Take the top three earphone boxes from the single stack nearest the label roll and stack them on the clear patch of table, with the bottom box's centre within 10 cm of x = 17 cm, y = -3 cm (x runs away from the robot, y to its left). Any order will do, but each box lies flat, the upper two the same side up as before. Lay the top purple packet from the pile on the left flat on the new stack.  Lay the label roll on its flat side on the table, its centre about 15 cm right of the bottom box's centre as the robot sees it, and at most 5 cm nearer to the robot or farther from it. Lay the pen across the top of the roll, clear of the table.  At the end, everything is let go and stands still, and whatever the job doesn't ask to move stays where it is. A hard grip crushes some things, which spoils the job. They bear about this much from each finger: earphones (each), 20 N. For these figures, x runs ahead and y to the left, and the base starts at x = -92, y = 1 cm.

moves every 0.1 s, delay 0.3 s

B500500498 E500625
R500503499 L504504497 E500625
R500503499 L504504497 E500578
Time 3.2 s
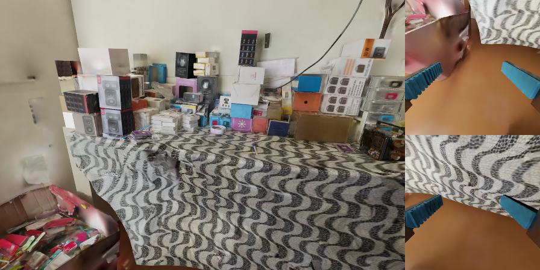C519 R597680381499563577600500501092e605644253 L391698362497567574600500503091e389647235 E500521

L502502498 E500520
L502502498
L502503498
R500494499e500493500 L502495499e501493500
R500486500e500486500 L501487499e501486500
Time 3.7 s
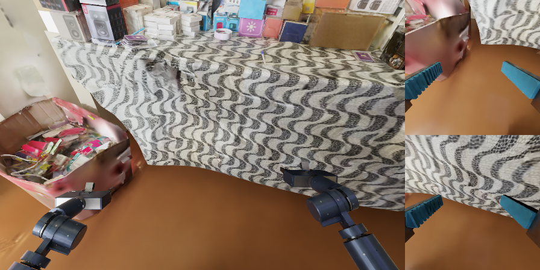C544 R599672376500563577600500500092e605635248 L392690360498567574600500502091e389639232 E500544

R500483500e500482500 L500483499e500482500
R500483500e500483500 L500483500e500483500
R500482500e500483500 L501483500e500483500
R500483500e500482500 L501483500e500482500
R500483500e500482500 L500483499e500482500
R500482500e500483500 L500483499e500483500
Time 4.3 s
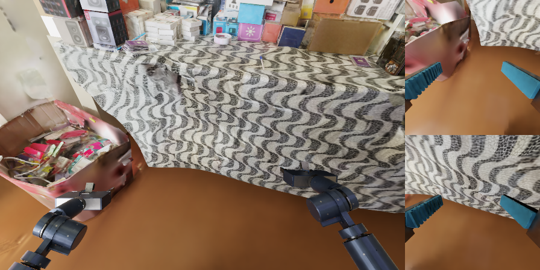C544 R599672376500564577600500500092e605636248 L392691359498568574600500502091e389639232 E500544

R500483500e500483500 L500483500e500483500
R500483500e500482500 L500483500e500482500
R500483499e501482500 L501483499e500482500
R500483499e500483500 L501483499e500483500
R500483500e500483500 L500483500e500483500
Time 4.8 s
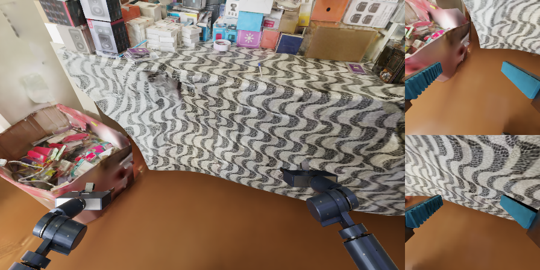C544 R599672376500564577600500500092e605636248 L392691359498568574600500502091e389639232 E500544

R499483500e500482501 L500483500e500482500
R500482500e500482500 L500483500e500482500
R500482500e500482500 L500483499e500482500
R500483500e500483500 L501483499e500483500
R500483500e500483500 L501483500e500483500
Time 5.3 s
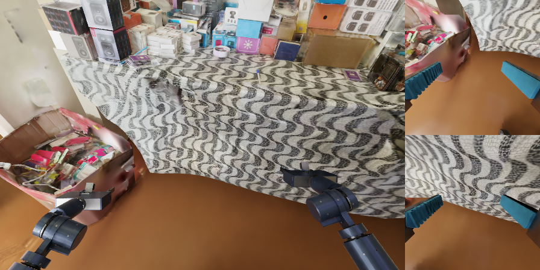C544 R599672376500564577600500500092e605636248 L392691359498568574600500502091e389639232 E500544

R500483500e500482500 L500483500e500482500
R500483500e500482500 L500483499e500482500
R500482500e500483500 L500483499e500483500
R500482500e500483500 L500483500e500483500
R500483500e500482500 L500483500e500482500
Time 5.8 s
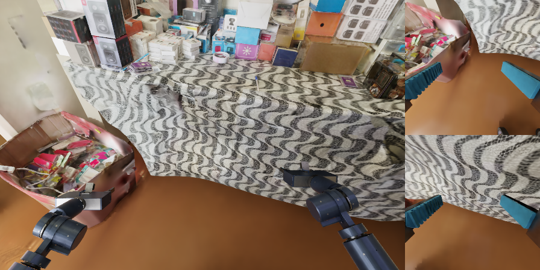C544 R599672376500564577600500500092e605636248 L392691359498568574600500502091e389639232 E500544

R500483500e500482500 L500483499e500482500
R499486500e500485500 L501486499e500486500
R500493500e501493500 L501493500e500493500
Re500496499 Le500496500
Re499496499 Le500496500
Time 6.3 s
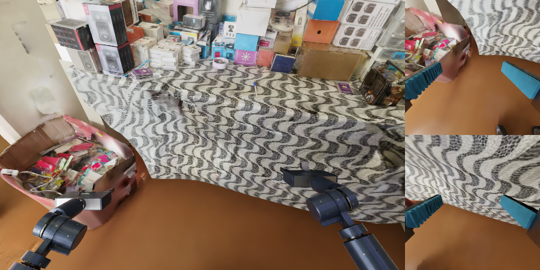C544 R599672376500564577600500500092e605636248 L392691359498568574600500502091e389639232 E500544

Re499496499 Le501496500
Re500496499 Le501496500
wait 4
R498496499500500500460 L504493502500501500500
R496492499499500500460 L508487504499503500500
R494487499498500500467e515495508 L515477508499505501500
R492482499498499500484e521493511 L520468512499507501500
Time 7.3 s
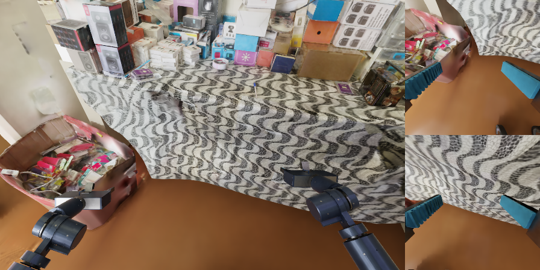C544 R599672376500564577600500500083e606636248 L392690359498568574600500502091e388639233 E500544

R491476498498499499495 L527458515498509501500
R489471497497499499500 L531451518498511501500
R485465497497499500500e511488524 L532448519498512501500
R483461498497499500500e513485529 L532446520498511501500
R484460497496498499500 L533447519498511501500
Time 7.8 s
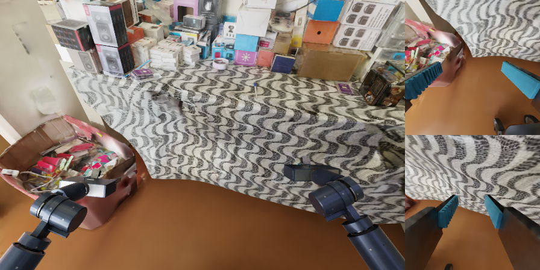C544 R595662375500567574600499500042e610633254 L404673365507570571599501489091e386638244 E500544

R483459497496499500500 L533446520498512501500
R483458498496499500500 L533447519498511501500
R482459497496499500500e497476536 L533445520498511501500
R482459497497499500500e497473536 L533445520498512501500
R483459498496499499500 L534446519498511501500
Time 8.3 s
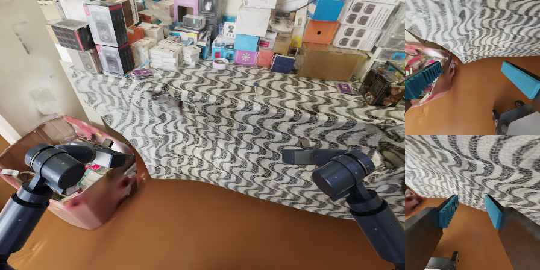C544 R586641373499572569600499502042e611625269 L421645375520573565595503467091e386628272 E500544

R483458498496499499500 L534445519498511500500
R481458497497499500500 L534445519498512500500
R482459497496499500500 L534445518498512501500
R482459497496498500500 L534444518499511501500
R483461497497499500500 L530450517499511501500
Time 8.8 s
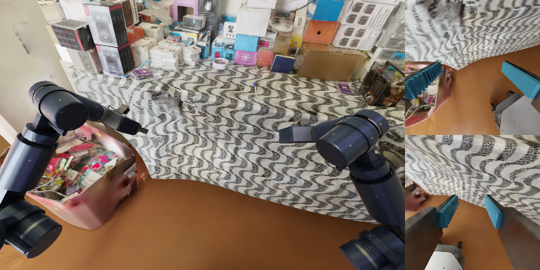C544 R576619371498577564600499505042e605611287 L440617384532577555585502447091e393605297 E500544

R484465497497499500500 L527456514498512501500
R486469498497499500500 L522465511498510500500
R488472498 L518472509499507500500
R491477498498499500500 L514485508
R492482499 L512494507
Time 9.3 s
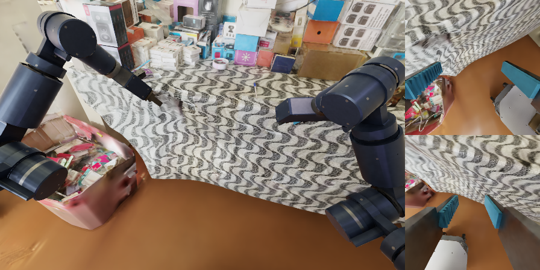C544 R567599370497582558600500507042e595595299 L456593393541581543571501430091e401575311 E500544

R491488498 L507505503
R496490499 L502510500
R498496499e488498497 L500508500
R499498500
hold
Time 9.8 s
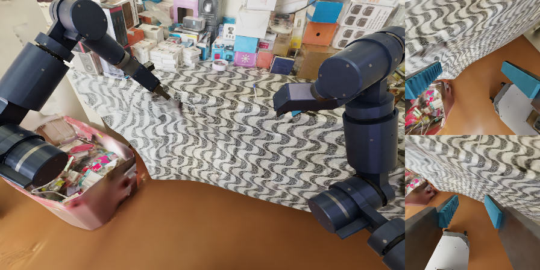C544 R563592369496583556600500508042e583589301 L462592396543581540568500427091e405566312 E500544

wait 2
B505501499
B510501499
B514502498
B518502498
B519503498
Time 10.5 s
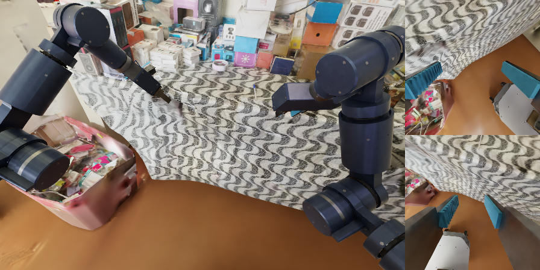C544 R562591369496583556600500508042e580589301 L462593395543581540568500427091e405568312 E500544

B520503497
B520504497
B520504497
B519504497
B519504497
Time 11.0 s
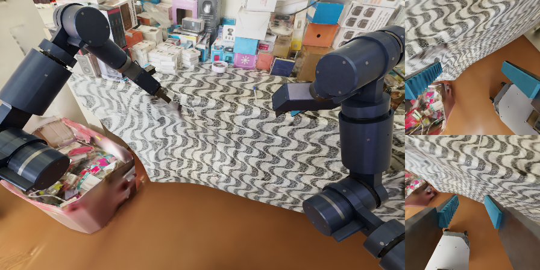C544 R562591369496583556600500508042e580589301 L462593396543581540568500427091e405568311 E500544

B519504497
B520504497
B520504498
B520504498
B520504497
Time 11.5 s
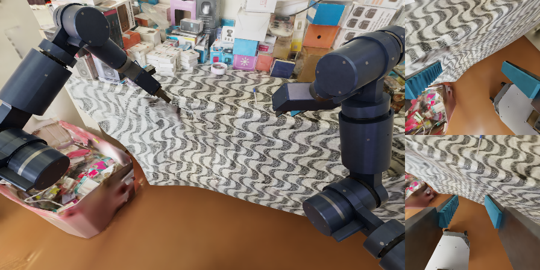C544 R562591369496583556600500508042e580589301 L462593396543581540568500427091e405568312 E500544

B520504497
B520504497
B520504497
B519504497
B519504497
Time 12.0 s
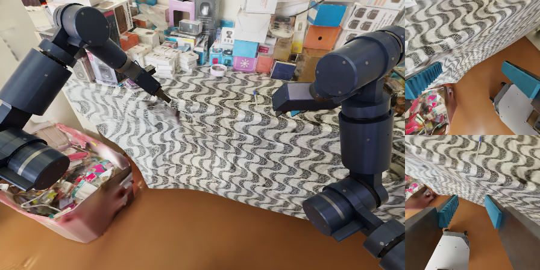C544 R562591369496583556600500508042e580589301 L462593396543581540568500427091e405568311 E500544

B519503497
B520503497
B520503497
B520504497
B520504497
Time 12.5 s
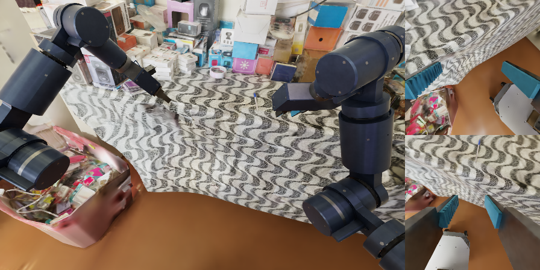C544 R562591369496583556600500508042e580589301 L462593396543581540568500427091e405568312 E500544

B520504498
B520504497
B520504497
B519504497
B519504497
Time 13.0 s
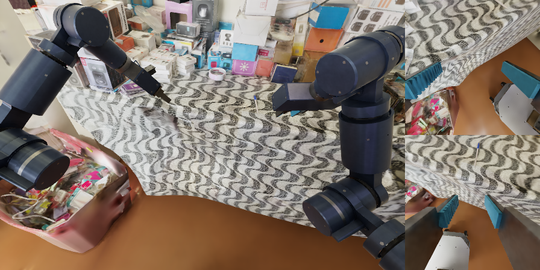C544 R562591369496583556600500508042e580589301 L462593396543581540568500427091e405568311 E500544

B519504497
B520504497
B520504497
B520504497
B520504497
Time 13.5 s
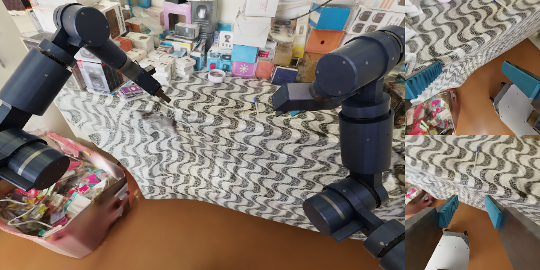C544 R562591369496583556600500508042e580589301 L462593396543581540568500427091e405568312 E500544

B520504498
B519504498
B519504497
B519504497
B520504497
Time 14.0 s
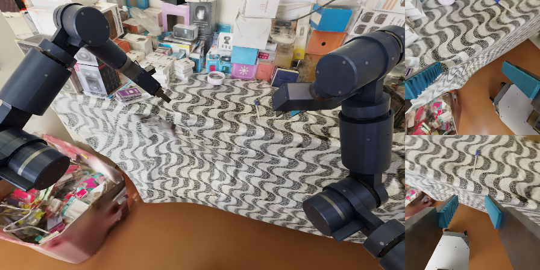C544 R562591369496583556600500508042e580589301 L462593396543581540568500427091e405568311 E500544

B520504497
B520504497
B520504497
B520504497
B520504497
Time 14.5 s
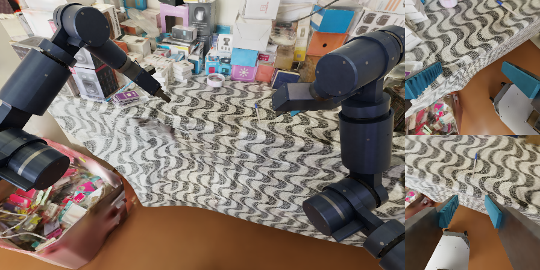C544 R562591369496583556600500508042e580589301 L462593396543581540568500427091e405568311 E500544

B519504497
B519504497
B519503498
B520503498
B520504497
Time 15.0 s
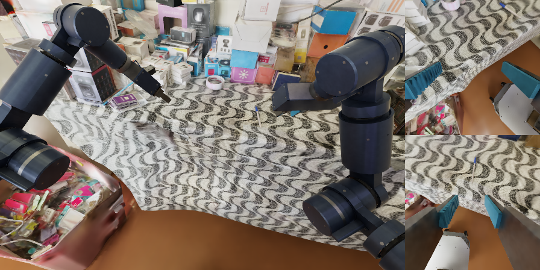C544 R562591369496583556600500508042e580589301 L462593396543581540568500427091e405568312 E500544

B520504497
B520504497
B520504497
B520504497
B519504497
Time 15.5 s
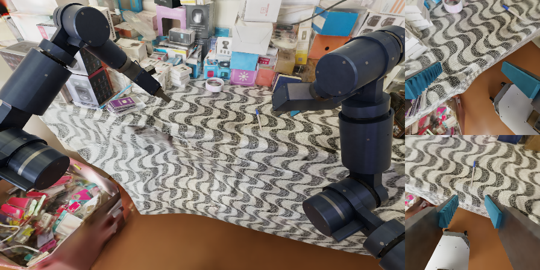C544 R562591369496583556600500508042e580589301 L462593396543581540568500427091e405568311 E500544

B519504497
B519504497
B519504497
B520504497
B520504497
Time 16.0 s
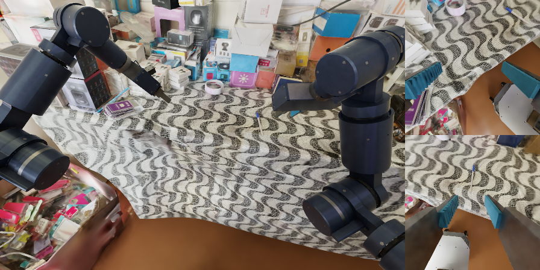C544 R562591369496583556600500508042e580589301 L462593396543581540568500427091e405568312 E500544

B520504498
B520504497
B520504497
B519504497
B519504497
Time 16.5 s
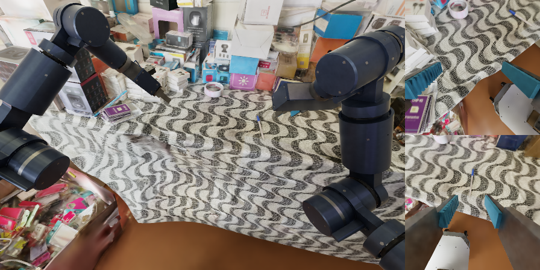C544 R562591369496583556600500508042e580589301 L462593396543581540568500427091e405568311 E500544

B519504497
B520504497
B520504497
B520504497
B520504498
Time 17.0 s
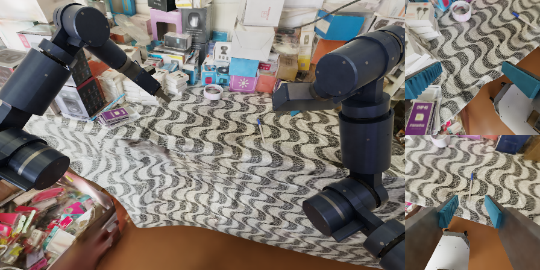C544 R562591369496583556600500508042e580589301 L462593396543581540568500427091e405568311 E500544

B519504498
B519503497
B519503497
B520504497
B520504497
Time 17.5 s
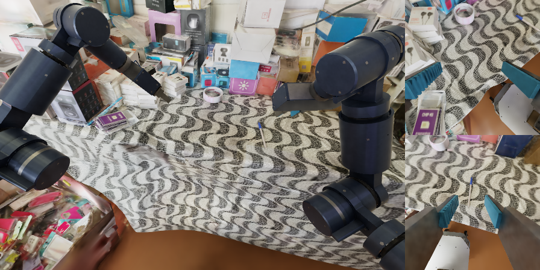C544 R562591369496583556600500508042e580589301 L462593396543581540568500427091e405568312 E500544

B520504497
B520504497
B520504497
B519504497
B519504497
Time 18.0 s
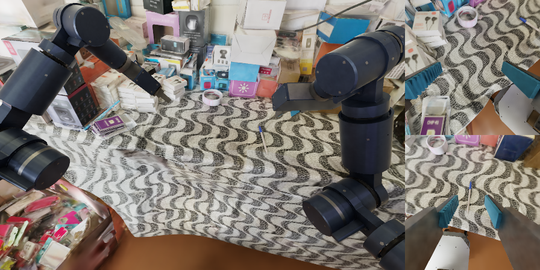C544 R562591369496583556600500508042e580589301 L462593396543581540568500427091e405568311 E500544

B519504497
B520504497
B520504498
B520504498
B520504497
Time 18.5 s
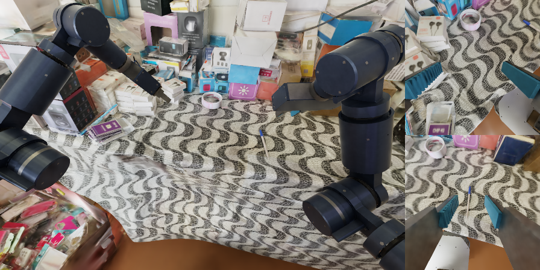C544 R562591369496583556600500508042e580589301 L462593396543581540568500427091e405568312 E500544

B520504497
B519504497
B519504497
B519504497
B519504497
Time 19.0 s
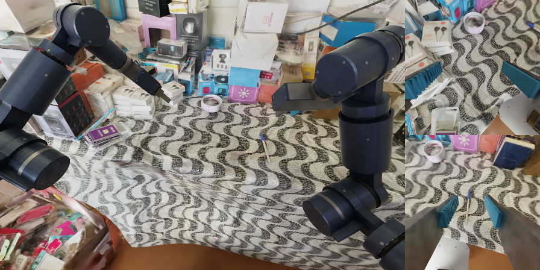C544 R562591369496583556600500508042e580589301 L462593396543581540568500427091e405568311 E500544

B520504497
B520504497
B520504497
B520504497
B520504498
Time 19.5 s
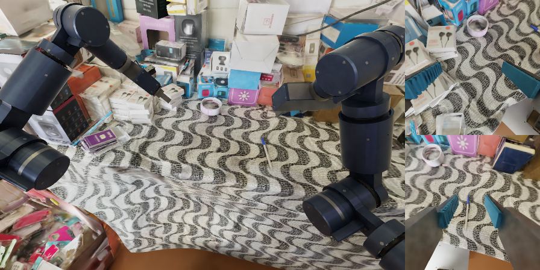C544 R562591369496583556600500508042e580589301 L462593396543581540568500427091e405568311 E500544

B519504498
B519504497
B519504497
B519503497
B520503497
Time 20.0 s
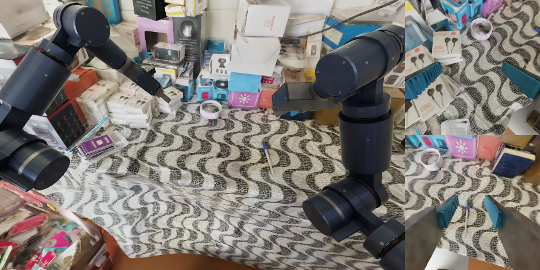C544 R562591369496583556600500508042e580589301 L462593396543581540568500427091e405568312 E500544

B520504497
B520504497
B520504497
B520504497
B519504498
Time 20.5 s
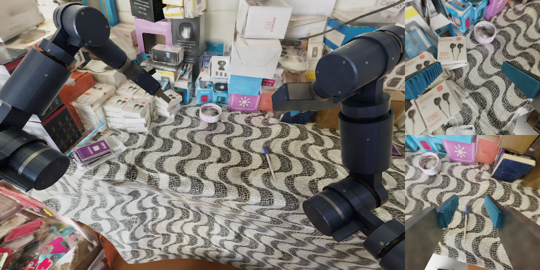C544 R562591369496583556600500508042e580589301 L462593396543581540568500427091e405568311 E500544

B519504497
B519504497
B519504497
B520504497
B520504497
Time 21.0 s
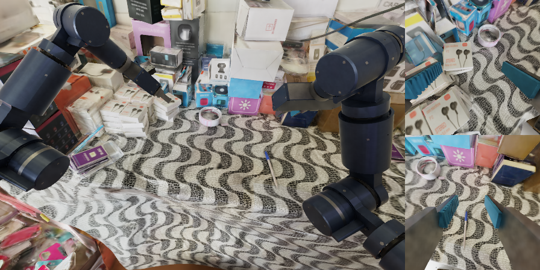C544 R562591369496583556600500508042e580589301 L462593396543581540568500427091e405568312 E500544

B520504497
B520504497
B519503497
B514503498
B509502499
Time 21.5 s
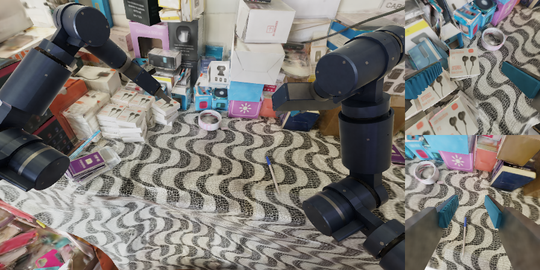C544 R562591369496583556600500508042e580589301 L462593396543581540568500427091e405568311 E500544

B505502499
hold
hold
hold
hold
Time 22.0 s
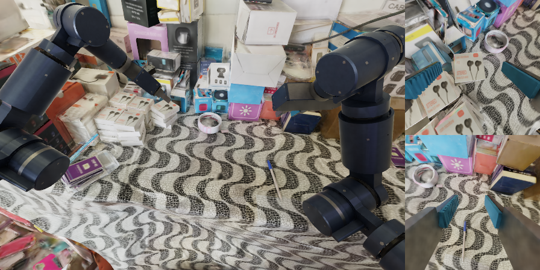C544 R562591369496583556600500508042e580589301 L462593396543581540568500427091e405567311 E500544

L501506502498497502500
L501512504496495504500
L502519504495495504500
L502524504495494504500
L502524502497497503500
L501523500
L500520500
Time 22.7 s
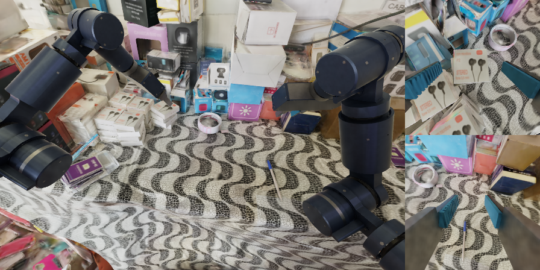C544 R562591369496583556600500508042e580589301 L462600397536585538573500432091e408565311 E500544

L500516500
L500508500
L500502500
hold
hold
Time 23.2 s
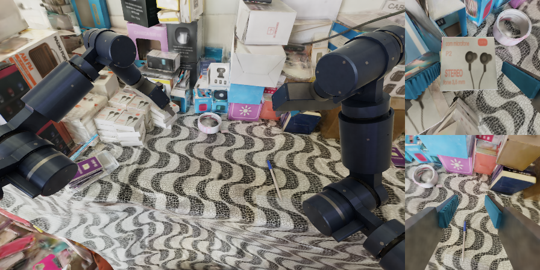C544 R562591369496583556600500508042e580589301 L463611397534587536574499433091e410569311 E500544

L500500500500500500495
L500500500500500500495
L500499500500500500490
L500500500500500500490
L500500500500500500490
L500500500500500500490
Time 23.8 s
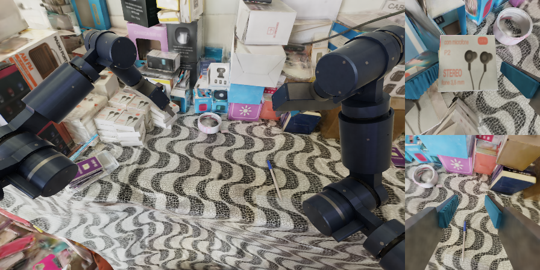C544 R562591369496583556600500508042e580589301 L463611397534587536574499433085e410569311 E500544

L500499500500500500490
L500499500500500500495
L500500500500500500495
L501494497500500500495
L503487494500500500505
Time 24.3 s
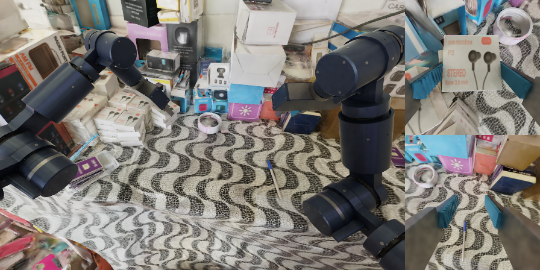C544 R562591369496583556600500508042e580589301 L463611397534587536574499433076e410569311 E500544

L508487481
L513488469
L519499457
L523505448
L521516446500491500500
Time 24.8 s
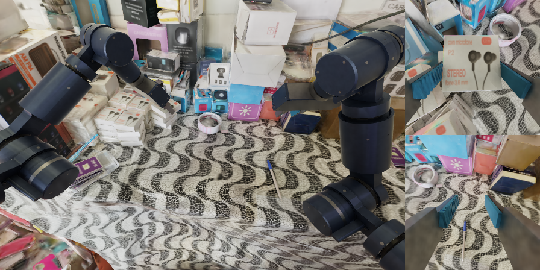C544 R562591369496583556600500508042e580589301 L465605392534586537574500433076e411573310 E500544

L518525447500482500500
L516531450499481500500
L514529453500482500500
L510523465500484500500
L507517476500485500500e509511489
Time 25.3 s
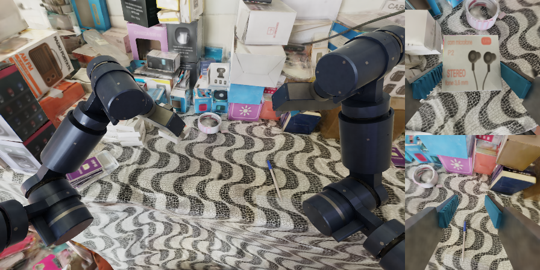C544 R562591369496583556600500508042e580589301 L476612365527586543585500448076e418594301 E500544

L505514483500490500500e502506495
L503512487500497501500
L502514489
L503516490
L502516495
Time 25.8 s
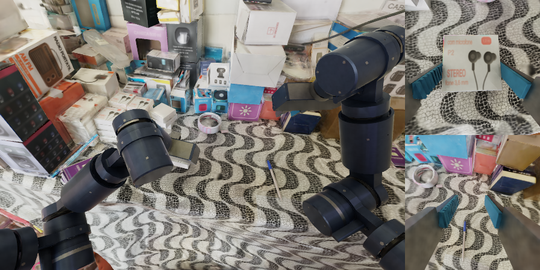C544 R562591369496583556600500508042e580589301 L481623349516586549596499471076e425605292 E500544

L500514499
L499507499
hold
hold
hold
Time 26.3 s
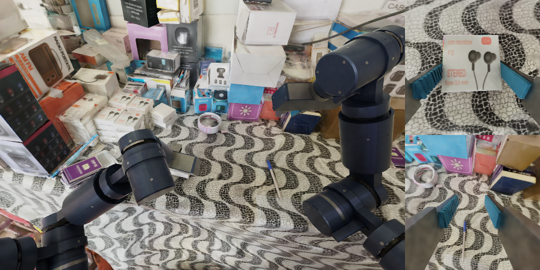C544 R562591369496583556600500508042e580589301 L481630346515586548596500471076e424610289 E500544

L500500501500499500516
L500500500500499500516
hold
hold
hold
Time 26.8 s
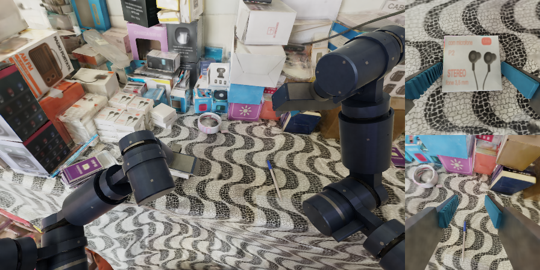C544 R562591369496583556600500508042e580589301 L481630346514586549596500472090e424610289 E500544

hold
L500493501
L500485502
L495476511
L490469520500501500500
L483466532501509501500
L478466542501516502500
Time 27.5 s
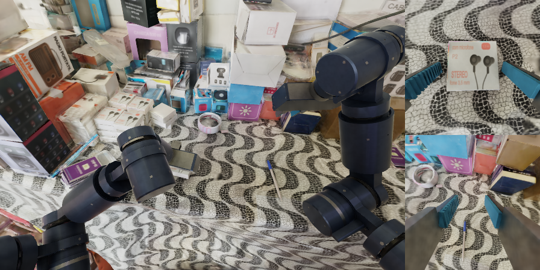C544 R562591369496583556600500508042e580589301 L481626347514586549596500473092e424607291 E500544

L475466547501515503500
L474465549502514502500e471458527
L475471550501509501500e475459521
L475476552500505501500
L480485547
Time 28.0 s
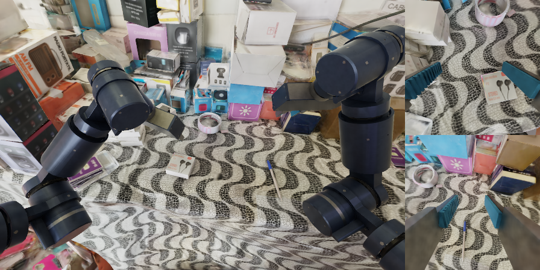C544 R562591369496583556600500508042e580589301 L471609367521586546587504452092e417591303 E500544

L483493542
L488503531
L492510521
L496514510e503506498
L499513502e504513497
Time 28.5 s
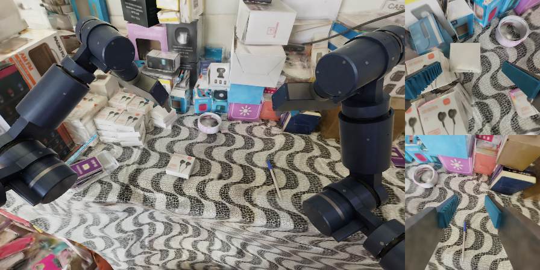C544 R562591369496583556600500508042e580589301 L460601392524587544583505445092e409573310 E500544

L501508500
L500502500
hold
hold
L502505499501501500500
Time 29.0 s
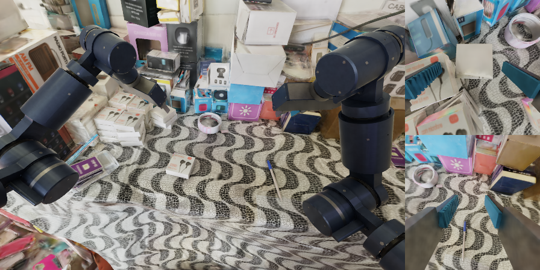C544 R562591369496583556600500508042e580589301 L458606397523586545584506445092e409574310 E500544

L504510497
L502517498
L500521499
L500500500500500500500 B500500500
L500500500500500500500
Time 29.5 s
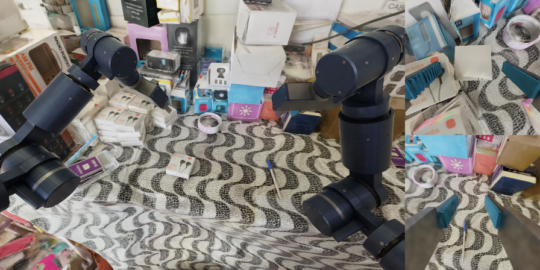C544 R562591369496583556600500508042e580589301 L460607397525585547582507444092e410576310 E500544

L501484501
L500489498
L500493500
L500498500
hold
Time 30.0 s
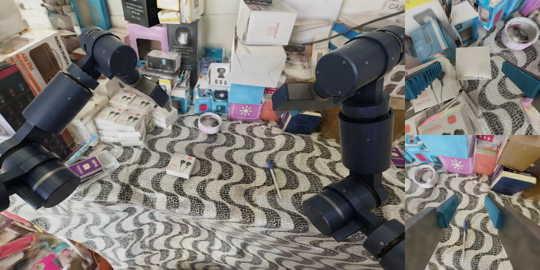C544 R562591369496583556600500508042e580589301 L460604397525584548582508443092e410576310 E500544

hold
L501493501
L502486501
L503488501501495499500
L504493501502491499500
L503497502503484499500
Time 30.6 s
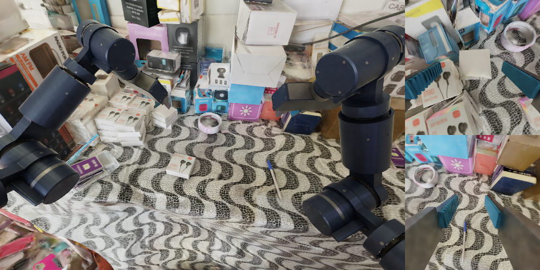C544 R562591369496583556600500508042e580589301 L459600397524584548582508444092e410574310 E500544

L503498502504477498500
L504498501504474498500
L504498502505472497500
L505497502505473497500
L505498502504474498500
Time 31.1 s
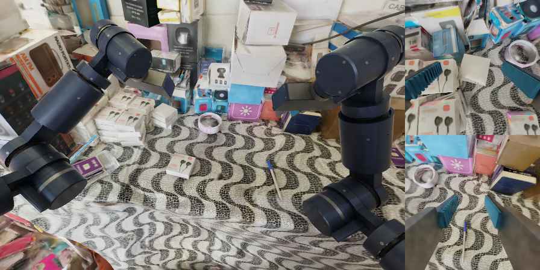C544 R562591369496583556600500508042e580589301 L461597398511581558596506473092e417573309 E500544

L505498501504479499500
L505496501504483499500
L504498501502488499500
L503497501501493499500e506481499
L501498500501496499500e500490501
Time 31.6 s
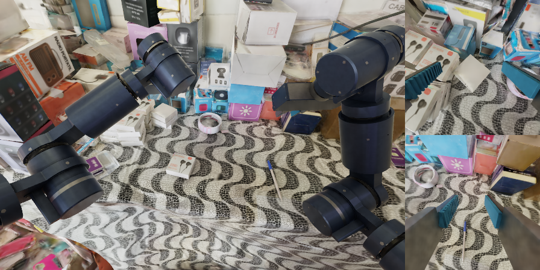C544 R562591369496583556600500508042e580589301 L463597399485576563598501521092e430568305 E500544

hold
hold
hold
L494500499 B500495499
L487500498 B501490497
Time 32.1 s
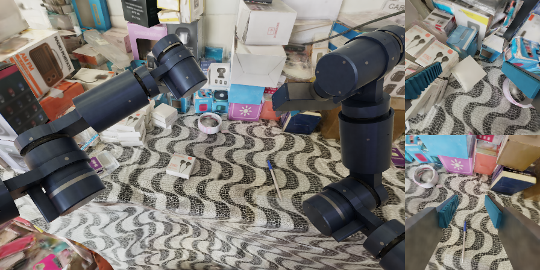C544 R562591369496583556600500508042e580589301 L465596399480575563595499530092e434562304 E500544

L483502498 B502486496
L483501498 B502482495
L484501498500499501500 B502481495
L484501498 B502480494
L484501497500499500500 B502480494
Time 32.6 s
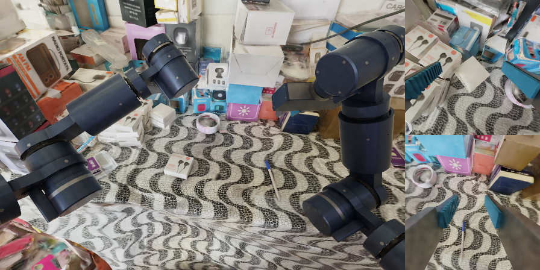C544 R562591369496583556600500508042e580589301 L459596398481575563595499530092e430567305 E500544

L484501497 B502480494
L484501498 B502480494
L484501498500499500500 B502480494
L484501497 B501480495
L484500497 B501480494
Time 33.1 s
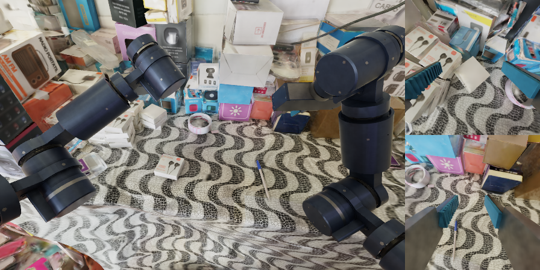C544 R562591369496583556600500508042e580589301 L451596397480575563595499532092e424572307 E500544

L484500497500499500500 B501480494
L484501497 B501480494
L485501498 B501480494
L484501498499499500500 B502480495
L484500497 B502481494
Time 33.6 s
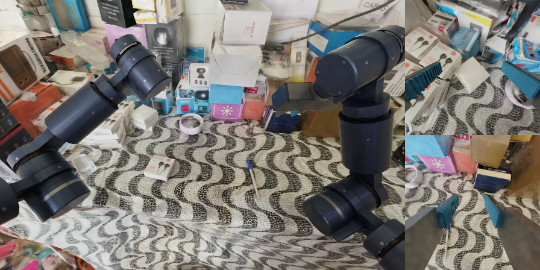C544 R562591369496583556600500508042e580589301 L443596395479575563594499533092e418577308 E500544

L484500497500499500500 B502481494
L484501497 B501481494
L484501497 B501480494
L485500497500499500500 B501480495
L485500497 B501480495
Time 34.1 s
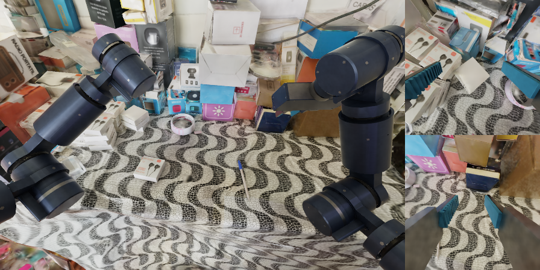C544 R562591369496583556600500508042e580589301 L434595394478575562594499534092e413580308 E500544

L484501497 B502480494
L484501496500499500500 B502480494
L485500496e495507498 B502480494
L485500497500499500500 B501480494
L484501497 B501480494
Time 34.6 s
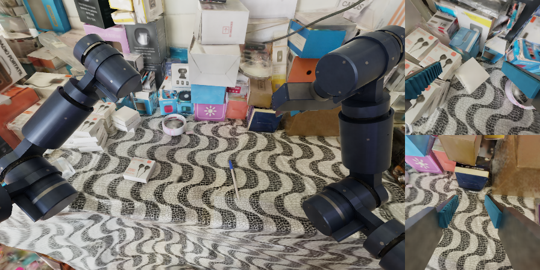C544 R562591369496583556600500508042e580589301 L425595393477575562593499536092e407583308 E500544

L484501497 B501480494
L484501496500499501500 B501480494
L485500496 B502480495
L485500497500499500500 B502480495
L484501497 B502480494
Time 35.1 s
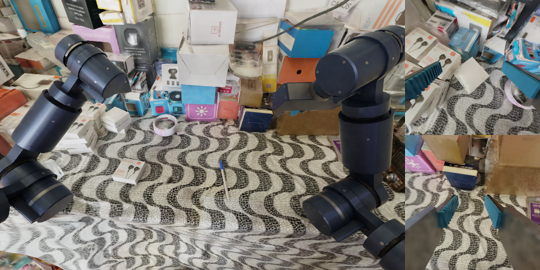C544 R562591369496583556600500508042e580589301 L417596391476575562593499537092e403586308 E500544

L484501496 B501480494
L491500498 B501485496
L498500499 B500490497
B500494498
hold
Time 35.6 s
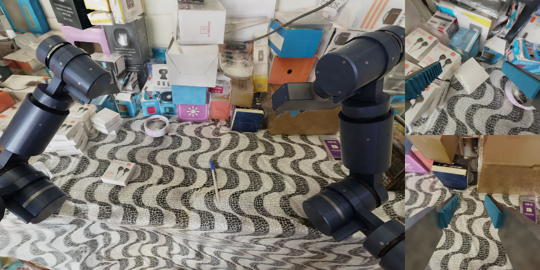C544 R562591369496583556600500508042e579589301 L409596390475575562593499538092e398588307 E500544

hold
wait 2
L500501500500495500500
L499502500500491500500
L499504500500485500500
L498505500500479500500
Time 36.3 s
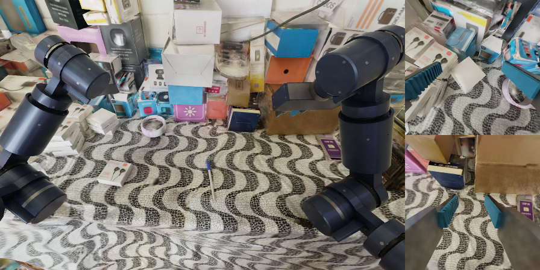C544 R562591369496583556600500508042e580589301 L408596389474575561592499540092e399588307 E500544

L499505499500475500500
L498506499500471500500
L499505499499476501500
L501503499499481501500
L500505500500487500500
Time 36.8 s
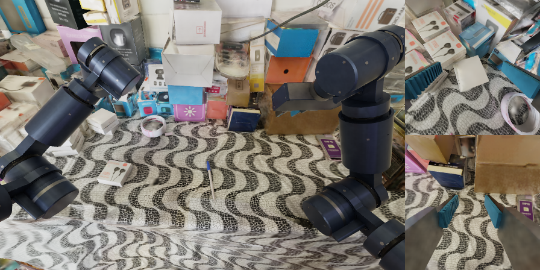C544 R562591369496583556600500508042e580589301 L406599389453575546570499572092e409581308 E500544

L501506501501493500500
L500511500500497500500
L500515500
L500509500
L500502500
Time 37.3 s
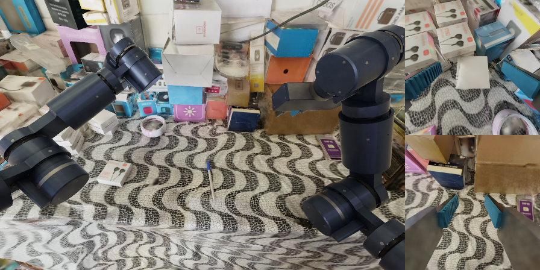C544 R562591369496583556600500508042e580589301 L406603388442575531547500588092e418569309 E500544

hold
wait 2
L500505501501500500500
L500511502
L500517501
L500520501
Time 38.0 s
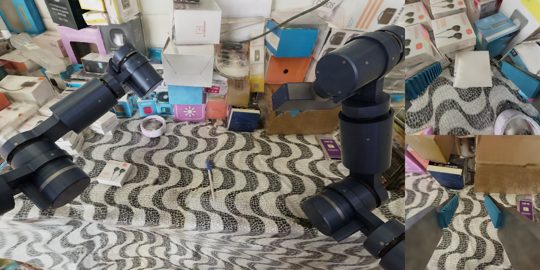C544 R562591369496583556600500508042e580589301 L407607388442576531548500588092e419572309 E500544

L500517500
L500513500
L500507500
hold
hold
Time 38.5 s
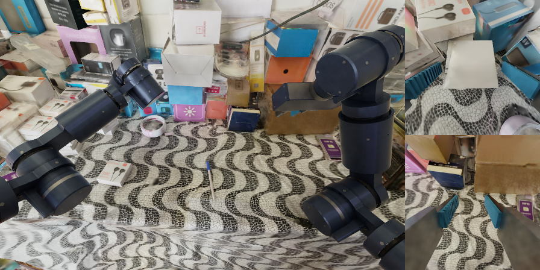C544 R562591369496583556600500508042e580589301 L407615389443576531548500588092e418576308 E500544

hold
L500500500501499500495
L500500500501499500495
L500500500500500500490
L500500500500500500490
L500500500500500500490
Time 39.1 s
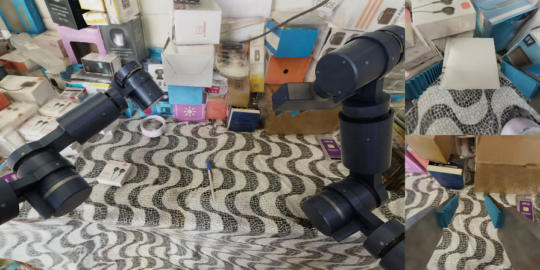C544 R562591369496583556600500508042e580589301 L407616389442575532547499588089e418577308 E500544

L500500500500500500490
L500500500500500500490
L500500500500500500490
L500500500500500500495
L500500500500500500495
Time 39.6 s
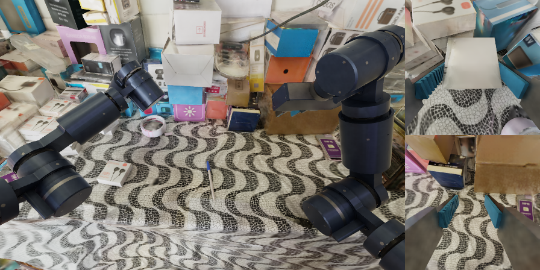C544 R562591369496583556600500508042e580589301 L407616389442575532547499588073e418577308 E500544

L503493497500500500495
L506487494500500500505
L509488488500503500500
L512491482500505500500
L513497476500512500500
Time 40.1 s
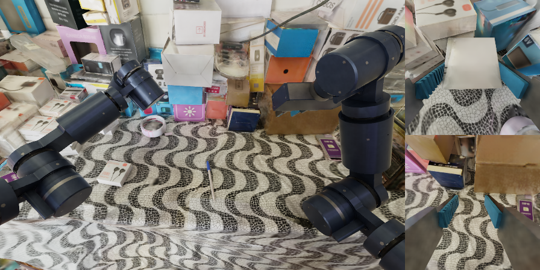C544 R562591369496583556600500508042e580589301 L407615388442575532547499588072e418579307 E500544

L514499474500519500500
L515504466500519500500
L518505459500519500500
L516507463499521500500
L511507471499523500500
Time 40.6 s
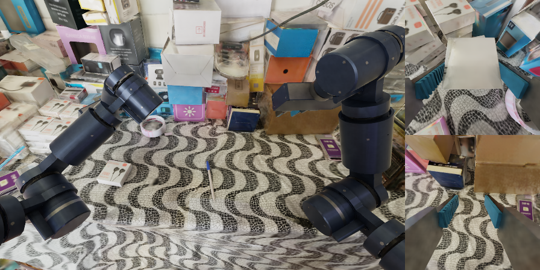C544 R562591369496583556600500508042e580589301 L415610377451575545566498575072e414593303 E500544

L510507470500527500500
L512509466500531500500
L512510465500531500500e481530476
L511510466500530500500e484528475
L508508475500526500500
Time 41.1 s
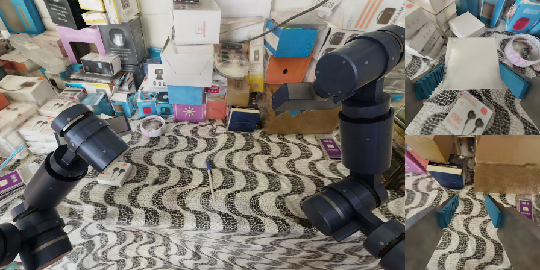C544 R562591369496583556600500508042e580589301 L423612358476575562593499537072e405610294 E500544

L505506483500523500500
L504506487499516500500
L504506489500509500500e559520468
L504510488500504500500e599522449
L504517483498499498500e596509444
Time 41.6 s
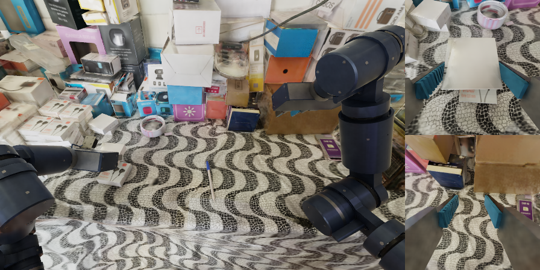C544 R562591369496583556600500508042e580589301 L427616344508575566599500487072e397621283 E500544

L504517489498498497500
L501516496
L500509499
L500503500
hold
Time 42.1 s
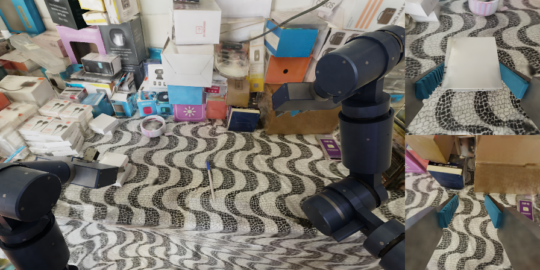C544 R562591369496583556600500508042e580589301 L429623339513575565598500480072e426627265 E500544

hold
L500500500500500500520
L500500500500500500520
L500500500500500500506
hold
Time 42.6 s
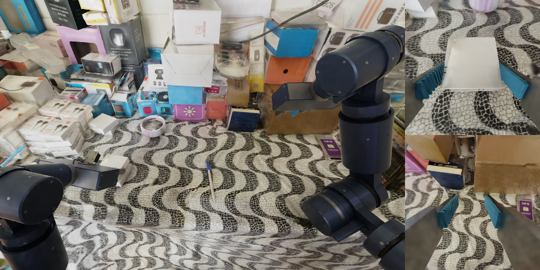C544 R562591369496583556600500508042e580589301 L429624338513575565598500481079e425629262 E500544

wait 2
L500492501
L499484502
L496479513
L493478523501499500500
L490480531501489500500e494484527
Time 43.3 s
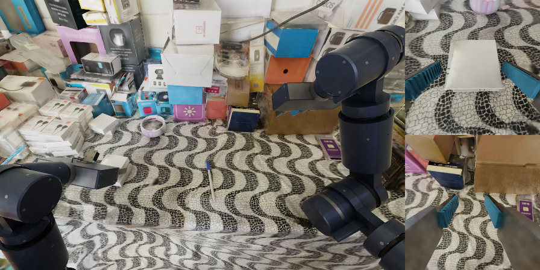C544 R562591369496583556600500508042e580589301 L428622339513575565598500481093e425627265 E500544

L488485536500479500500e495485524
L485485544500478501500
L483484551501479501500
L485487544501479500500
L486490535500479500500e489478526
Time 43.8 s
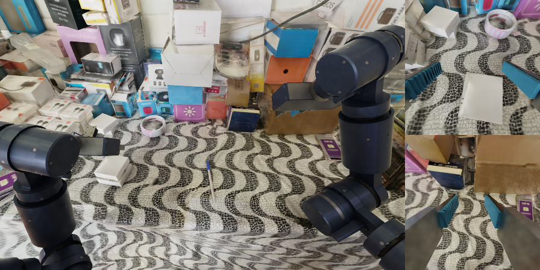C544 R562591369496583556600500508042e580589301 L424613354499575566600500501093e425618279 E500544

L486492530500476500500e488476526
L484493528500472501500
L486495525500470501500
L487496522501470501500
L489497517500472501500e498456523
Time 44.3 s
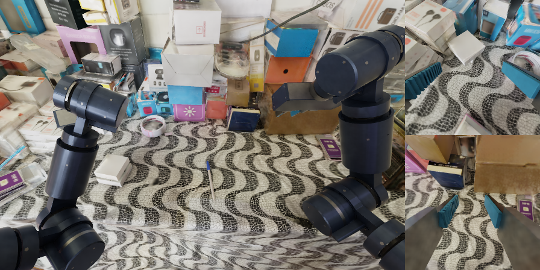C544 R562591369496583556600500508042e580589301 L415608375470575559589500546093e424604292 E500544

L492497512500474500500e495450523
L492497509500479500500
L496498507500484500500
L494501509500491500500
L493504512500497500500
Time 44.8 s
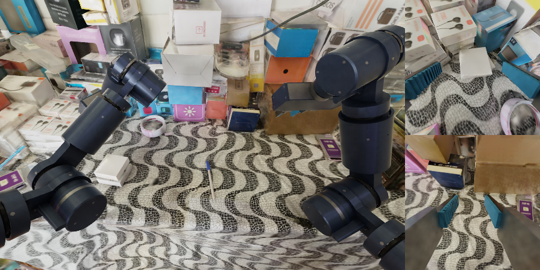C544 R562591369496583556600500508042e580589301 L409607385443575535552499586093e426582303 E500544

L496510508
L499512504
L499508501e494506502
Le494505502
hold
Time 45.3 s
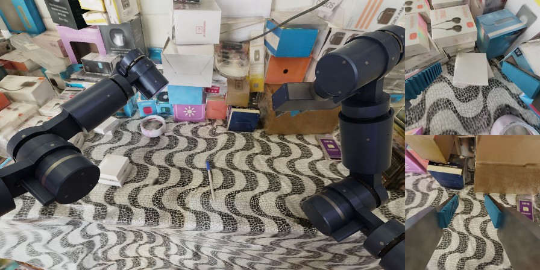C544 R562591369496583556600500508042e580589301 L407610389440575528541499591093e426566306 E500544

hold
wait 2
L498505500500501500500
L496511499500502500500
L498517499
L499522499
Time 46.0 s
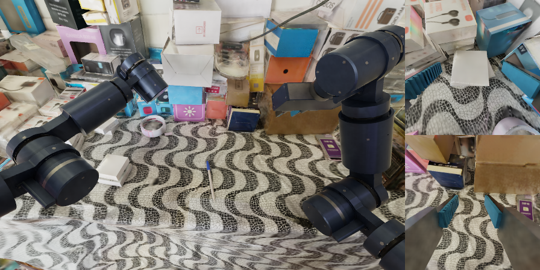C544 R562591369496583556600500508042e580589301 L407613389440575528541499591092e425568307 E500544

L499518500
L499513500
L500507500e494506501
Le494503502
hold
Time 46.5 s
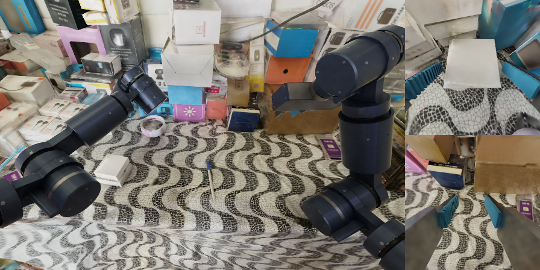C544 R562591369496583556600500508042e580589301 L406621389441576528542499591093e423576306 E500544

hold
hold
L500500500500501500495
L500499500500500500495
L500500500500500500490
L500499500500501500490
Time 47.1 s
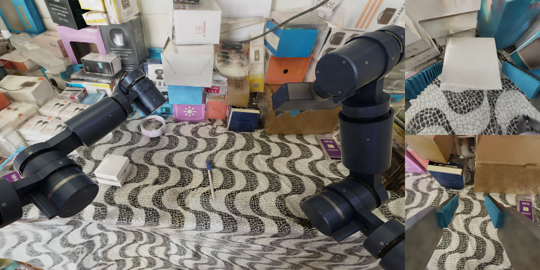C544 R562591369496583556600500508042e580589301 L406622389441575529543499590091e422577306 E500544

L500500500500500500490
L500500500500500500490
L500500500500500500490
L500500500500500500490
L501500500500500500495
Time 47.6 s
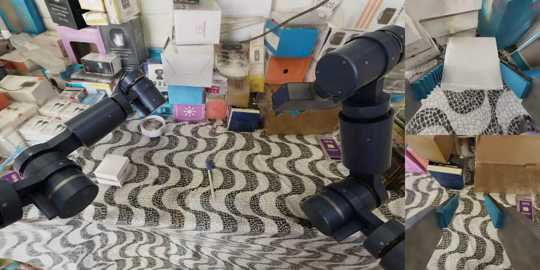C544 R562591369496583556600500508042e580589301 L406623389441575528543499590075e422577306 E500544

L500501500500500500495
L503493497500500500495
L506486494500500500505
L510486488500502500500
L512488483500505500500
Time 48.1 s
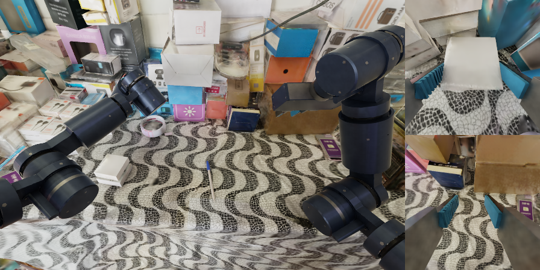C544 R562591369496583556600500508042e580589301 L406622389441575528542499591073e422578306 E500544

L513492478500512500500
L514495475500519500500
L515498466500520500500e483544485
L518497460500520500500e484538485
L514498466499522501500
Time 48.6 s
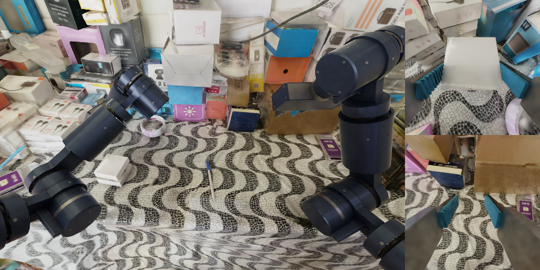C544 R562591369496583556600500508042e580589301 L412614380446575538556499583073e421590302 E500544

L510499474500523500500
L510499474500527500500
L510499472500530500500
L510499472500530500500e486522483
L510500471499531500500e490519484
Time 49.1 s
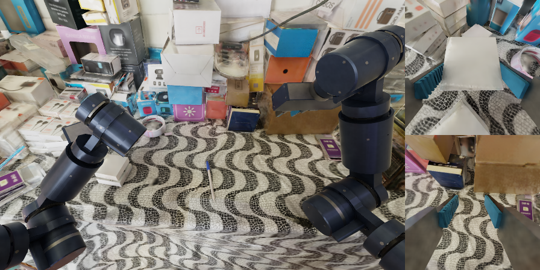C544 R562591369496583556600500508042e580589301 L420612363466574558586499552074e413608294 E500544

L508501477499528499500
L505501484500525500500
L504501488500519500500
L503502491500514500500
L504506489500507500500
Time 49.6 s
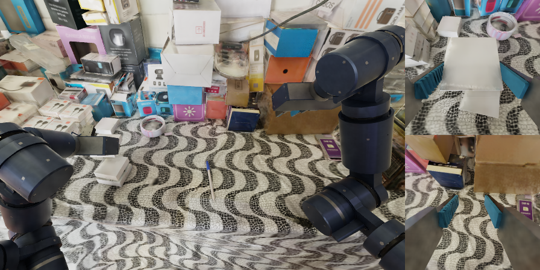C544 R562591369496583556600500508042e580589301 L425611349502575566600500497074e405618287 E500544

L505510485
L503513491
L502516496499498498500
L500509499e506507489
L500502500e506501496
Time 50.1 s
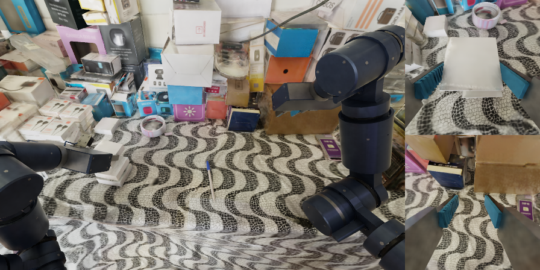C544 R562591369496583556600500508042e580589301 L426615343513575565598502478073e408623281 E500544

hold
hold
hold
L500500500500500500519
L500500500500500500519
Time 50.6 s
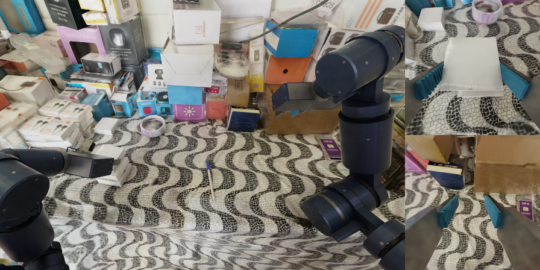C544 R562591369496583556600500508042e580589301 L426617342513575565598501480074e412626276 E500544

L501500500500500500505
hold
hold
hold
L500494500
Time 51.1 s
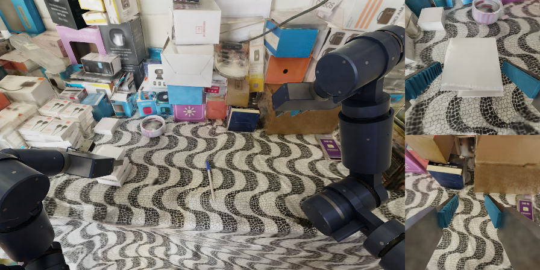C544 R562591369496583556600500508042e580589301 L426617342513575565598501480093e413625277 E500544

L500488500
L500480500
L500475500
L500479500
L500485500
L502493500
L501498500
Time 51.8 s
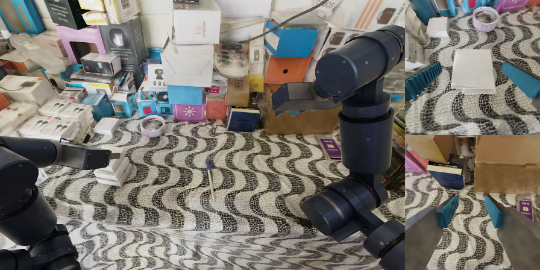C544 R562591369496583556600500508042e580589301 L426609342513575565598501480093e417619283 E500544

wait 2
B499505502
B498510504
B498514505
B497518505
B497519505
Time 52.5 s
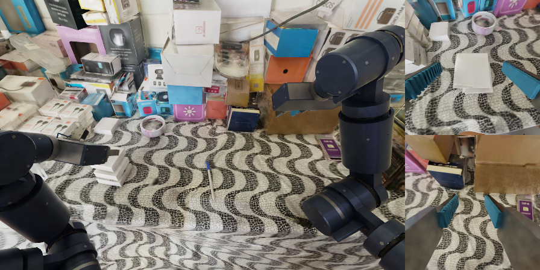C544 R562591369496583556600500508042e579589301 L426606342513575565598501479092e428614282 E500544

B497520505
B498520506
B498520506
B498520506
B498520506
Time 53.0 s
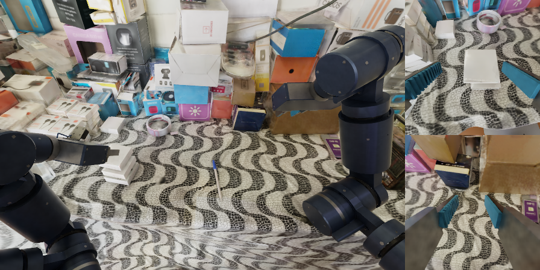C544 R562591369496583556600500508042e580589301 L426606342513575565598501480092e428614282 E500544

B498521506
B499521506
B499521506
B499520506
B498520507
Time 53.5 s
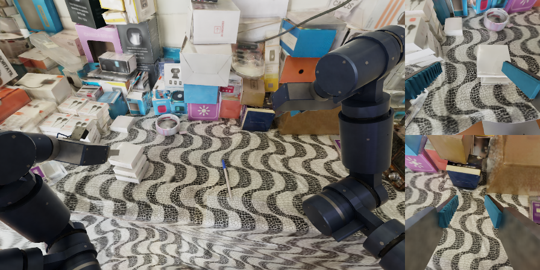C544 R562591369496583556600500508042e580589301 L426606342513575565598501480092e428614282 E500544

B498520507
B498520506
B498520506
B498520506
B498520506
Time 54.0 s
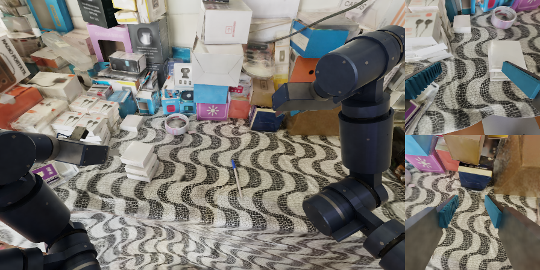C544 R562591369496583556600500508042e580589301 L426606342513575565598501480092e428614282 E500544

B498520506
B498520506
B499520506
B499520506
B499520506
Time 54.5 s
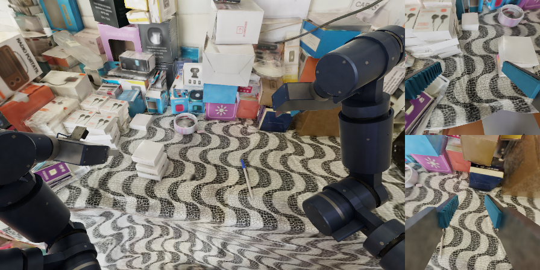C544 R562591369496583556600500508042e580589301 L426606342513575565598501480092e428614282 E500544

B498520506
B498520507
B498520507
B498521507
B498521506
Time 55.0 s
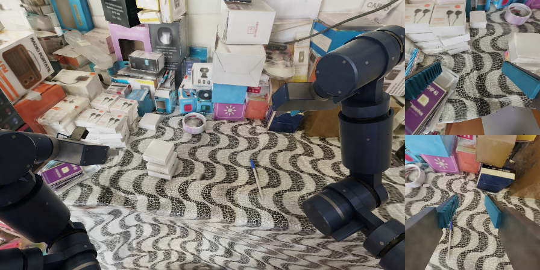C544 R562591369496583556600500508042e580589301 L426606342513575565598501480092e428614282 E500544

B498521506
B498520506
B499515504
B500510503
B501506502
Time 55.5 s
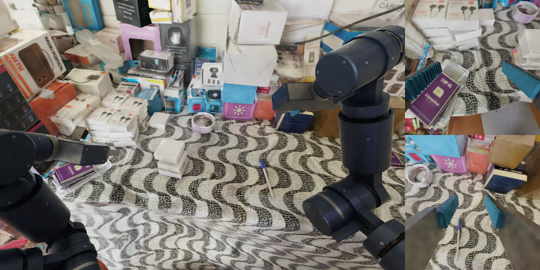C544 R562591369496583556600500508042e580589301 L426606342513575565598501480092e429614282 E500544

hold
hold
hold
hold
L501501504500504500500
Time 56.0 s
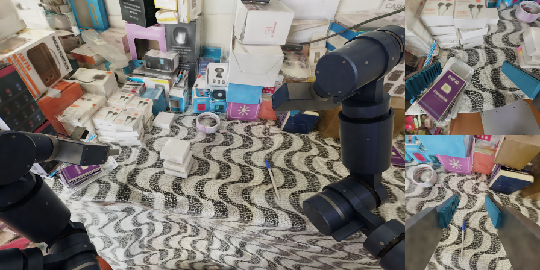C544 R562591369496583556600500508042e580589301 L426606342513575565598501480092e428614282 E500544

L501502507500507499500
L500503510500510499500
L499504512500513500500
L498503509500513500500
L496501506500512500500e477500509
L494500502498511501500e475497512
L493501498497511503500
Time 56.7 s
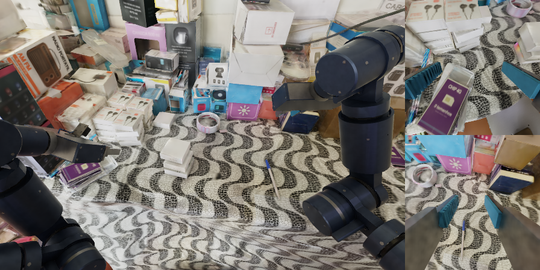C544 R562591369496583556600500508042e580589301 L426608346525575561593500463092e423614285 E500544

L491500494494509505500
L489498490491507508500
L482499484490509512500e418476519
L482498481490508510500
L483498485491507510500
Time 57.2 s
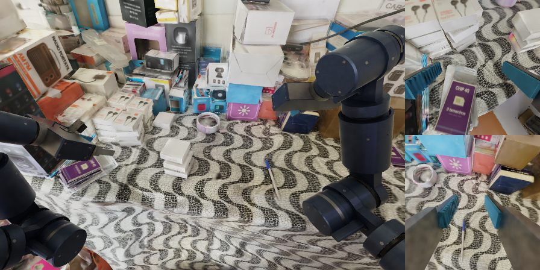C544 R562591369496583556600500508042e580589301 L423608346532580550584500446092e404611292 E500544

L488499488491507509500e467472509
L489503488494505506500e472484501
L488507488497502503500
L493512493
L498514498e477503489
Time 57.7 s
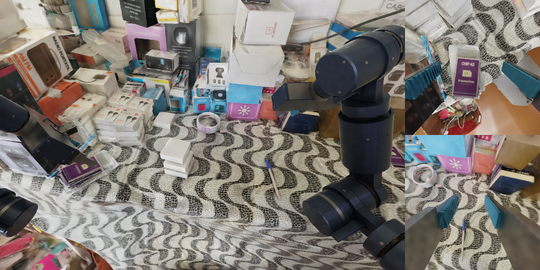C544 R562591369496583556600500508042e580589301 L415607338522593531576504435092e376599299 E500544

L499508499e479498493
L498503500
L500501500
hold
hold
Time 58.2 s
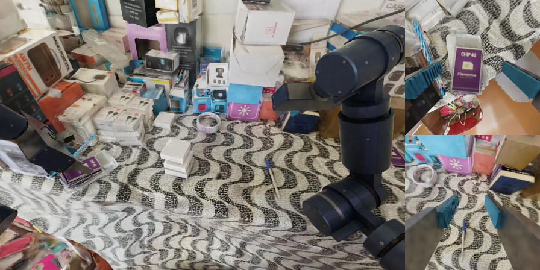C544 R562591369496583556600500508042e580589301 L412612335520594529575504434092e367598296 E500544

hold
L500505501500501500500
L500509502
L500512501e479498491
L500513500e473495489
L498512500
L499511500
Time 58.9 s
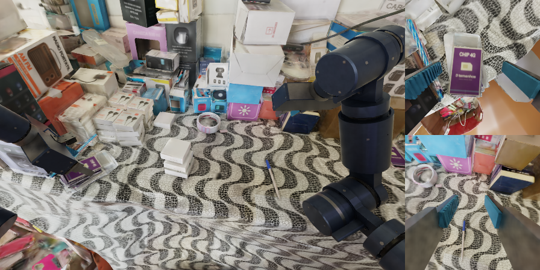C544 R562591369496583556600500508042e580589301 L413615336521594529575504434092e366600294 E500544

L500506500e491499495
Le492495498
hold
hold
hold
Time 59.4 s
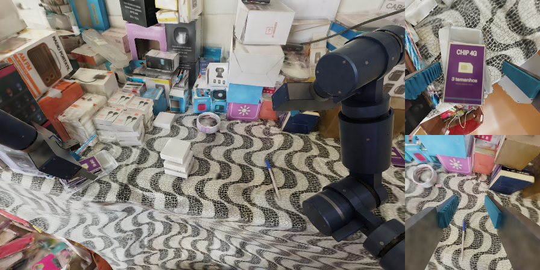C544 R562591369496583556600500508041e580589301 L413620336521594528575504433092e358599291 E500544

L500500500500501500495
L500500499500501500495
L500500500500500500490
L500500500500500500490
L500500500500500500490
L500500500500500500490
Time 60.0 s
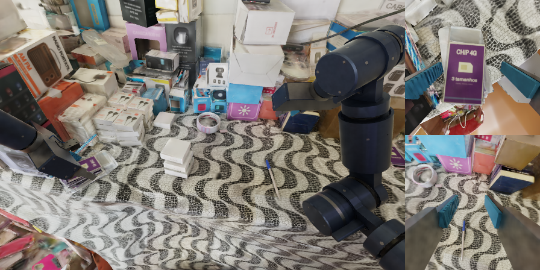C544 R562591369496583556600500508041e580589301 L413620336521594528574504433085e358599291 E500544

L500500500500500500490
L500500500500500500490
L500500500500500500490
L500500500500500500490
L500500500500500500490
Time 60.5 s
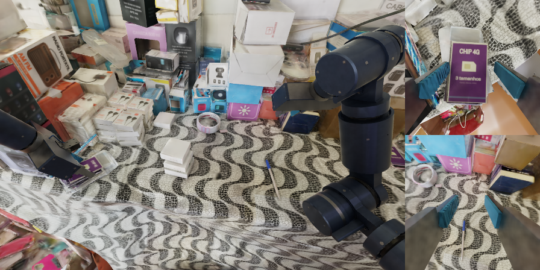C544 R562591369496583556600500508041e580589301 L413620336521594528574504433066e358598291 E500544

L500500500500500500490
L500500500500500500490
L500500500500500500495
L500500500500500500495
L500494499500500500495
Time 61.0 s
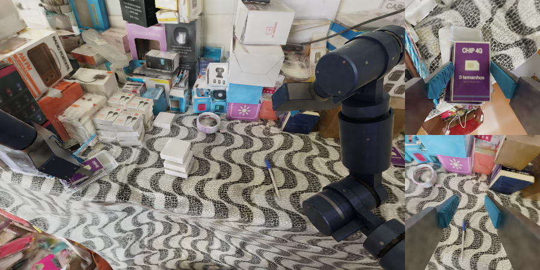C544 R562591369496583556600500508041e580589301 L413620336521594528574504433056e358598291 E500544

L499489499500500500505
L498482499
L498477498e487472507
L499481499e483472504
L498486500
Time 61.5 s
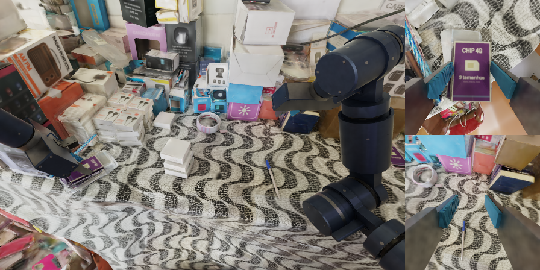C544 R562591369496583556600500508041e580589301 L412616335521594528574504433056e357596292 E500544

L499493500
hold
hold
hold
L508499502500497500500
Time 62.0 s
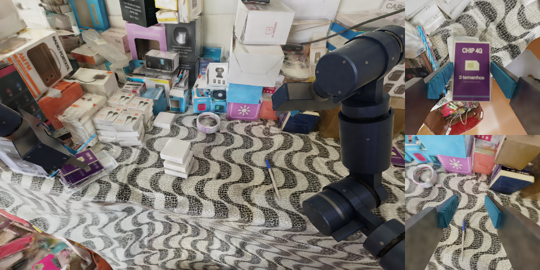C544 R562591369496583556600500508041e580589301 L412609335521593529574504433056e355587295 E500544

L515499504500495500500
L529497508500491500500
L541496511500486500500e530482524
L553495514501486500500e541479526
L559495516501485500500
L564496516504488497500
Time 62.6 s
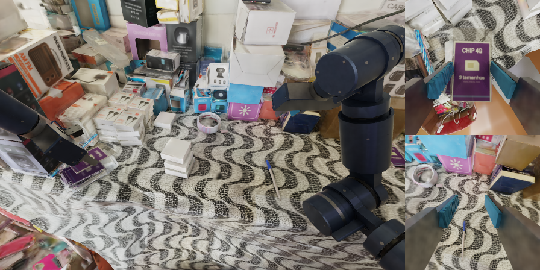C544 R562591369496583556600500508041e580589301 L421609337517594530582503443056e363585300 E500544

L565498517507492496500
L560499516506493496500e558508504
L556499514505494496500e558511499
L546500510504494496500
L537499508504494497500
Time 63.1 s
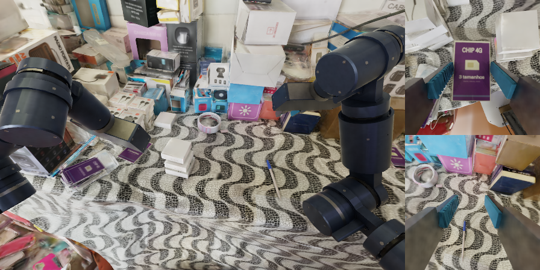C544 R562591369496583556600500508041e580589301 L454607346513591540593502464056e389580310 E500544

L527500506503496498500e531509493
L519502504e527514491
L515506503
L514507503
L509509502
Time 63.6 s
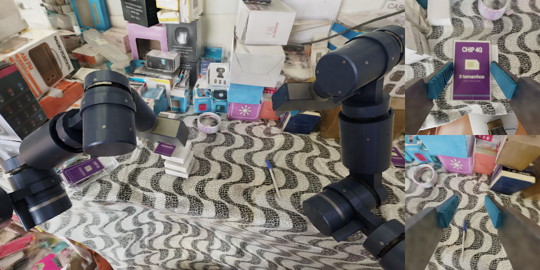C544 R562591369496583556600500508041e580589301 L474607351514587547596499474056e411584308 E500544

L504511501e509517491
L501507500e508515492
L501503499
hold
hold
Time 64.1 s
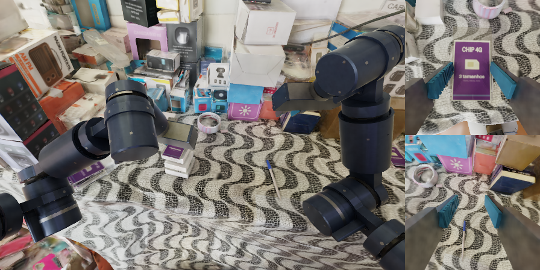C544 R562591369496583556600500508041e580589301 L479612352514587547596499474056e416588305 E500544

L500499500501500500520
L500500500501500500520
L500500500500499500506
hold
hold
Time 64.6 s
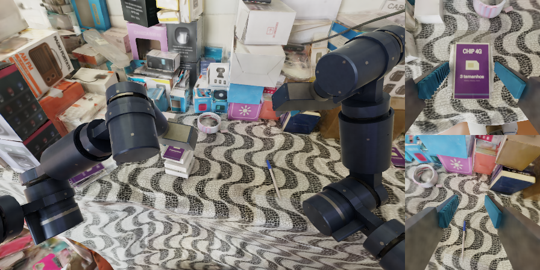C544 R562591369496583556600500508041e580589301 L479612352514587547597499474072e417589305 E500544

hold
R495503504500499500500 L500495500
R490506507 L500490500
R481511513502498500500 L494482499
R473515519503497500500e507504499 L488477498
R465520524503497501500e506503499 L475478496e492496503
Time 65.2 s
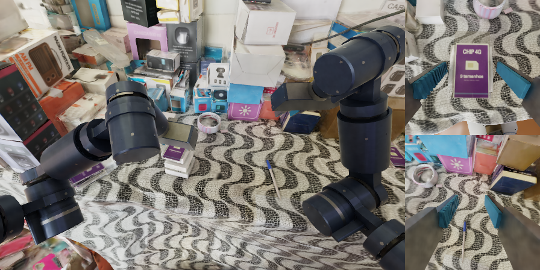C544 R561592370495583555600500508041e579589300 L479611352514587548597499474076e417588305 E500544

R461524529503496501500 L463479494
R456526530503495500500 L457483493
R455526530504495500500 L454486493
R459524528504496501500 L458488494
R462521526503497501500e490489501 L463489494e466491506
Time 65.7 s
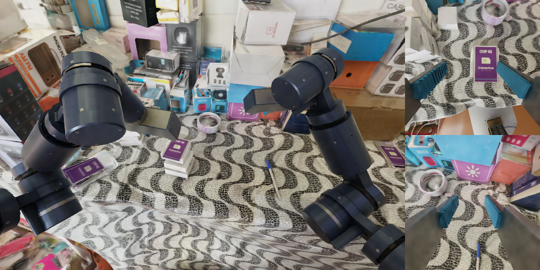C544 R544602383491580560599500514041e578591299 L466600350514587548597498474076e413585307 E500544

R468517521502497500500e492486503 L470491495e464488506
R475514517502497500500 L474493498
R482509512 L482495498
R488505508501499500500 L488496498e478490502
R494503504 L495498499e482490502
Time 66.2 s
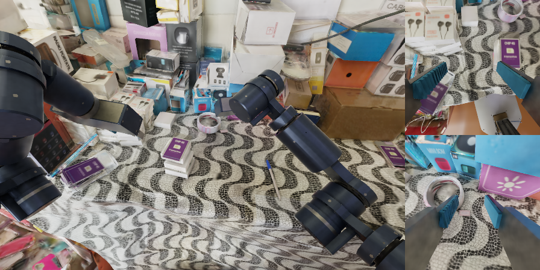C544 R524615397487576563598500521041e571587298 L446594347514587547597499474076e398583309 E500544

R498501501 L498500500
Re505499502
Re505499502
Re505499502
R498505504501500500500
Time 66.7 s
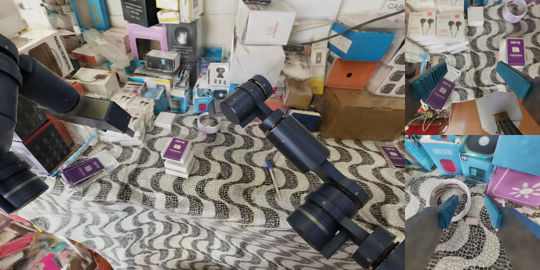C544 R519617400485575564597500522041e566586297 L441592346513587548597499475076e391580310 E500544

R496511508503500501500
R495518510503500501500
R495523510502500501500
R497518507e504502500
R499515504e505500502
R500508502
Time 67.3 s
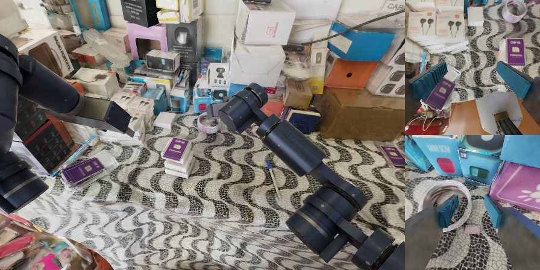C544 R518622404484572567597500523041e566587296 L441592346513587548597499475076e391580310 E500544

hold
hold
hold
R500500500500500500460
R500500500500500500460
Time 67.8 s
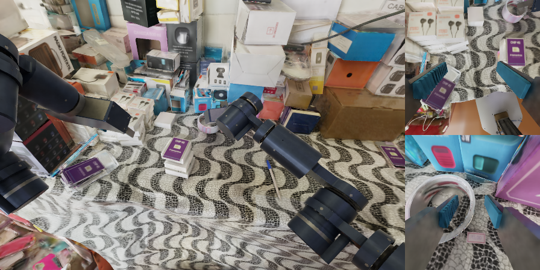C544 R516627405484572568597500523041e566588296 L441592346513587548597499475076e391580310 E500544

R500500500500500500478
R500500500500500500493
R500500500500500500493
R500500500500500500493
R501495496
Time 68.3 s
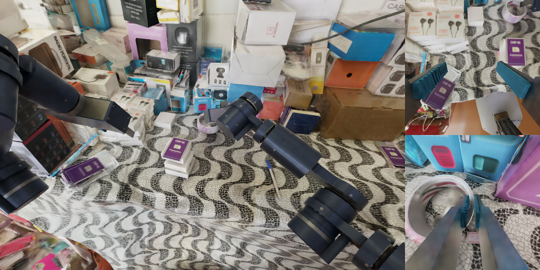C544 R516627405484572568597500523008e567588296 L441592346513587548597499475076e391580310 E500544

R502489491
R506486478
R509484468
R514491455500507500493
R517499444500515499493e504532481
R516503446500514499493e502526482
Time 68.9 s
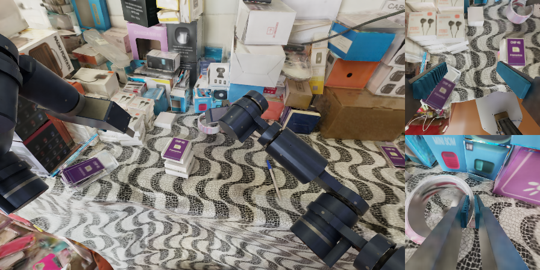C544 R517622398483572568597500523008e569593295 L441592346513587548597499475076e391580310 E500544

R514503450500510499493
R512503460500510499493
R508502468500510500493
R506503475500505500493
R505506480e509507498
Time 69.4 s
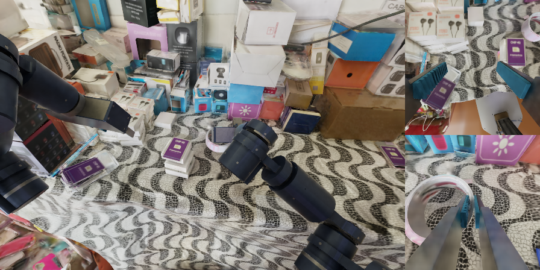C544 R526621371500572570600500501008e571607286 L441592346513587548597499475076e391580310 E500544

R505510484e513507499
R505513487
R503514490
R502513494
R501507497
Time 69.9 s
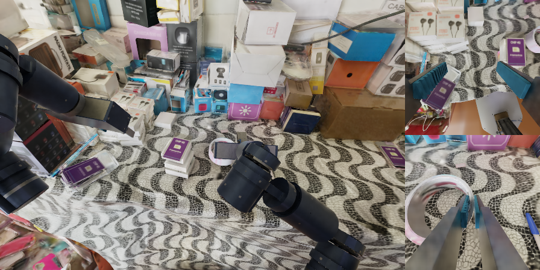C544 R528624359504572570600500495008e572612282 L441592346513587548597499475076e391580310 E500544

R500502499e503499503
Re503498504
hold
hold
hold
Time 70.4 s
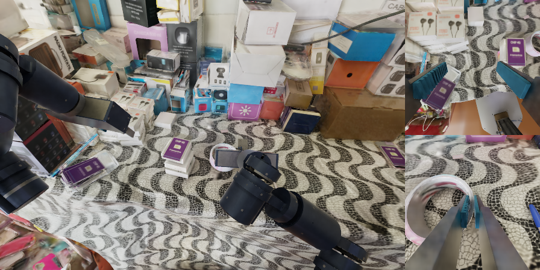C544 R529627357504571570600500494008e574615280 L441592346513587548597499475076e391580310 E500544

R501500500500501500528
R500500500500501500528
R500500500500500500514
hold
hold
hold
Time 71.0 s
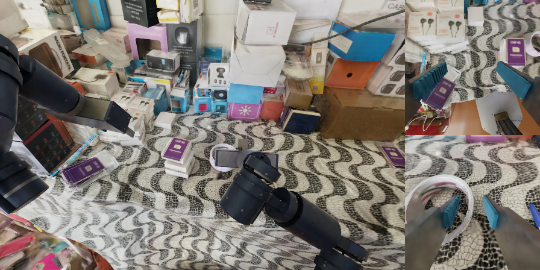C544 R529627357504571570600500494036e574615280 L441592346513587548597499475076e391580310 E500544

R500491500
R500483500
R504477497
R508473494
R514484489494499500500
R519495485488499501500e506488513
R530503477483499501500e511492512
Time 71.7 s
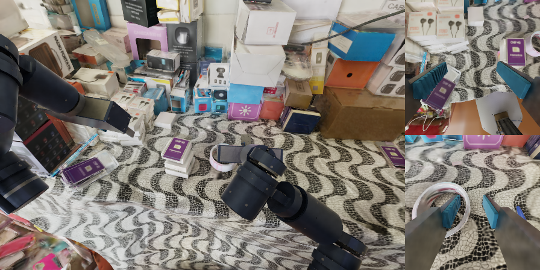C544 R531620356505572570600499493036e574612282 L441592346513587548597499475076e391580310 E500544

R541508469480498500500
R538508470483498501500
R533506475485498501500
R523505482489499501500
R515503488493500500500
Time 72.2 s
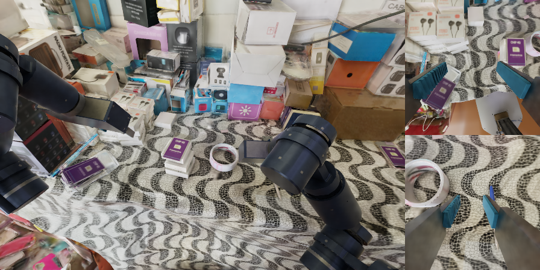C544 R545620343502588547600499497036e577608287 L441592346513587548597499475076e391580310 E500544

R508501495497499500500
R504500500
hold
hold
hold
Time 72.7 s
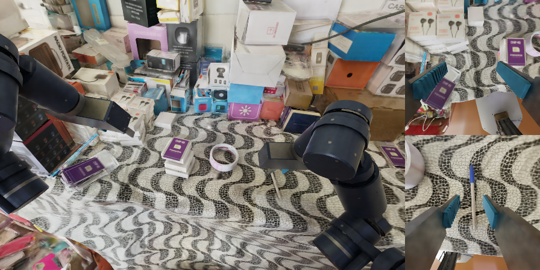C544 R556622336501594534600500498036e587606292 L441592346513587548597499475076e391580310 E500544

R501506501
R501512503500498499500
R502516503
R502519503500498500500
R501515501e517504498
R501510500e515500501
R501507500
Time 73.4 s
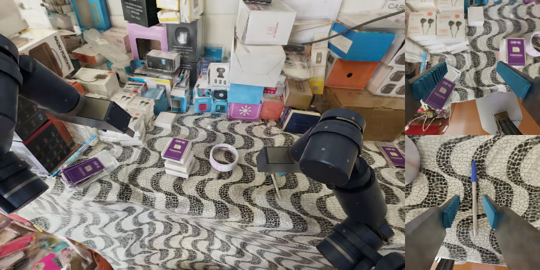C544 R555627337500594534600500501036e590609290 L441592346513587548597499475076e391580310 E500544

R501506500
R500503500
hold
hold
hold
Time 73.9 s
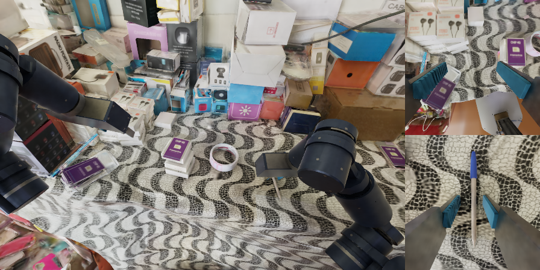C544 R556632337499594534600500502036e594610289 L441592346513587548597499475076e391580310 E500544

R500501500500500500465
R500501500500500500465
R500500500500500500483
R500500500500500500494
R500500500500500500494
R500500500500500500494
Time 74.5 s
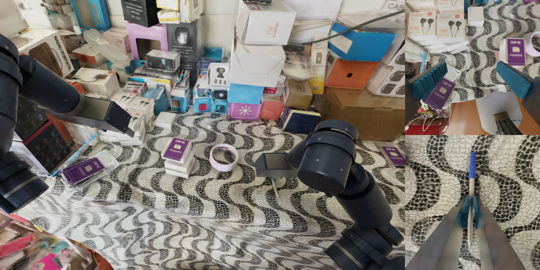C544 R556632337499594534600500502007e594610289 L441592346513587548597499475076e391580310 E500544

R500493500
R499486501
R494477504
R489471505
R479478510e487475516
R469486515e485475513
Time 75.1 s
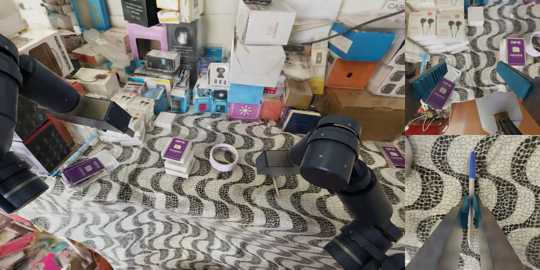C544 R555628338500594534600500502007e593608290 L441592346513587548597499475076e391580310 E500544

R459493519
R452498523
R455499521
R460498518
R470499513
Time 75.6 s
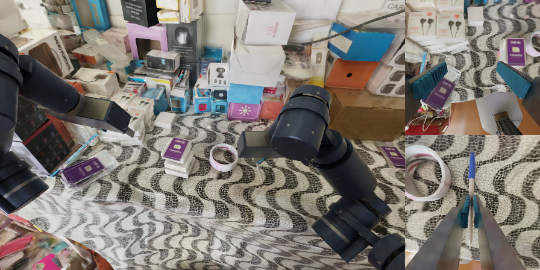C544 R539620346500594534600500502007e583596297 L441592346513587548597499475076e391580310 E500544

R478499510
R484501508
R487502506e487497496
R489505504e488500495
R490507503
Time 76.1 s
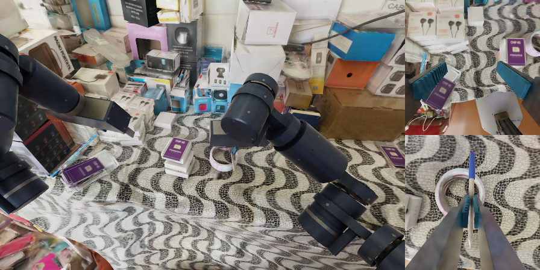C544 R523620354500594534600500502007e571586298 L441592346513587548597499475076e391580310 E500544

R495509502
R498510501
R500506500
hold
hold
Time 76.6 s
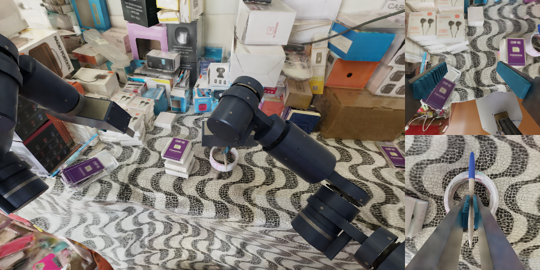C544 R518623356499594534600500502007e567586297 L441592346513587548597499475076e391580310 E500544

hold
R500500500500500500524
R500500500500500500524
R500500500500500500511
hold
hold
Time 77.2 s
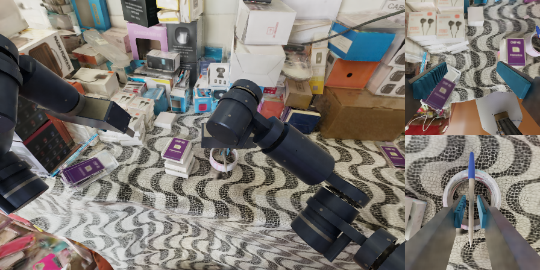C544 R518624356499594534600500502024e567586297 L441592346513587548597499475076e391580310 E500544

hold
R500494499
R501488497502500500500
R511480496503500500500
R520474496503500500500
R531475499503500500500
R540478501503500500500
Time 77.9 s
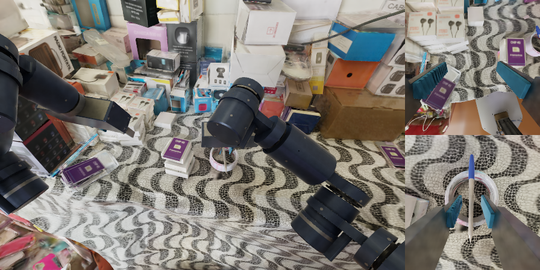C544 R518621355499593536600500503030e568586297 L441592346513587548597499475076e391580310 E500544

R537484501
R530488501
R521491501
R514494501501501500500e504504499
R506497500e499505498
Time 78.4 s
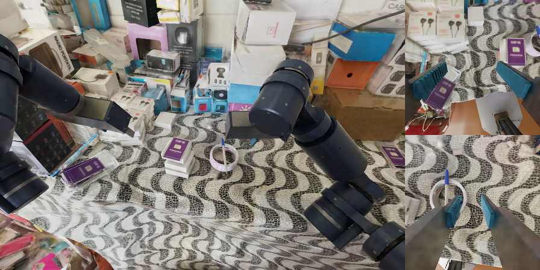C544 R535609354499592540600500503030e577587300 L441592346513587548597499475076e391580310 E500544

hold
hold
hold
hold
hold
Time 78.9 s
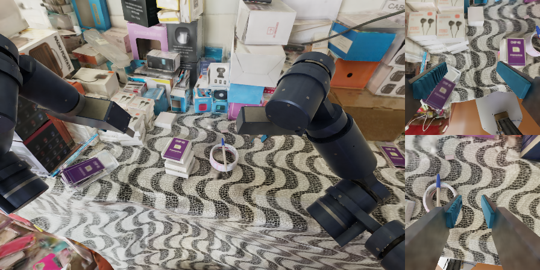C544 R541607355500591541600500501030e580587301 L441592346513587548597499475076e391580310 E500544

hold
hold
hold
hold
hold
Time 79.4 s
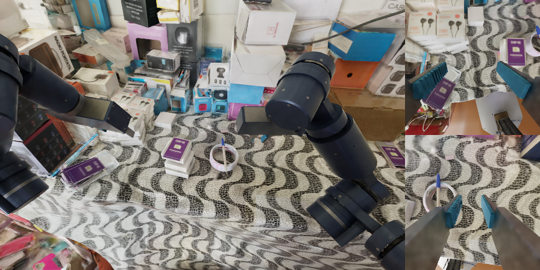C544 R541607355500591541600500501030e580587301 L441592346513587548597499475076e391580310 E500544

hold
hold
hold
hold
hold
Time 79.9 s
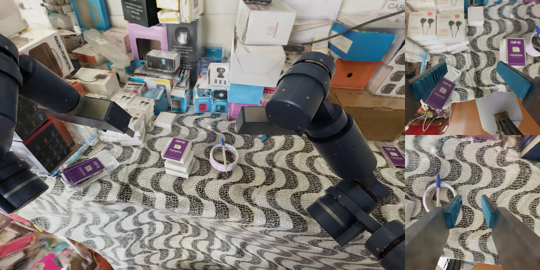C544 R541607355500591541600500501030e580587301 L441592346513587548597499475076e391580310 E500544

done
